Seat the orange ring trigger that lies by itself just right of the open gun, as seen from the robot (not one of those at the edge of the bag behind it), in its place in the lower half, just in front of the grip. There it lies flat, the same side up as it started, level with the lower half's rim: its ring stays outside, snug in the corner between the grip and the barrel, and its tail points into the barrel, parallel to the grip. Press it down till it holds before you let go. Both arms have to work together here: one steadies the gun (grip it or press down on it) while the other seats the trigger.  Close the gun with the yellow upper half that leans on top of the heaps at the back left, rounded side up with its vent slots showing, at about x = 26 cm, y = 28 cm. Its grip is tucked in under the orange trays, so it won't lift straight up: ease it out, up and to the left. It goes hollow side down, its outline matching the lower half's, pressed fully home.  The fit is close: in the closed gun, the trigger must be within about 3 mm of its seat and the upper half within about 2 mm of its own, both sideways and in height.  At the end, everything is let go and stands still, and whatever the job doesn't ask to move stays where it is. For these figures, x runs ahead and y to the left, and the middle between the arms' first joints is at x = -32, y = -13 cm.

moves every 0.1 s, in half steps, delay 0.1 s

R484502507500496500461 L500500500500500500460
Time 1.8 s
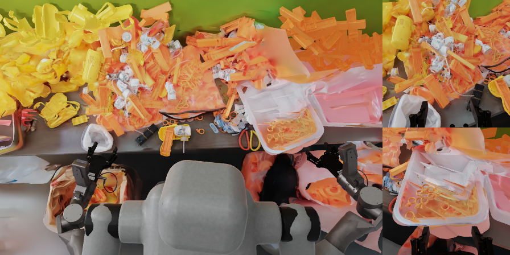C572 R618770318470557577593500536070e585747207 L423771322526527593596500473070e435723189

R469504516500494500461 L500500500500500500460
R430508535498486500474e525482490 L500500500500500500460
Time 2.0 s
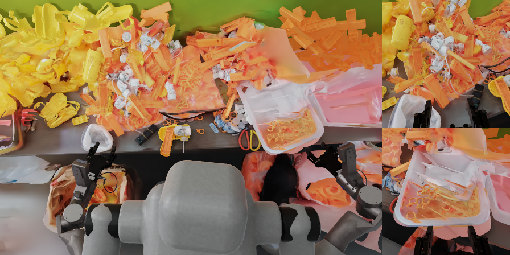C572 R616770318469557576593500537048e585747207 L423771322526527593596500473048e435723189

R401510548498480502493e540478493 L500500500500500500462
R375518552496472502500 L504504502500504504474
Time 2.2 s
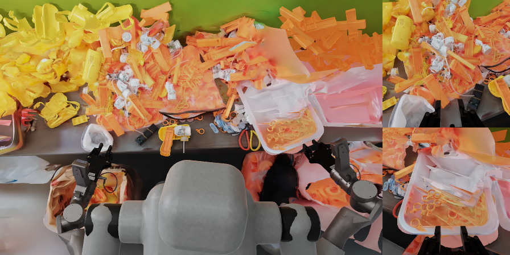C572 R609771323465556575591501541032e587746207 L423771322526527593596500473018e435723189

R365518559496470502500 L506508504500508506491e478498505
R362512567500470502500 L512516507501516512500e465504510
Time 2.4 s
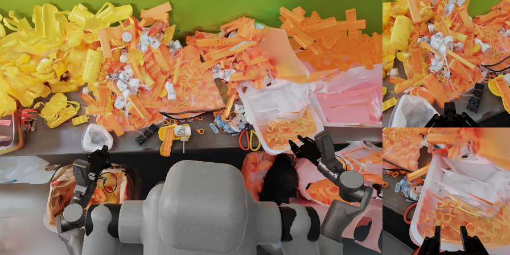C572 R596773328458558570587502550032e591745209 L424771322527527593596502472000e434723189

R362510567502470504500e544518561 L517522509501522516500
R360512567504468500500e547520575 L523528513503528520500
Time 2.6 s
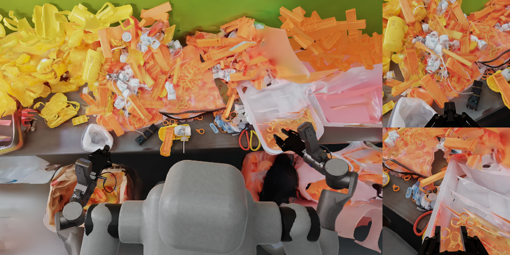C572 R583775335451557566581503558032e595748214 L425773323531528591594507466000e430723191

R360516565504466494500 L525532514504532524500
R375518554508460469500 L525532514505532522500
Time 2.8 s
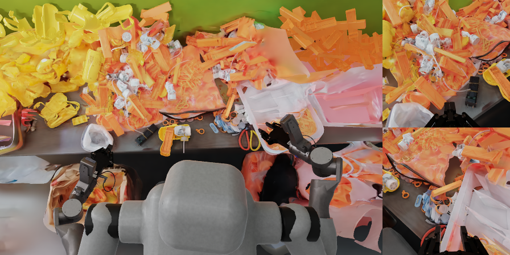C572 R569777341444557560574502567032e600749222 L428776324538530587588515456000e426725193

R393520545513456449500 L525530514509532521500
R404520534514448433500 L525532514511534519500
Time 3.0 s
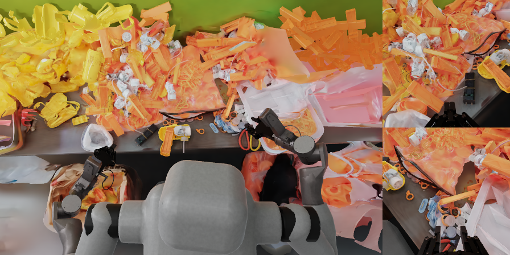C572 R557780347445564554564490576032e605750232 L430779325546531583581523446000e421728197

R412522530515442423500 L527534516511536519500
R420518527515432423500 L531532518509532517500
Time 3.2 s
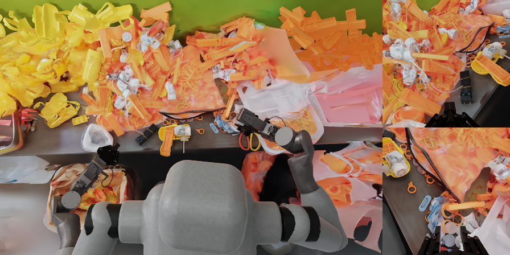C572 R548783349454575547543473586032e611748246 L433782326554532578572531438000e416730201

R426518527511428425500 L537526518507530514500
R444512526514422435500 L551520519499530510500
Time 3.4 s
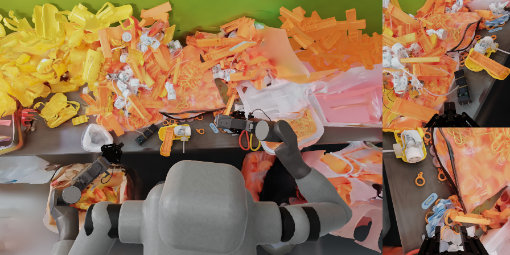C572 R540787351465585539511462592032e614745264 L437785328561533572562537431000e412733206

R449506519515416445500 L562516522491528511500
R467510510515412451500e492446595 L570512522489526511500
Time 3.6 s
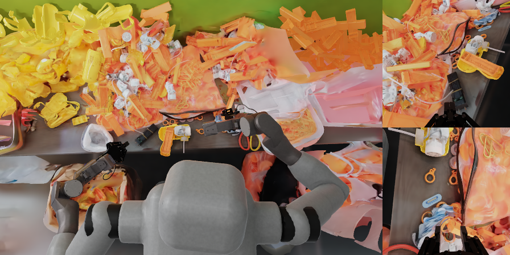C572 R535788352474590534475460588032e613741278 L442788330566537565553538424000e408735210

R470510502513406457500e497442580 L572508522487526509500
R484508503511406459500 L574508521486528507500
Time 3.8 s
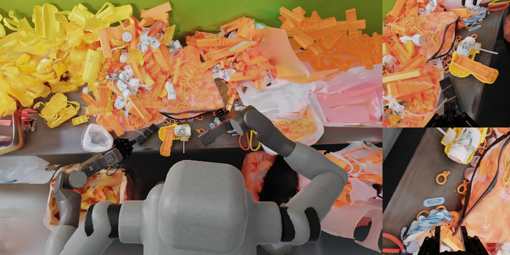C572 R531790352478593530440463571032e611736287 L449790332570543557545536418000e405736216

R484508503510406463500 L576506523486528507500
R480510501508404467500 L574508521488528505500
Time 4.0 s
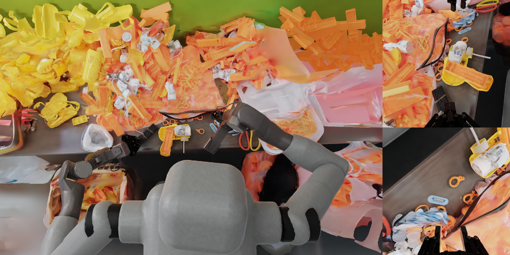C572 R529791352481595526415471544032e610732293 L456791333574548547535532412000e401738223

R480512499508402467500e476450560 L570508522490528503500
R478512501506402470500e472446562 L570510524488528503500
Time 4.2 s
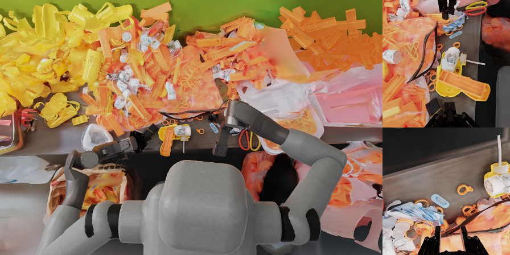C572 R527793351484596522402481509032e608728298 L464792335578551537526528408000e399740231

R482510503506402470500 L572508526488528501500
R480510501504396474500 L566506526490526501500
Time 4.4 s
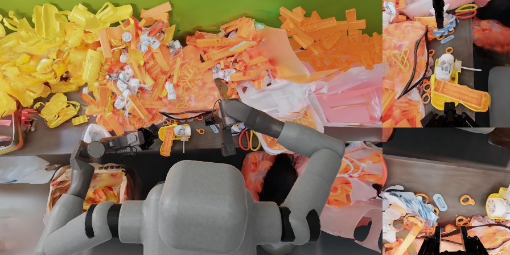C572 R525794350487597519404492472032e605724304 L471793337581553526516523404000e399744240

R476512496500392476500 L558506524490522501500
R478512495499396478500e445382574 L543502517494516500500
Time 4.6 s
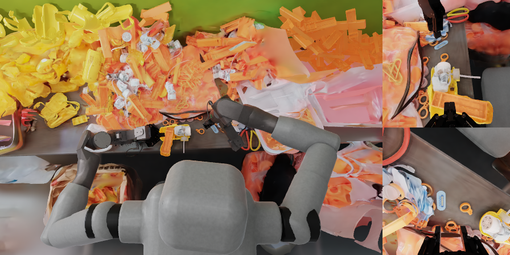C572 R522796350488598515422500438032e601720309 L477794339582554517507519402000e400747248

R486512499498392476500e425344577 L529500514496510498500e495496546
R492512499498376472500e394314573 L514502507e484486529
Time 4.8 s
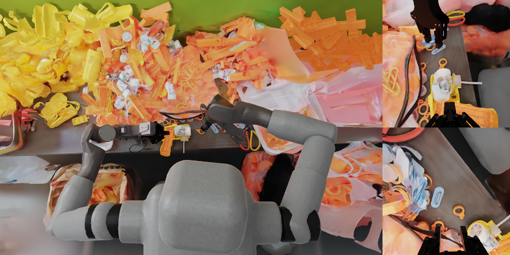C572 R518797349488599512440502420032e596713314 L481794340583554512503517402000e401748254

R498516494496354468500e366310563 L500504502
R514518493496344464500e357328547
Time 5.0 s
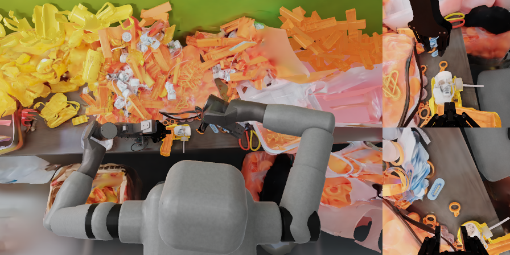C572 R513798349485598510459504409032e591704318 L482795341584554510501516401000e400747256

R532518492493338460500e358356531
R550514495495362458500e383394515 Le486486507
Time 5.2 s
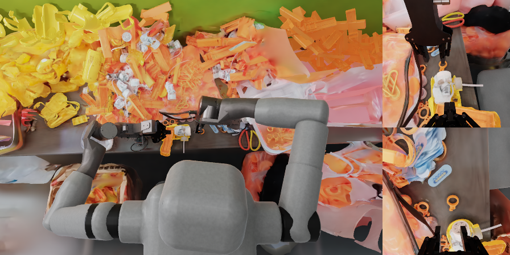C572 R508799348484598507492505400032e582694322 L482795341584554510501516401000e399746257

R558508502498398462500e412430506 Le485484509
R537498512501458478500e458468501
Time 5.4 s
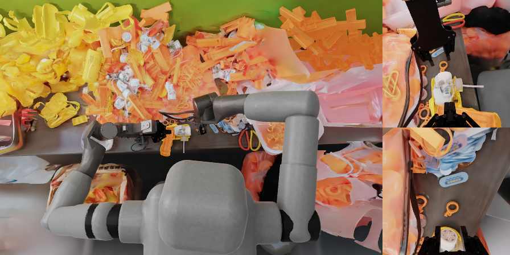C572 R511801347494600500536502407032e573686323 L482795341584554510501516401000e398746257

R510498507502492494500
hold
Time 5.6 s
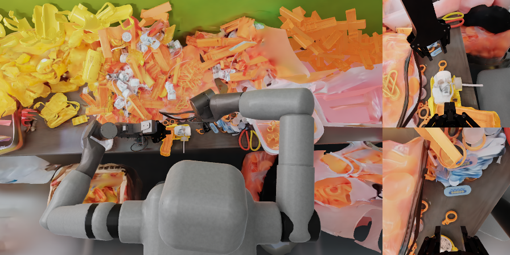C572 R514801348500600500546500411032e569683323 L482795341584554510501516401000e398745257

hold
hold
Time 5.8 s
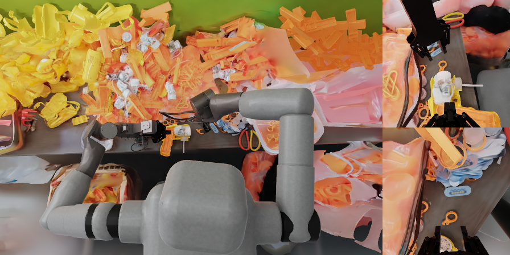C572 R514801348500600500546500411032e569683323 L482795341584554510501516401000e398745257

hold
hold
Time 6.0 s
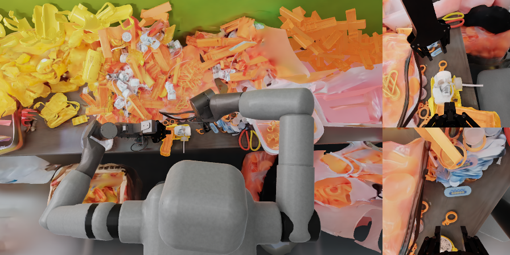C572 R514801348500600500546500411032e569683323 L482795341584554510501516401000e398745258

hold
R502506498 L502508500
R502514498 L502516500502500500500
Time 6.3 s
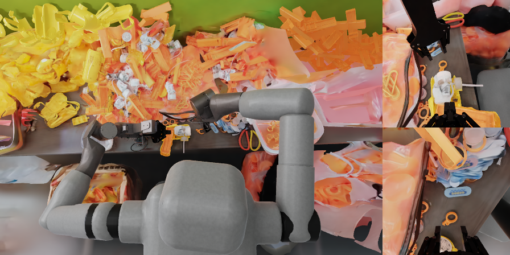C572 R514801348500600500546500411032e569683323 L482795341584554510501516401000e398745258

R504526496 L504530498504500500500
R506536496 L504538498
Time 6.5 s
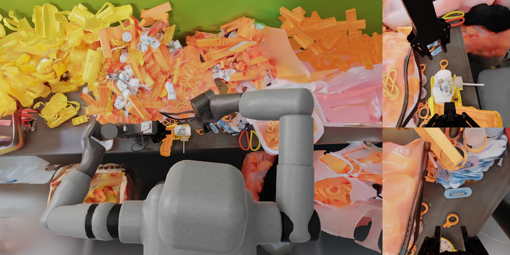C572 R515802348500600501546501411032e569684323 L482797341584554511501518402000e398745258

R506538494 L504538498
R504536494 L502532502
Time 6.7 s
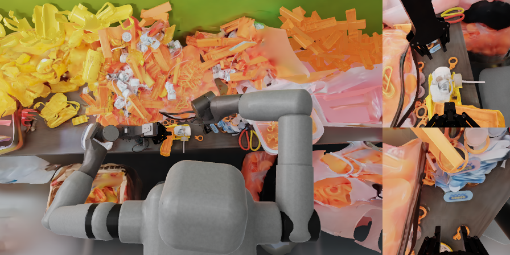C572 R515806348500600501546501411032e569686324 L482801341584554511501518402000e399746258

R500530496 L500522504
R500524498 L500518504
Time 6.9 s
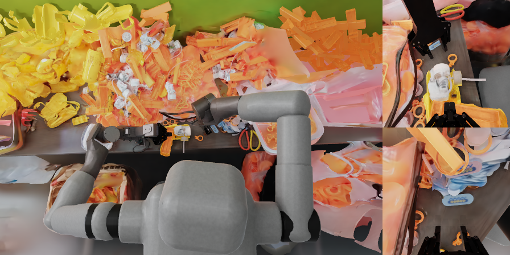C572 R516809347500600501546500411032e569688324 L482804341584554511501518402000e400747258

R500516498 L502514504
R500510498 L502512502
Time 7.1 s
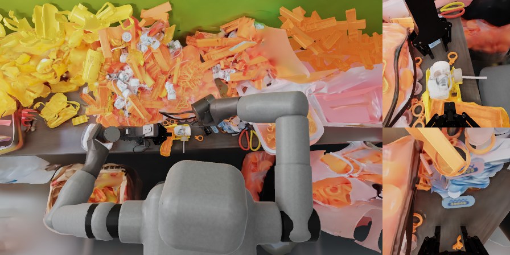C572 R516811347500600500546500411032e568690324 L482805341584554511501518402000e401748258

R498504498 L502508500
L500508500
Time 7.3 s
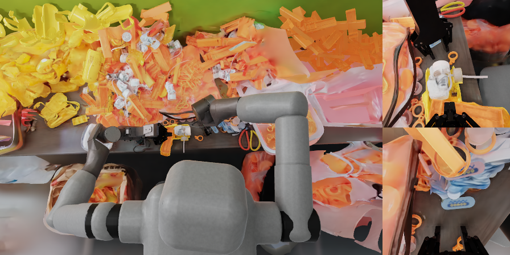C572 R516812347500600500546500411032e568690324 L483806342584553511501519402000e402748259

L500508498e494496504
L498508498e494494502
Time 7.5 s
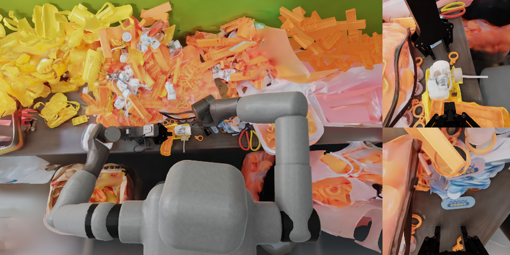C572 R516812347500600500546500411032e568690324 L483806342584553511501519402000e401748259

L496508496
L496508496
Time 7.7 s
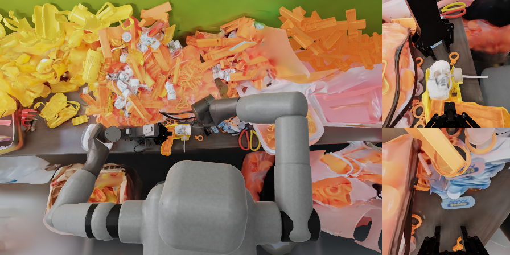C572 R516812347500600500546500411032e568691324 L483806342584553511501519402000e401748259

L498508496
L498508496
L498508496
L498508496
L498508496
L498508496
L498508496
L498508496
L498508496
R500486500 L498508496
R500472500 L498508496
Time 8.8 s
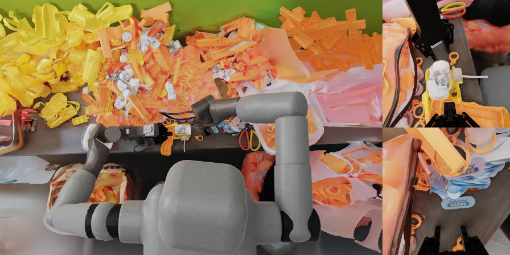C572 R516811347500600500546500411032e568690324 L483806342584553511501519402000e401748259

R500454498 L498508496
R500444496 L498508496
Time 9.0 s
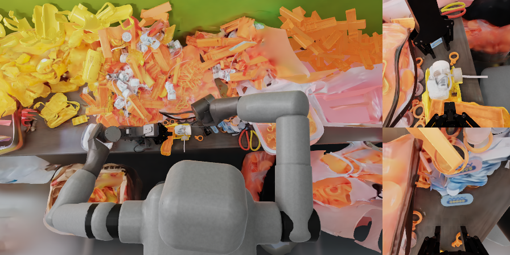C572 R516808347500600500546500411032e568688324 L483806342584553511501519402000e401748259

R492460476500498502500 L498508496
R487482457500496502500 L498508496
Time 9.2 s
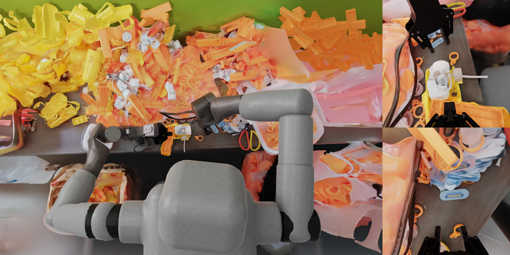C572 R515804346500600500546500411032e570685323 L483806342584553511501519402000e401748259

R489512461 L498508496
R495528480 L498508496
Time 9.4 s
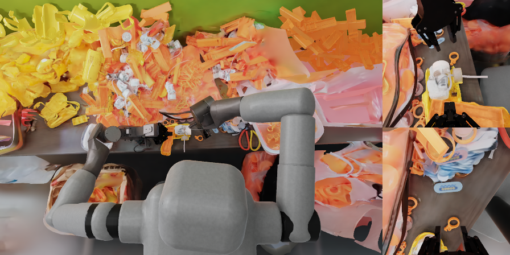C572 R514803341500600500547501412032e570684323 L483806342584553511501519402000e401748259

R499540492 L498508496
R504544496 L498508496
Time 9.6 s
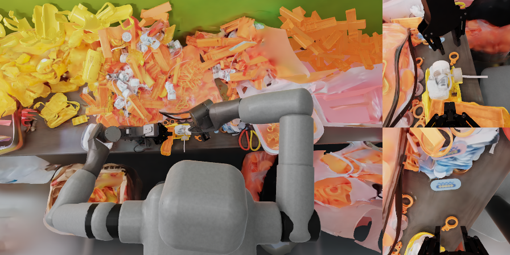C572 R513806340499600500548501412032e570686324 L483806342584553511501519402000e401748259

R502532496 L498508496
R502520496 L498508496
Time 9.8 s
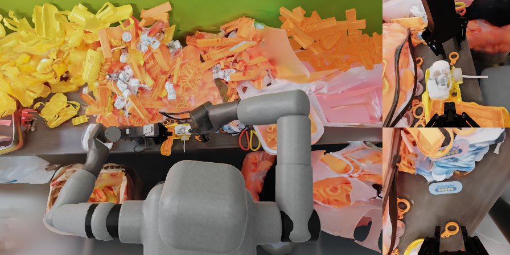C572 R513810340499600500547501412032e569689324 L483806342584553511501519402000e401748259

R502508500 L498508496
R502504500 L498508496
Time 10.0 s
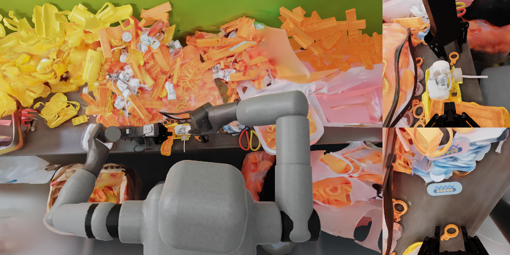C572 R513811340499600500548500412032e568690324 L483806342584553511501519402000e401748259

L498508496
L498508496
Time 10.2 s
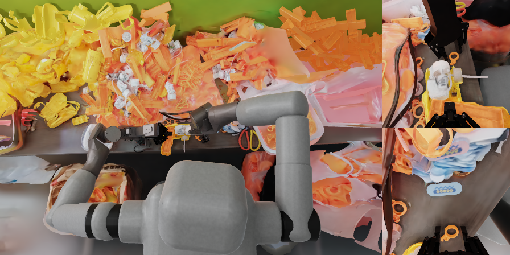C572 R513812340499600500548500412032e568690324 L483806342584553511501519402000e401748259

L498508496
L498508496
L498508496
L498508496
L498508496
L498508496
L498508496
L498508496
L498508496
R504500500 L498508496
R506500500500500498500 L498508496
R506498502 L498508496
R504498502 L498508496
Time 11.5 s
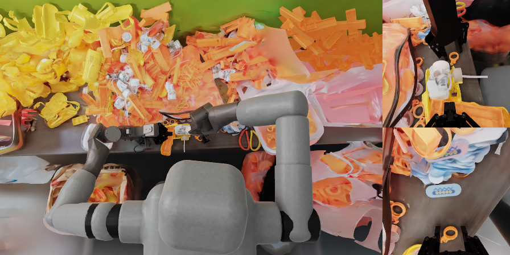C572 R514812339500600500548500412032e568690324 L483806342584553511501519402000e401748259

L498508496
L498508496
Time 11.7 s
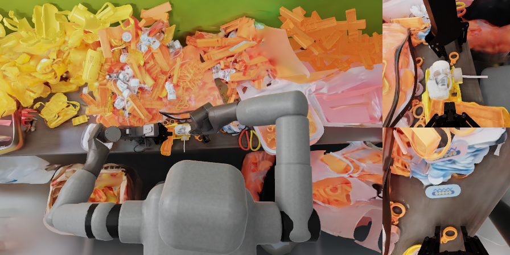C572 R514812340500600500548500412032e568690324 L483806342584553511501519402000e401748259

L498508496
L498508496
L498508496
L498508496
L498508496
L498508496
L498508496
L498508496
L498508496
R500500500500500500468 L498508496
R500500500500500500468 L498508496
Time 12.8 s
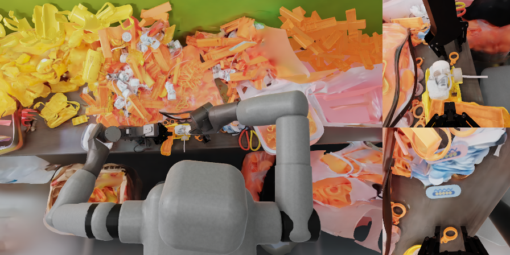C572 R514812340500600500548500412027e568690324 L483806342584553511501519402000e401748259

R500500500500500500479 L498508496
R500500500500500500479 L498508496
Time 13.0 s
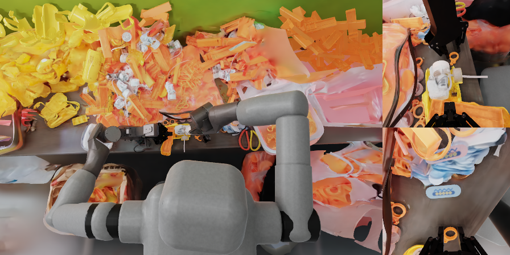C572 R514812340500600500548500412022e568690324 L483806342584553511501519402000e401748259

R500500500500500500479 L498508496
R498494500 L498508496
R498486500500504500490 L498508496
R492466499502522502490 L498508496
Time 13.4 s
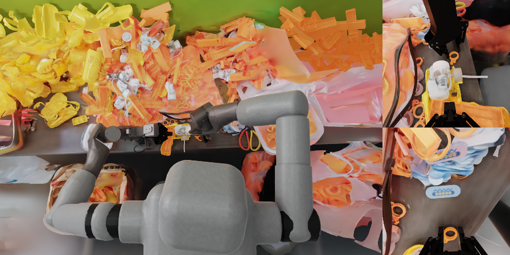C572 R515811340501600500547500412022e569689324 L483806342584553511501519402000e401748259

R486450497504538502490 L498508496
R467446492508556505490 L498508496
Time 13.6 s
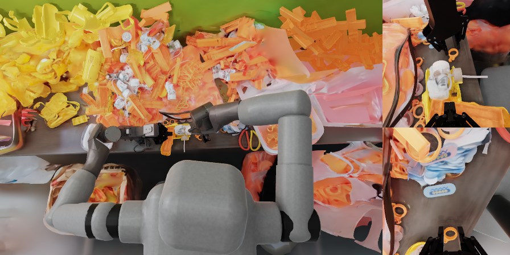C572 R514807339501600501537500407022e571689324 L483806342584553511501519402000e401748259

R455448489510570507490 L498508496
R436468474507576510490 L498508496
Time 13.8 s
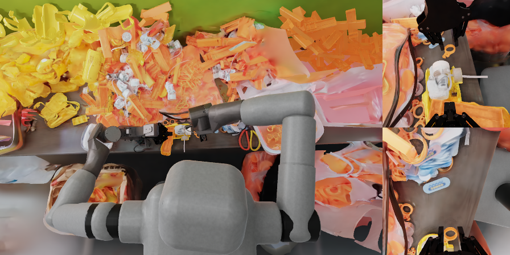C572 R512801340501600506514506401022e574691323 L483806342584553511501519402000e401748259

R422488467505580512490e486582497 L498508496
R418498465507584510490e452542501 L498508496
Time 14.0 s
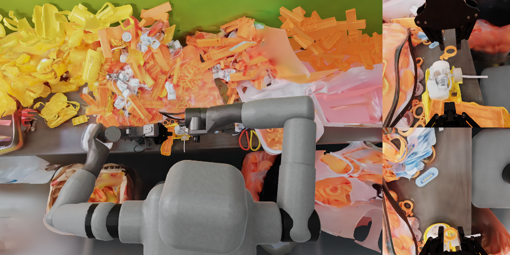C572 R506799338499600509491508401022e575697323 L483806342584553511501519402000e401748259

R414498465509592509490e432520504 L498508496
R418502467508598505490e424520503 L498508496
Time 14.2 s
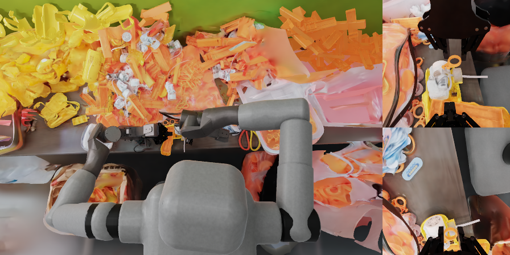C572 R499799337495599510473509404022e573700323 L483806342584553511501519402000e401748259

R428508467508600501490e422530499 L498508496
R454520471504576498490e438534496 L498508496
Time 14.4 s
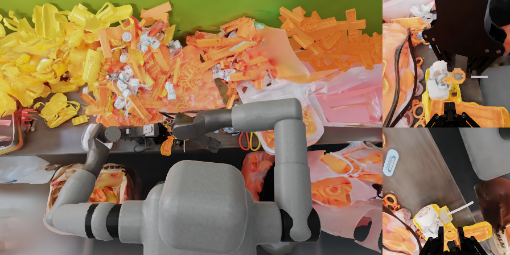C572 R492799335494599515449510415022e568701323 L483806342584553511501519402000e401748259

R476528475500540496490e460532495 L498508496
R489522491500512500490 L498508496
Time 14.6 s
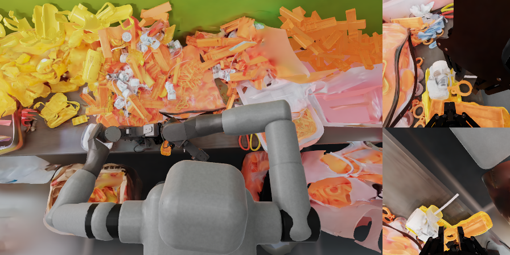C572 R488801333499599517431511429021e563704323 L483806342584553511501519402000e401748259

R496516498 L498508496
R500510500 L498508496
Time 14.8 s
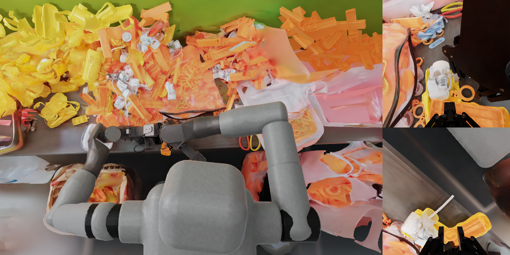C572 R487803332499599517428511431021e561706323 L483806342584553511501519402000e401748259

R500504498 L498508496
L498508496
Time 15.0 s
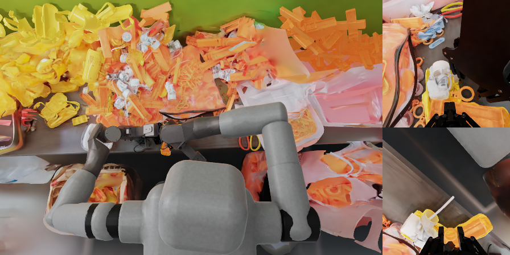C572 R487803333499599517428511431021e561707323 L483806342584553511501519402000e401748259

L498508496
L498508496
L498508496
L498508496
L498508496
L498508496
L498508496
L498508496
L498508496
L498508496
R500504498 L498508496
R502506498 L498508496
R502510498 L498508496
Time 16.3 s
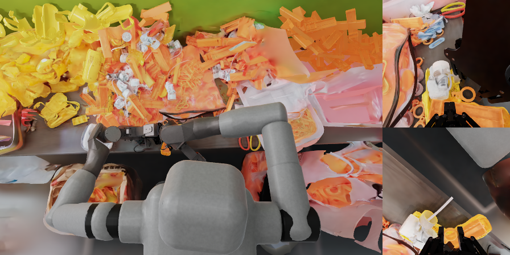C572 R487804332499599517428511431021e561707323 L483806342584553511501519402000e401748259

R502512500 L498508496
R502512502 L498508496
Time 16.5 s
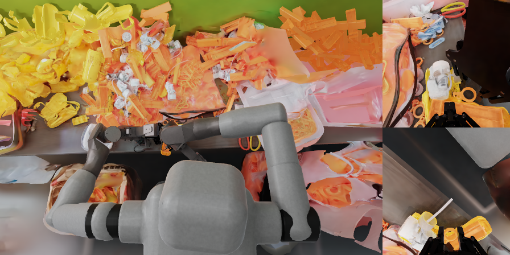C572 R487805332499599517428511431021e561708322 L483806342584553511501519402000e401748259

R500512504 L498508496
R500510502 L498508496
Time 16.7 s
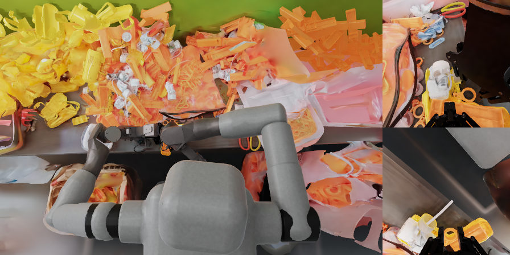C572 R487806332499599517428511431021e561708322 L483806342584553511501519402000e401748259

R500508502 L498508496
R500506502 L498508496
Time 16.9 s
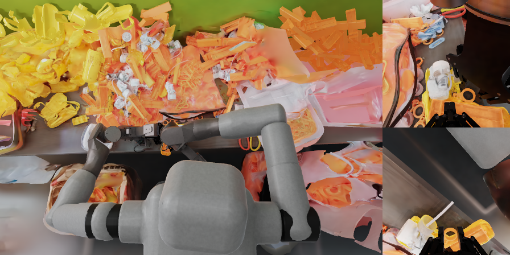C572 R488807332499599517428511431021e561709322 L483806342584553511501519402000e401748259

R500506502 L498508496
R498504502e502514498 L498508496
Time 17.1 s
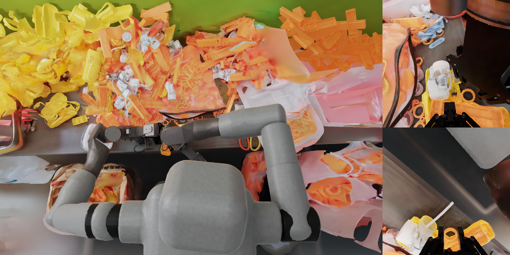C572 R488807332499599517428511431021e561709322 L483806342584553511501519402000e401748259

Re502514498 L498508496
L498508496
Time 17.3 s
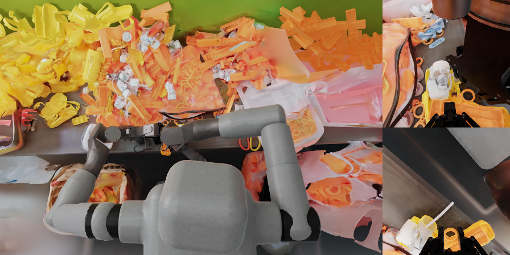C572 R488807332499599517429511431021e561710322 L483806342584553511501519402000e401748259

L498508496
L498508496
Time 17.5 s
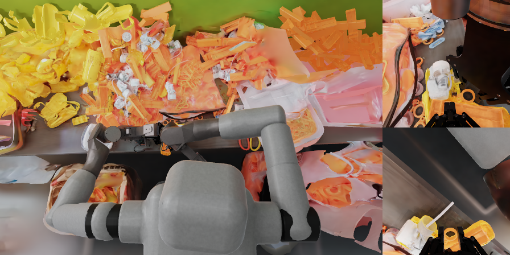C572 R487807332499599517429511431021e561710322 L483806342584553511501519402000e401748259

L498508496
L498508496
L498508496
L498508496
L498508496
L498508496
L498508496
L498508496
R500502500498500500514 L498508496
R498500502500500500505 L498508496
L498508496
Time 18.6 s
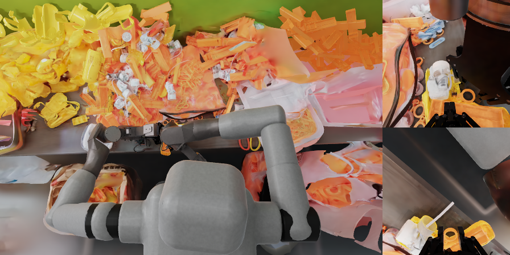C572 R487807332499599517429511431026e561710322 L483806342584553511501519402000e401748259

L498508496
L498508496
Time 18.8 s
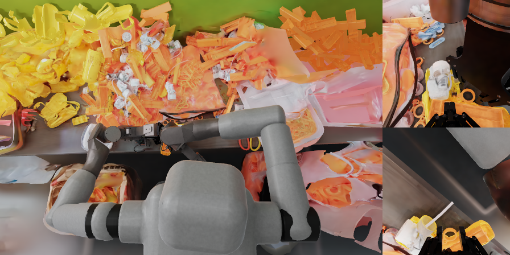C572 R487807332499599517429511431026e561710322 L483806342584553511501519402000e401748259

L498508496
R502496500 L498508496
R502494500 L498508496
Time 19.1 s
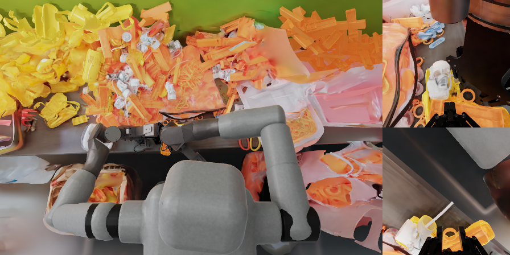C572 R487807332499599517429511431026e561710322 L483806342584553511501519402000e401748259

R504482496 L498508496
R506472494 L498508496
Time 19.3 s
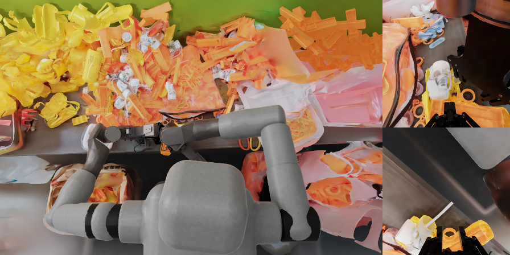C572 R487806332500599517429511431026e561710322 L483806342584553511501519402000e401748259

R507458490 L498502494
R509450485 L498498494
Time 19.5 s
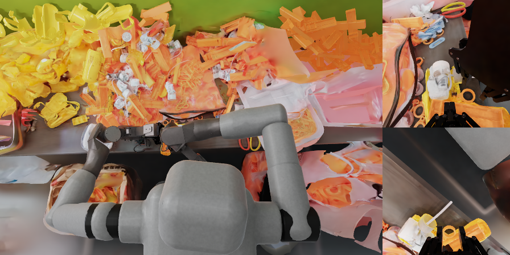C572 R488803330500599517429511431026e562708322 L483806342584553511501519402000e401748259

R507460492 L490482493
R504474496 L484466493
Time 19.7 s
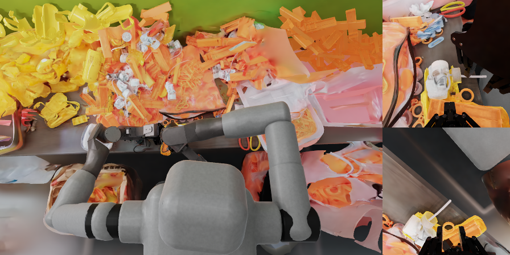C572 R489799329500599517429511431026e564706323 L482805341584554511501518402000e400747259

R504486500e494466504 L486464497
R500494500e490466505 L490474499
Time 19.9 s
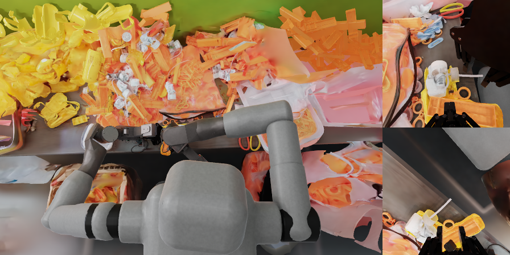C572 R489797328499599516428511431026e564704323 L480802341583554511501518402000e399746258

R504496506 L496484498
L498490502
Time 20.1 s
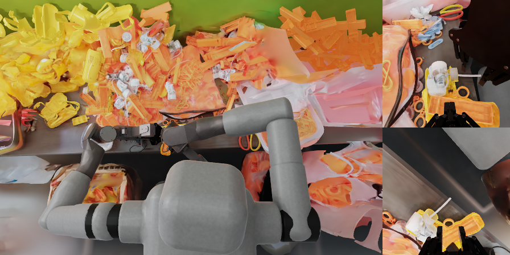C572 R489797328499599517428511431026e563701324 L479801340583554511501518402000e398745257

L502494502
L502494502
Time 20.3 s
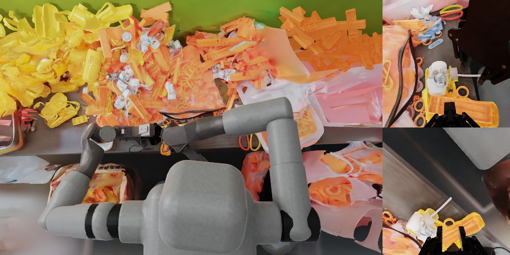C572 R489796328499599517429511431026e563700324 L479801340583554511501518402000e397744257

L502494502
L502494504
L500496502
L500496502
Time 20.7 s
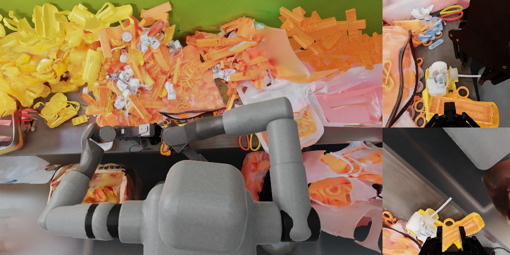C572 R489796328499599517429511431026e563700324 L479800340584554511501518402000e397744257

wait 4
R506492500 L494488502502500502540
R512486499 L488478503502500504540
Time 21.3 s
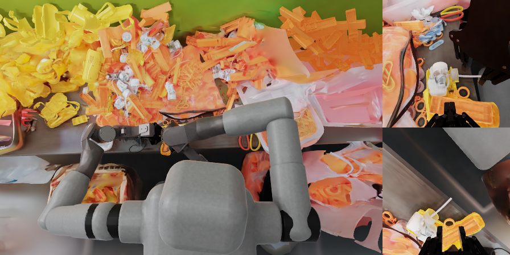C572 R490796328499599517429511431026e564700324 L479799340584554511501518402005e397744257

R534466502 L477452512501498518540
R552450503 L467432516500498532540
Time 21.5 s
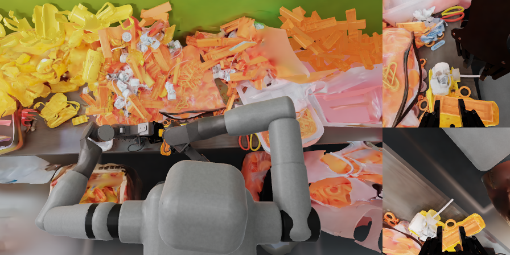C572 R492794328500599516429511431026e566698324 L478797341582557511501518402036e395742257

R571452508500500500500e568440496 L464404534504500556528
R583460507498500500500e577440489 L463394544503498574514
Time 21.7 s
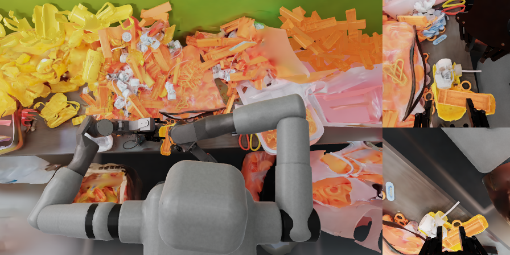C572 R498790327499599516429511431026e572694324 L473790343571569511500517401062e392737261

R599468510 L469378552509500578500e493428639
R605472507498502500500 L468380558511502579500e491346669
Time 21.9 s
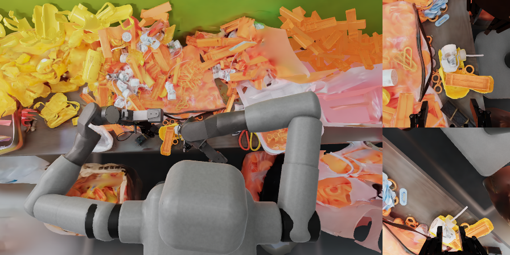C572 R507786328499599515429510430026e580689322 L468780347549586512496515401070e390731271

R606476503 L444394564519510577500
R607476505498502500500 L406400572525514585500e499266610
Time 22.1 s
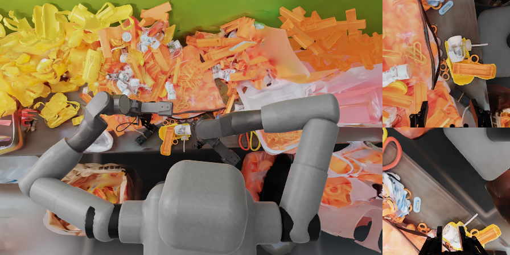C572 R517784328499599514429509430026e591686319 L468772350533594513491517402070e389722284

R602478504 L359404587540524588500e494282557
R599478506498502500500 L324406599552532591500e484318507
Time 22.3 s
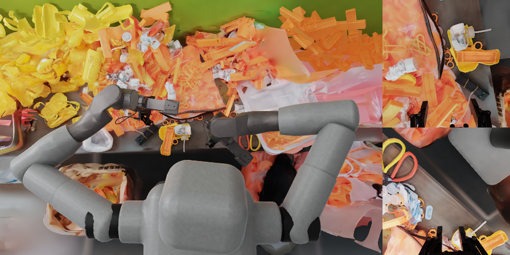C572 R528781328500599513429509430026e601684314 L464767354517597517481521404070e389708291

R568484504 L312414598552538587500e478368473
R542490503 L335428581543538573500e475424455
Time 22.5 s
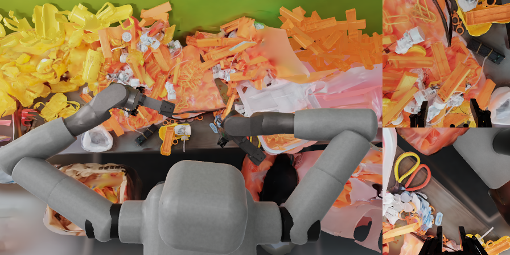C572 R537779329500599512429508430026e609684308 L449759364492594534463529412070e388694292

R518496501 L385460555520540557500
R506498502 L415482547505546554500
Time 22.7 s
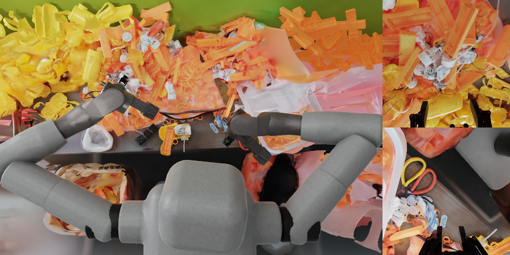C572 R541779329500599512429508430026e612683306 L433752372476584548443528423070e386687288

L431494548491552553500
L443504544479556553500
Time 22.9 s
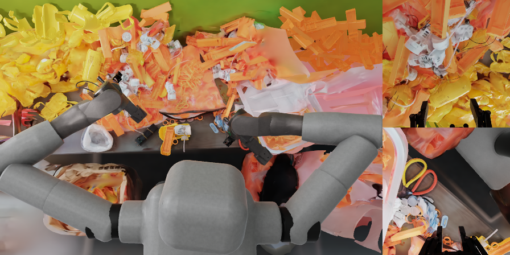C572 R541778329500599512428508431026e613683305 L426751377470579554425515436070e385686287

L451504547475556556500
Re492486503 L455506545473556556500
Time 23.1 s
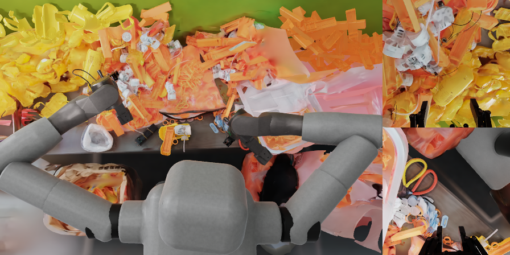C572 R541778329500599512428508431026e613683305 L420751382466577554412493454070e386685288

Re492482504 L461506543473552552500e524468531
L460506537473546548500e526468530
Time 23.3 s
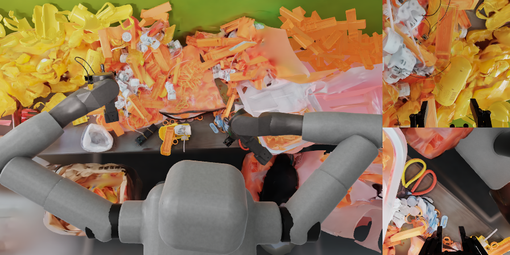C572 R541778329499599512428508431026e613682305 L417752386462575555407472475070e388683291

L470500528482532535500
L479500519489518521500
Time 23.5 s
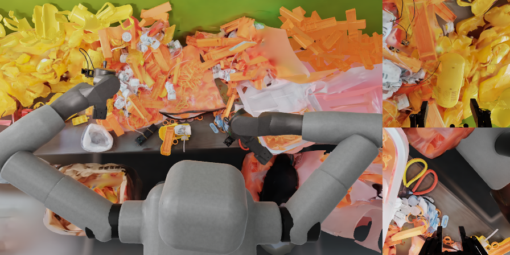C572 R541778329500599512428508431026e612682305 L413752390459573554411456492070e390680294

L491502509495508510500
L494500502
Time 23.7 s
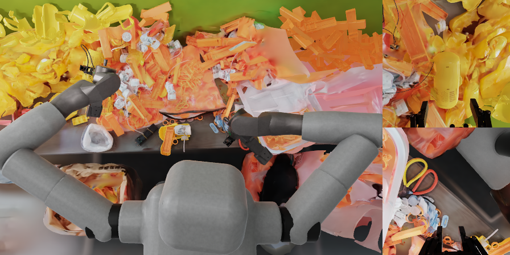C572 R541778329500599512429508431026e612681305 L412752391458573554413450499070e391679295

hold
hold
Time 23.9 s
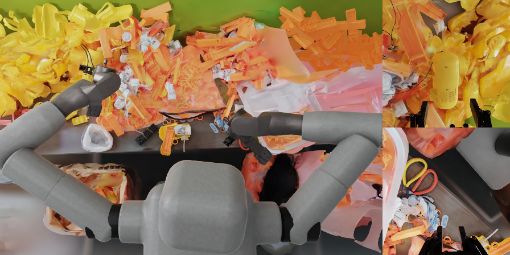C572 R541778329500599512429508431026e612681305 L411752391457572554413450499070e391679295

hold
L497508510
L493516518
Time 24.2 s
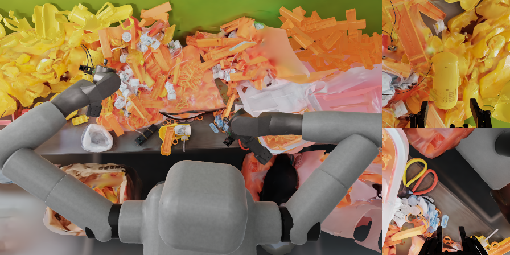C572 R541778329500599512429508431026e612681305 L411752392457572554414450499070e391679295

L488532527496500500500
L484542533494500500500
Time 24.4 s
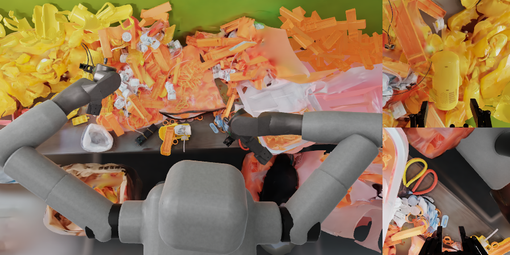C572 R541778329500599512429508431026e612681305 L411754394457572554414450499070e393680297

L478544533
L476544532498500502500
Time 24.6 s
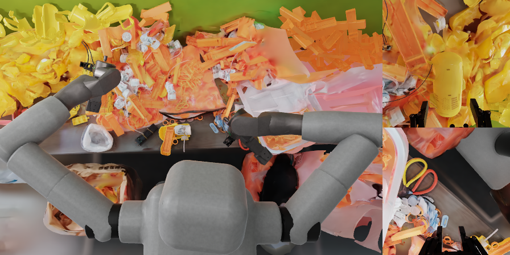C572 R541778329500599512429508431026e612681305 L409758398458573553414450500070e394681300

L479538523
L483530517
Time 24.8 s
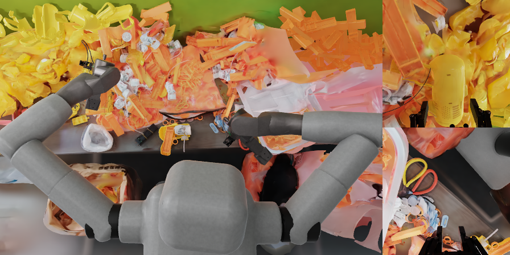C572 R541778329500599512429508431026e612681305 L407762401457573553414449501070e396682302

L489520511
L492516506
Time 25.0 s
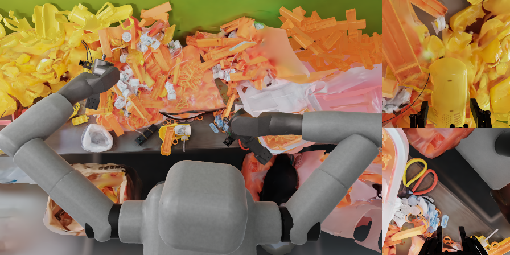C572 R541778329500599512429508431026e612681305 L406764402457573553414449501070e397683303

L496510504
L498504502
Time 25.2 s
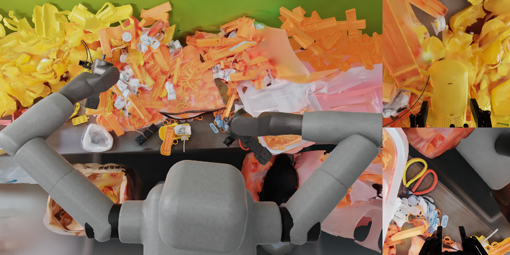C572 R541778329500599512429508431026e612681305 L405766403457573553414449501070e397683303

hold
hold
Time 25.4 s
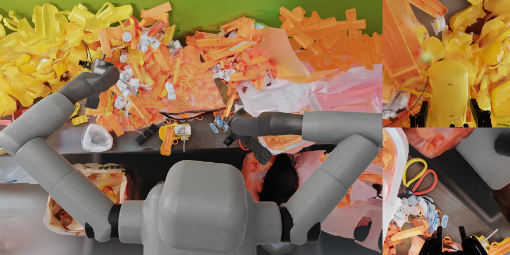C572 R541778329500599512429508431026e612681305 L405766403457573553414449501070e397683304

hold
L500502500498500500460
L500502498498500500460
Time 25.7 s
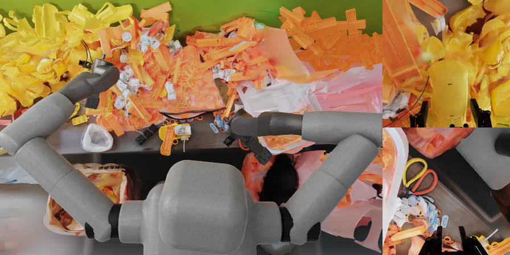C572 R541778329500599512429508431026e612681305 L405766403457573553414449501064e397683304

L500502498500500500460
L500502498500500500460
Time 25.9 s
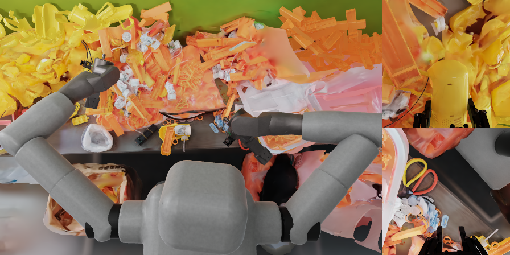C572 R541778329500599512429508431026e612681305 L405766403457573553414449501058e397683304

L500502500500500500460
hold
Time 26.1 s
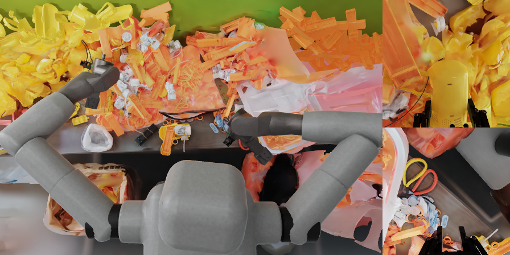C572 R541778329500599512429508431026e612681305 L405766403457573553414449501058e397683304

hold
L500498498502498502490
L498494498506496502490
L498488496510492503490
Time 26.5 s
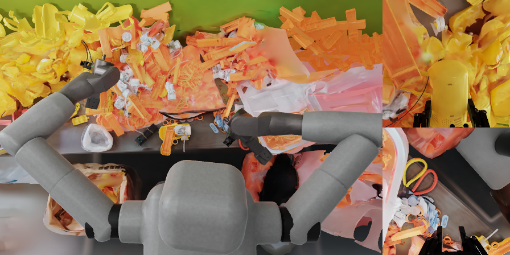C572 R541778329500599512429508431026e612681305 L405766403456572553414448499058e397684304

L496484494512486503490
L498482494512488503490
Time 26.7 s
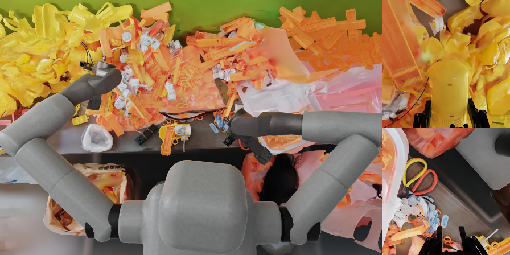C572 R541778329500599512429508431026e612681305 L404765402453570554415447494058e397684303

L498482496512490503490
L498484496512490501490
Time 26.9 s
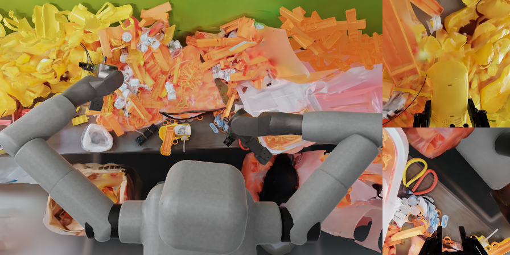C572 R541778329500599512429508431026e612681305 L404763402449567555417446488058e397684303

L496484496510490501490
L492484497508492501490
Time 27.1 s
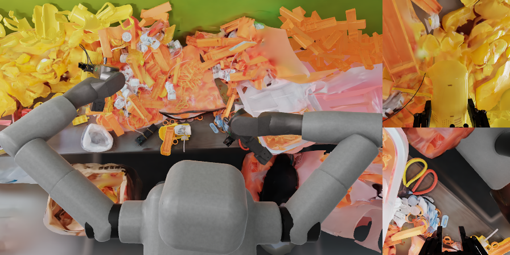C572 R541778329500599512429508431026e612681305 L403762401447564555418446483058e397684303

L492482499506494502490
L490478501504496500490
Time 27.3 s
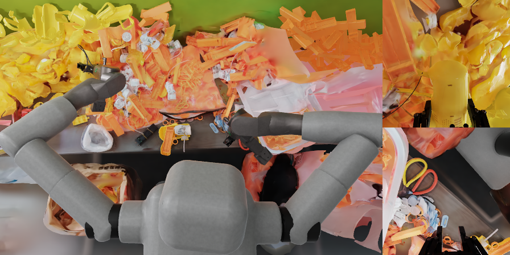C572 R541778329500599512429508431026e612681305 L402761400445562555418446480058e396685303

L490472503506498500490
L486466503
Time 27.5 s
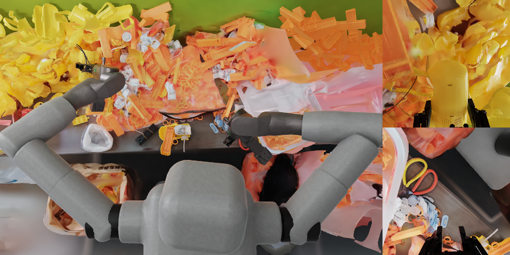C572 R541778329500599512429508431026e612681305 L401759400444562555419446478058e396684302

L484462505504500502490e493478486
L480452503e493474484
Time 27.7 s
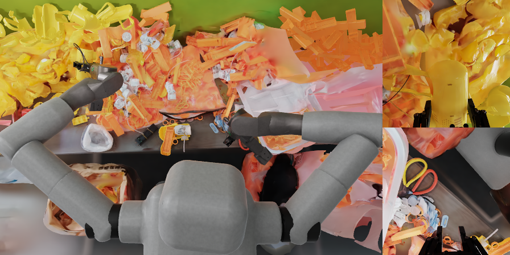C572 R541778329500599512429508431026e612681305 L400756400444561556419446477058e395683301

L476448502504500502490
L487442489
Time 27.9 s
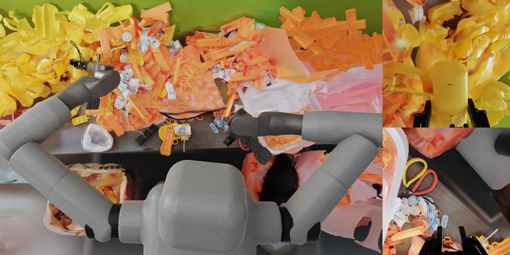C572 R541778329500599512429508431026e612681305 L398752401443560556419446477058e394681299

L502438476502498502490
L511446479
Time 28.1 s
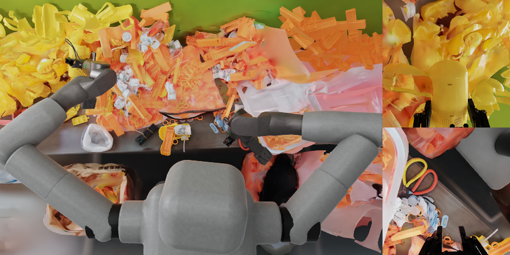C572 R541778329500599512429508431026e612681305 L396747398443560556420445476058e393679297

L513456487
L506476494
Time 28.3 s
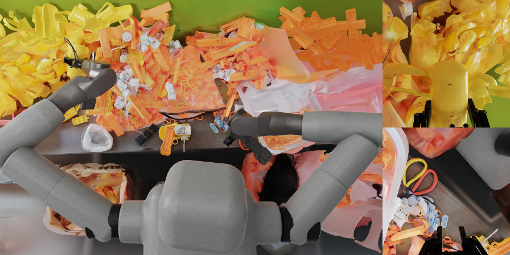C572 R541778329500599512429508431026e612681305 L398742396442559556420445476058e392678295

L502486500e502488496
L500492502e502490498
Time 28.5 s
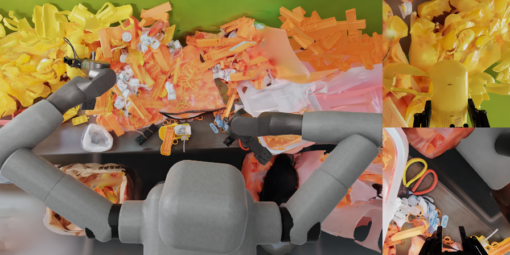C572 R541778329500599512429508431026e612681305 L398741396442559556420445476058e391677295

L502494502
L502496502
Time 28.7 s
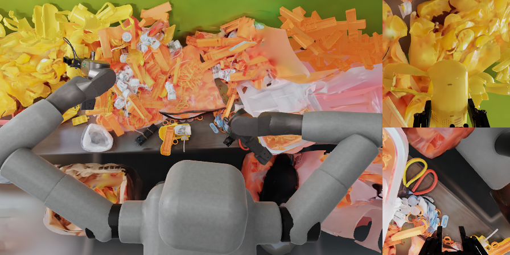C572 R541778329500599512429508431026e612681305 L398741396442559556420445476058e392676294

L500496502
L500496502
L500496502
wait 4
L512500495496502492490
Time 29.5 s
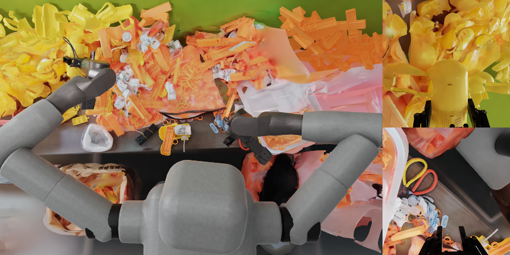C572 R541778329500599512429508431026e612681305 L398740396442559557420445476058e392676294

L522502493493504486490
L541502485484508471490
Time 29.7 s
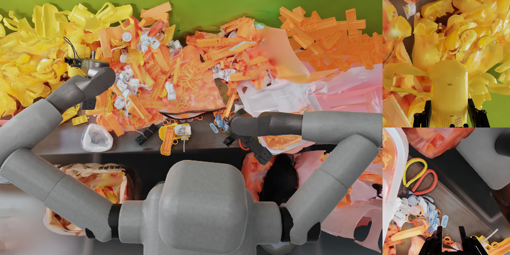C572 R541778329500599512429508431026e612681305 L400741395445562556418448478058e391676294

L562508474475512457490
L572502471477514453490
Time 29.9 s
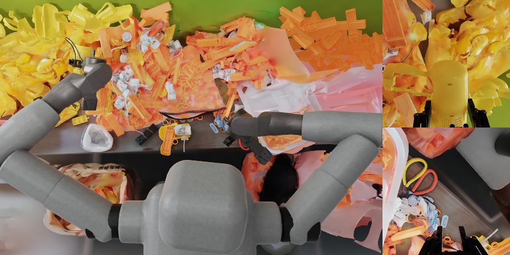C572 R541778329500599512429508431026e612681305 L406742393456573552411457485058e391675293

L578506467475516451490
L583516457478522465490
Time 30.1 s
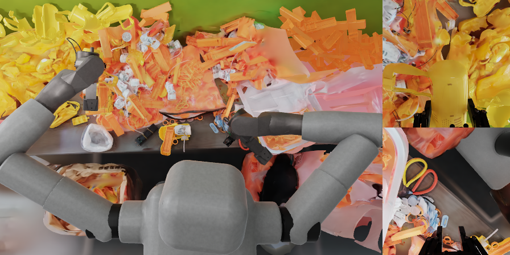C572 R541778329500599512429508431026e612681305 L414743389473584547404473494058e390675291

L587524448483526481490
L600542432486534495490
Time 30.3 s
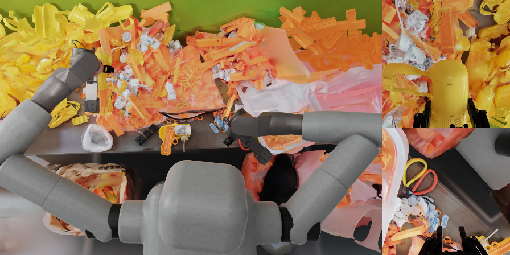C572 R541778329500599512429508431026e612681305 L423745385486590542402483504058e389675290

L601550425488538503490
L605554419488540507490
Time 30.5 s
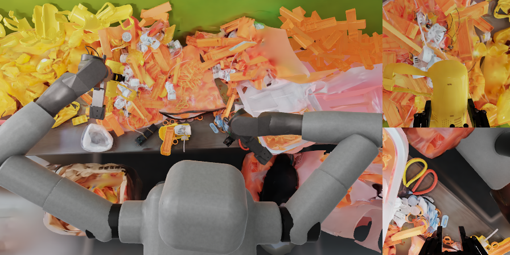C572 R541778329500599512429508431026e612681305 L433749378492591540403484517058e389676290

L607554419491540509490
L607556419493540508490
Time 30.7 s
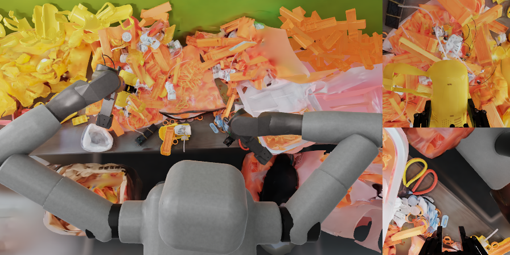C572 R541778329500599512429508431026e612681305 L444754371495593538406483531058e390676292

L605556417493542510490
L599556422493544512490e533516548
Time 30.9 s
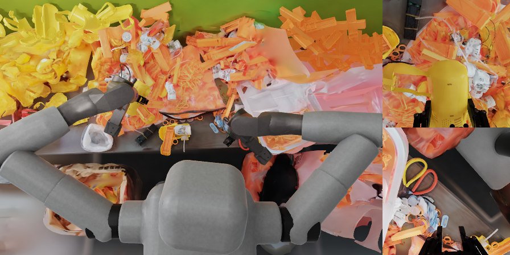C572 R541778329500599512429508431026e612681305 L455759363497593536412480544058e392676295

L593556426491546513490e542520555
L582558437489550517490
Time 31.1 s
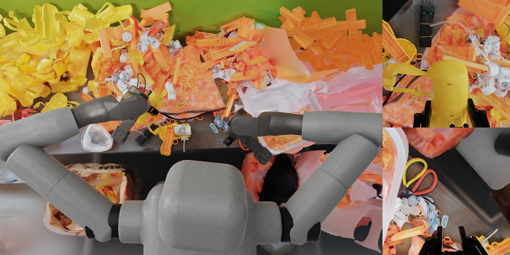C572 R541778329500599512429508431026e612681305 L464764356499594535421477558058e396677301

L571558449489556521490
L561556458487558523490
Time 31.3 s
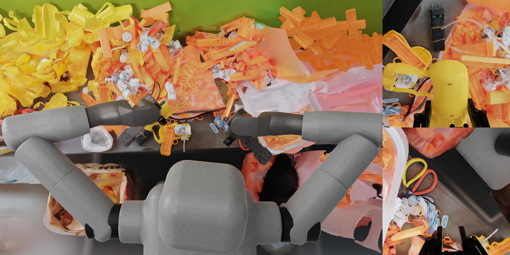C572 R541778329500599512429508431026e612681305 L472770350499595532436475572058e402679307

L556556462485558523490
L550556467487554521490e575512549
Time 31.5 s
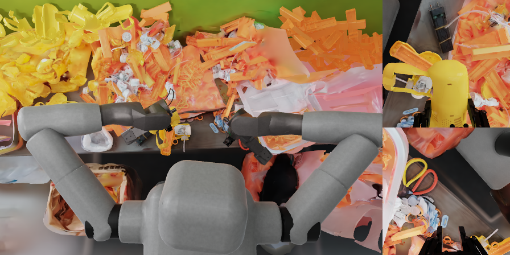C572 R541778329500599512429508431026e612681305 L478775347497596529455473585058e409680312

L546558469487550519490e579504543
L527556480491536517490
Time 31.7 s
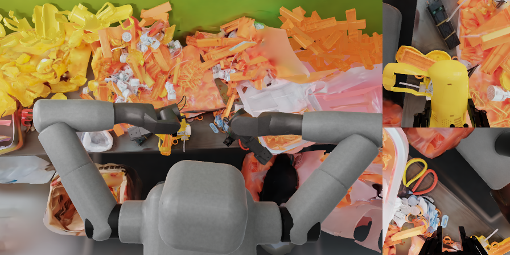C572 R541778329500599512429508431026e612681305 L484780344496597525475474593058e416682317

L513554489495520510490
L504542494496508506490
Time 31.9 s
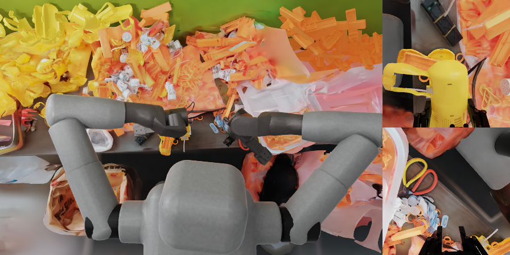C572 R541778329500599512429508431026e612681305 L487785343494597524487475596058e422683320

L500530496e535476508
L498516500e526470504
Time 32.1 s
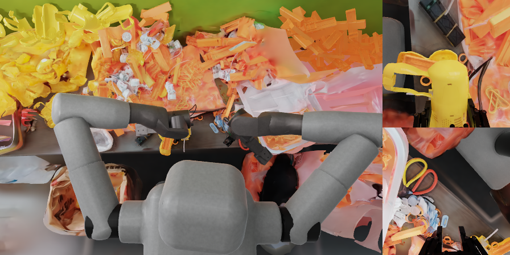C572 R541778329500599512429508431026e612681305 L488789342494597523489477597058e425683321

L488502507
L494502502
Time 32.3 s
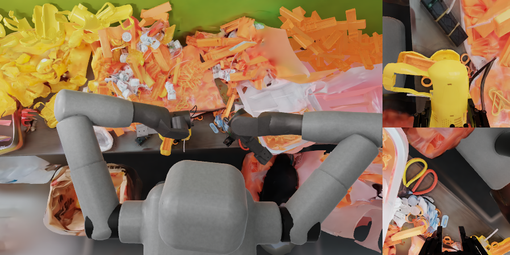C572 R541778329500599512429508431026e612681305 L488790342493597523489477597058e427681322

L496502498
L498502498
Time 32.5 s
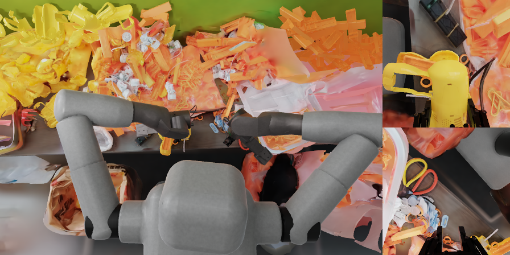C572 R541778329500599512429508431026e612681305 L487790342493597523489476597058e427681322

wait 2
L498510500
L496516500
L496528502e524488504
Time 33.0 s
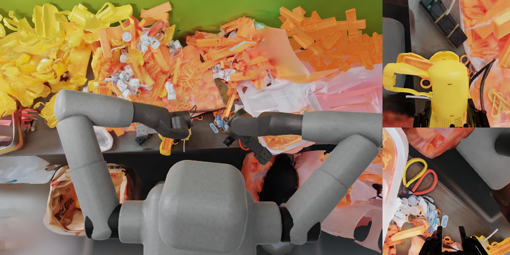C572 R541778329500599512429508431026e612681305 L487791342493597523489476597058e428681322

L496534504e533488508
L493532508
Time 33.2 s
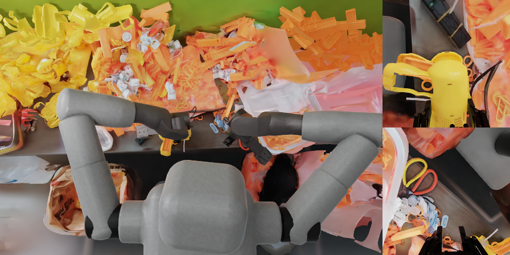C572 R541778329500599512429508431026e612681305 L487795342493597522489477597058e429680323

L494530506
L498524502
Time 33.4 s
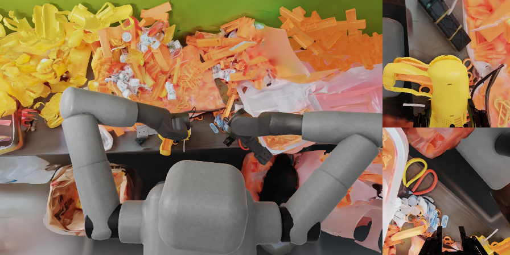C572 R541778329500599512429508431026e612681305 L486798343493597523489476597058e431681323

L498520502e516506505
L500516504e516504505
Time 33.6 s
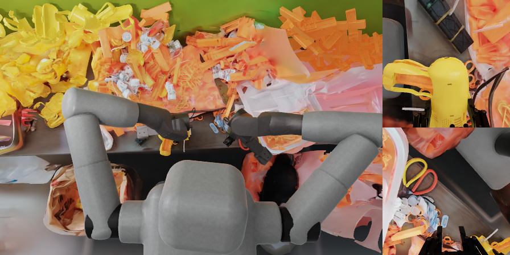C572 R541778329500599512429508431026e612681305 L486800343493597523489477597058e432682324

L498514502
L500512504
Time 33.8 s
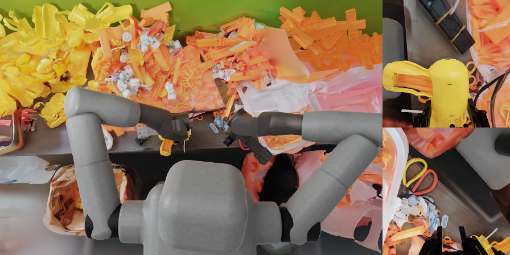C572 R541778329500599512429508431026e612681305 L486801344493597523489477597058e433682324

L500512502
L500512502
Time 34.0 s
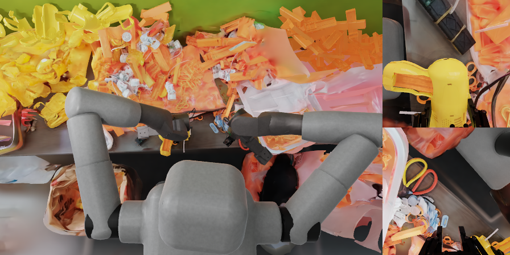C572 R541778329500599512429508431026e612681305 L486802344493597523489476597058e434683324

L500512500
L498508500
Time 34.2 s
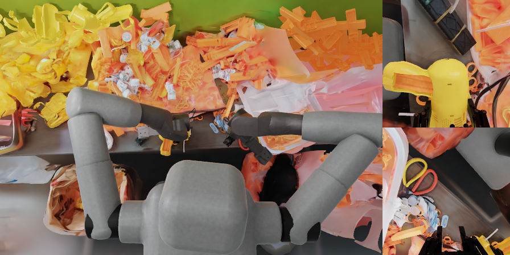C572 R541778329500599512429508431026e612681305 L486803344493597523489476597058e434683324

L498508500
L498508500
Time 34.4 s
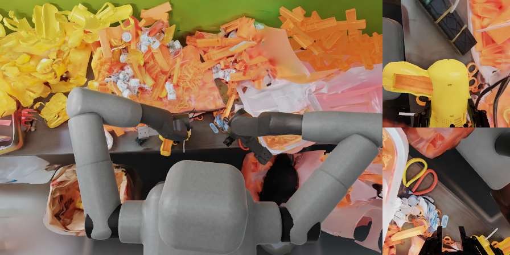C572 R541778329500599512429508431026e612681305 L486804344493597523489477597058e434683324

L498506500
L498506500
L498506500
L498506500
L498506500
L498506500
L498506500
L498506500
L498506500
L498506500
L498506500
L498506500
L498504500500500500514
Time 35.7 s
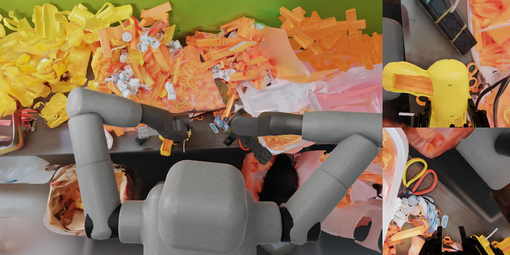C572 R541778329500599512429508431026e612681305 L486804344493597523489477597058e434683324

L498502500500502500511
L498502498500502500509
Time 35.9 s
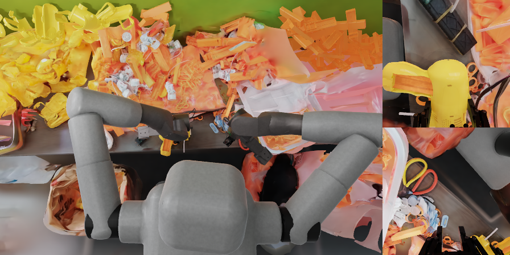C572 R541778329500599512429508431026e612681305 L487804344493597523489476597063e434683324

L496502496
L498502496
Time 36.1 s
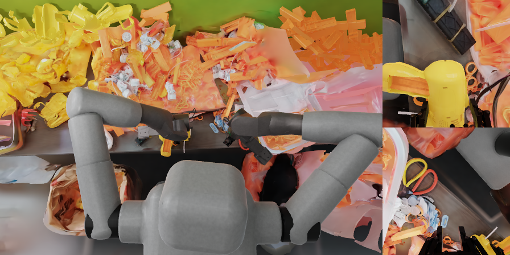C572 R541778329500599512429508431026e612681305 L487804344493597523490476597068e434683324

hold
L498496496
L498490496
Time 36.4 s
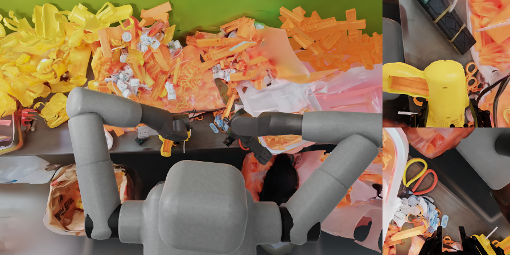C572 R541778329500599512429508431026e612681305 L487804344493597523490476597068e434683324

L500470494
L505450492
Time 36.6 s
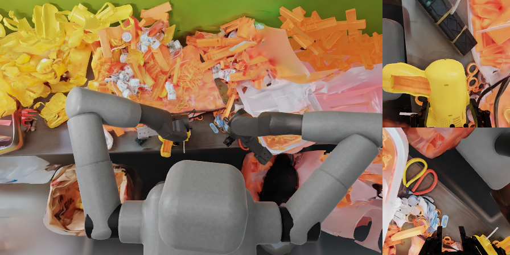C572 R541778329500599512429508431026e612681305 L486802343493597522490477597068e434682324

L511432491
L511422489
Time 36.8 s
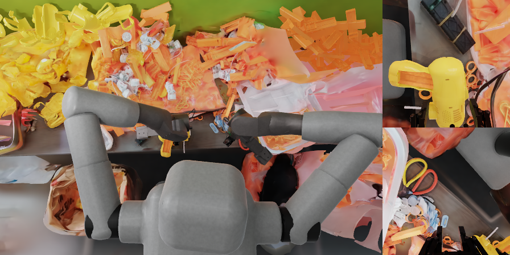C572 R541778329500599512429508431026e612681305 L486797341492597522490477597068e432679323

L510434493
L510452497
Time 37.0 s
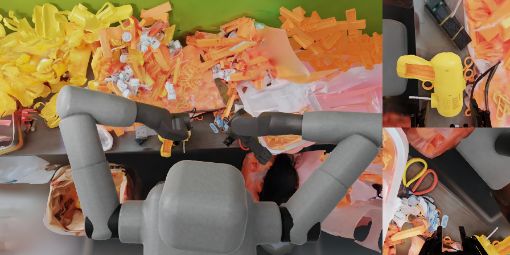C572 R541778329500599512429508431026e612681305 L487790340492597522490477597068e431675322

L506476500e509468491
L504490502e512478495
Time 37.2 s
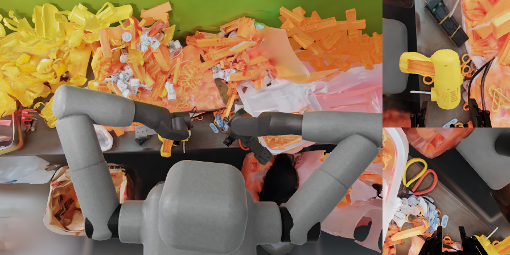C572 R541778329500599512429508431026e612681305 L487787339493597522490477597068e431672321

L498496502
hold
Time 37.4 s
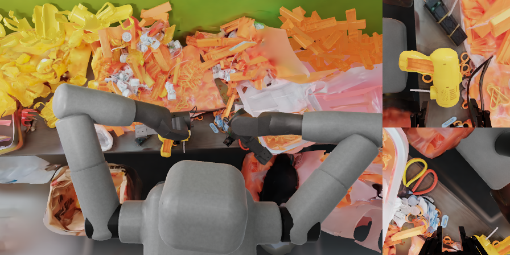C572 R541778329500599512429508431026e612681305 L487786340493597523490477597068e432670320

hold
hold
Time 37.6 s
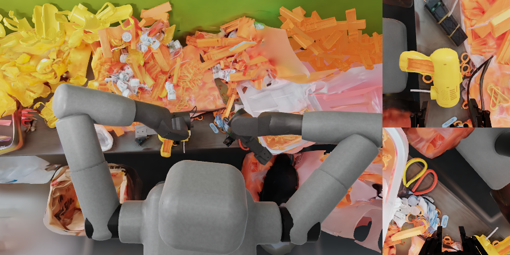C572 R541778329500599512429508431026e612681305 L487786340493597523490477597068e432670320

hold
hold
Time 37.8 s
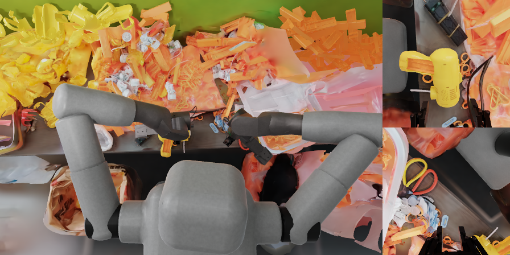C572 R541778329500599512429508431026e612681305 L487786340493597523490477597068e432670320

hold
hold
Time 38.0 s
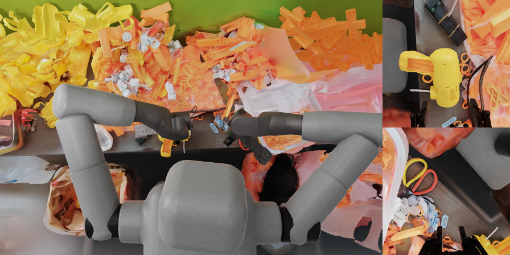C572 R541778329500599512429508431026e612681305 L487786340493597523490477597068e432670320

hold
hold
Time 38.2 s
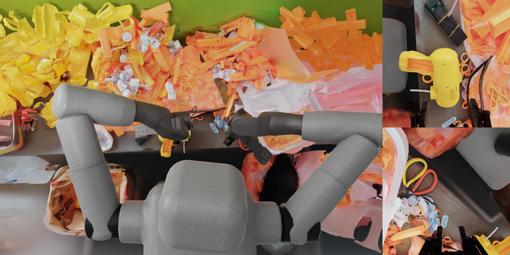C572 R541778329500599512429508431026e612681305 L487786340493597523490477597068e432670320

hold
hold
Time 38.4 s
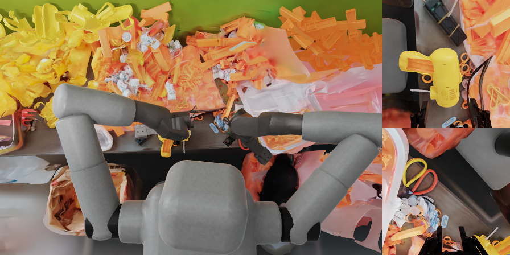C572 R541778329500599512429508431026e612681305 L487786340493597523490477597068e432670320

hold
hold
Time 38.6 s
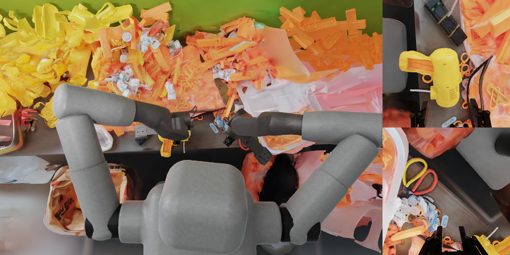C572 R541778329500599512429508431026e612681305 L487786340493597523490477597068e432670320

done
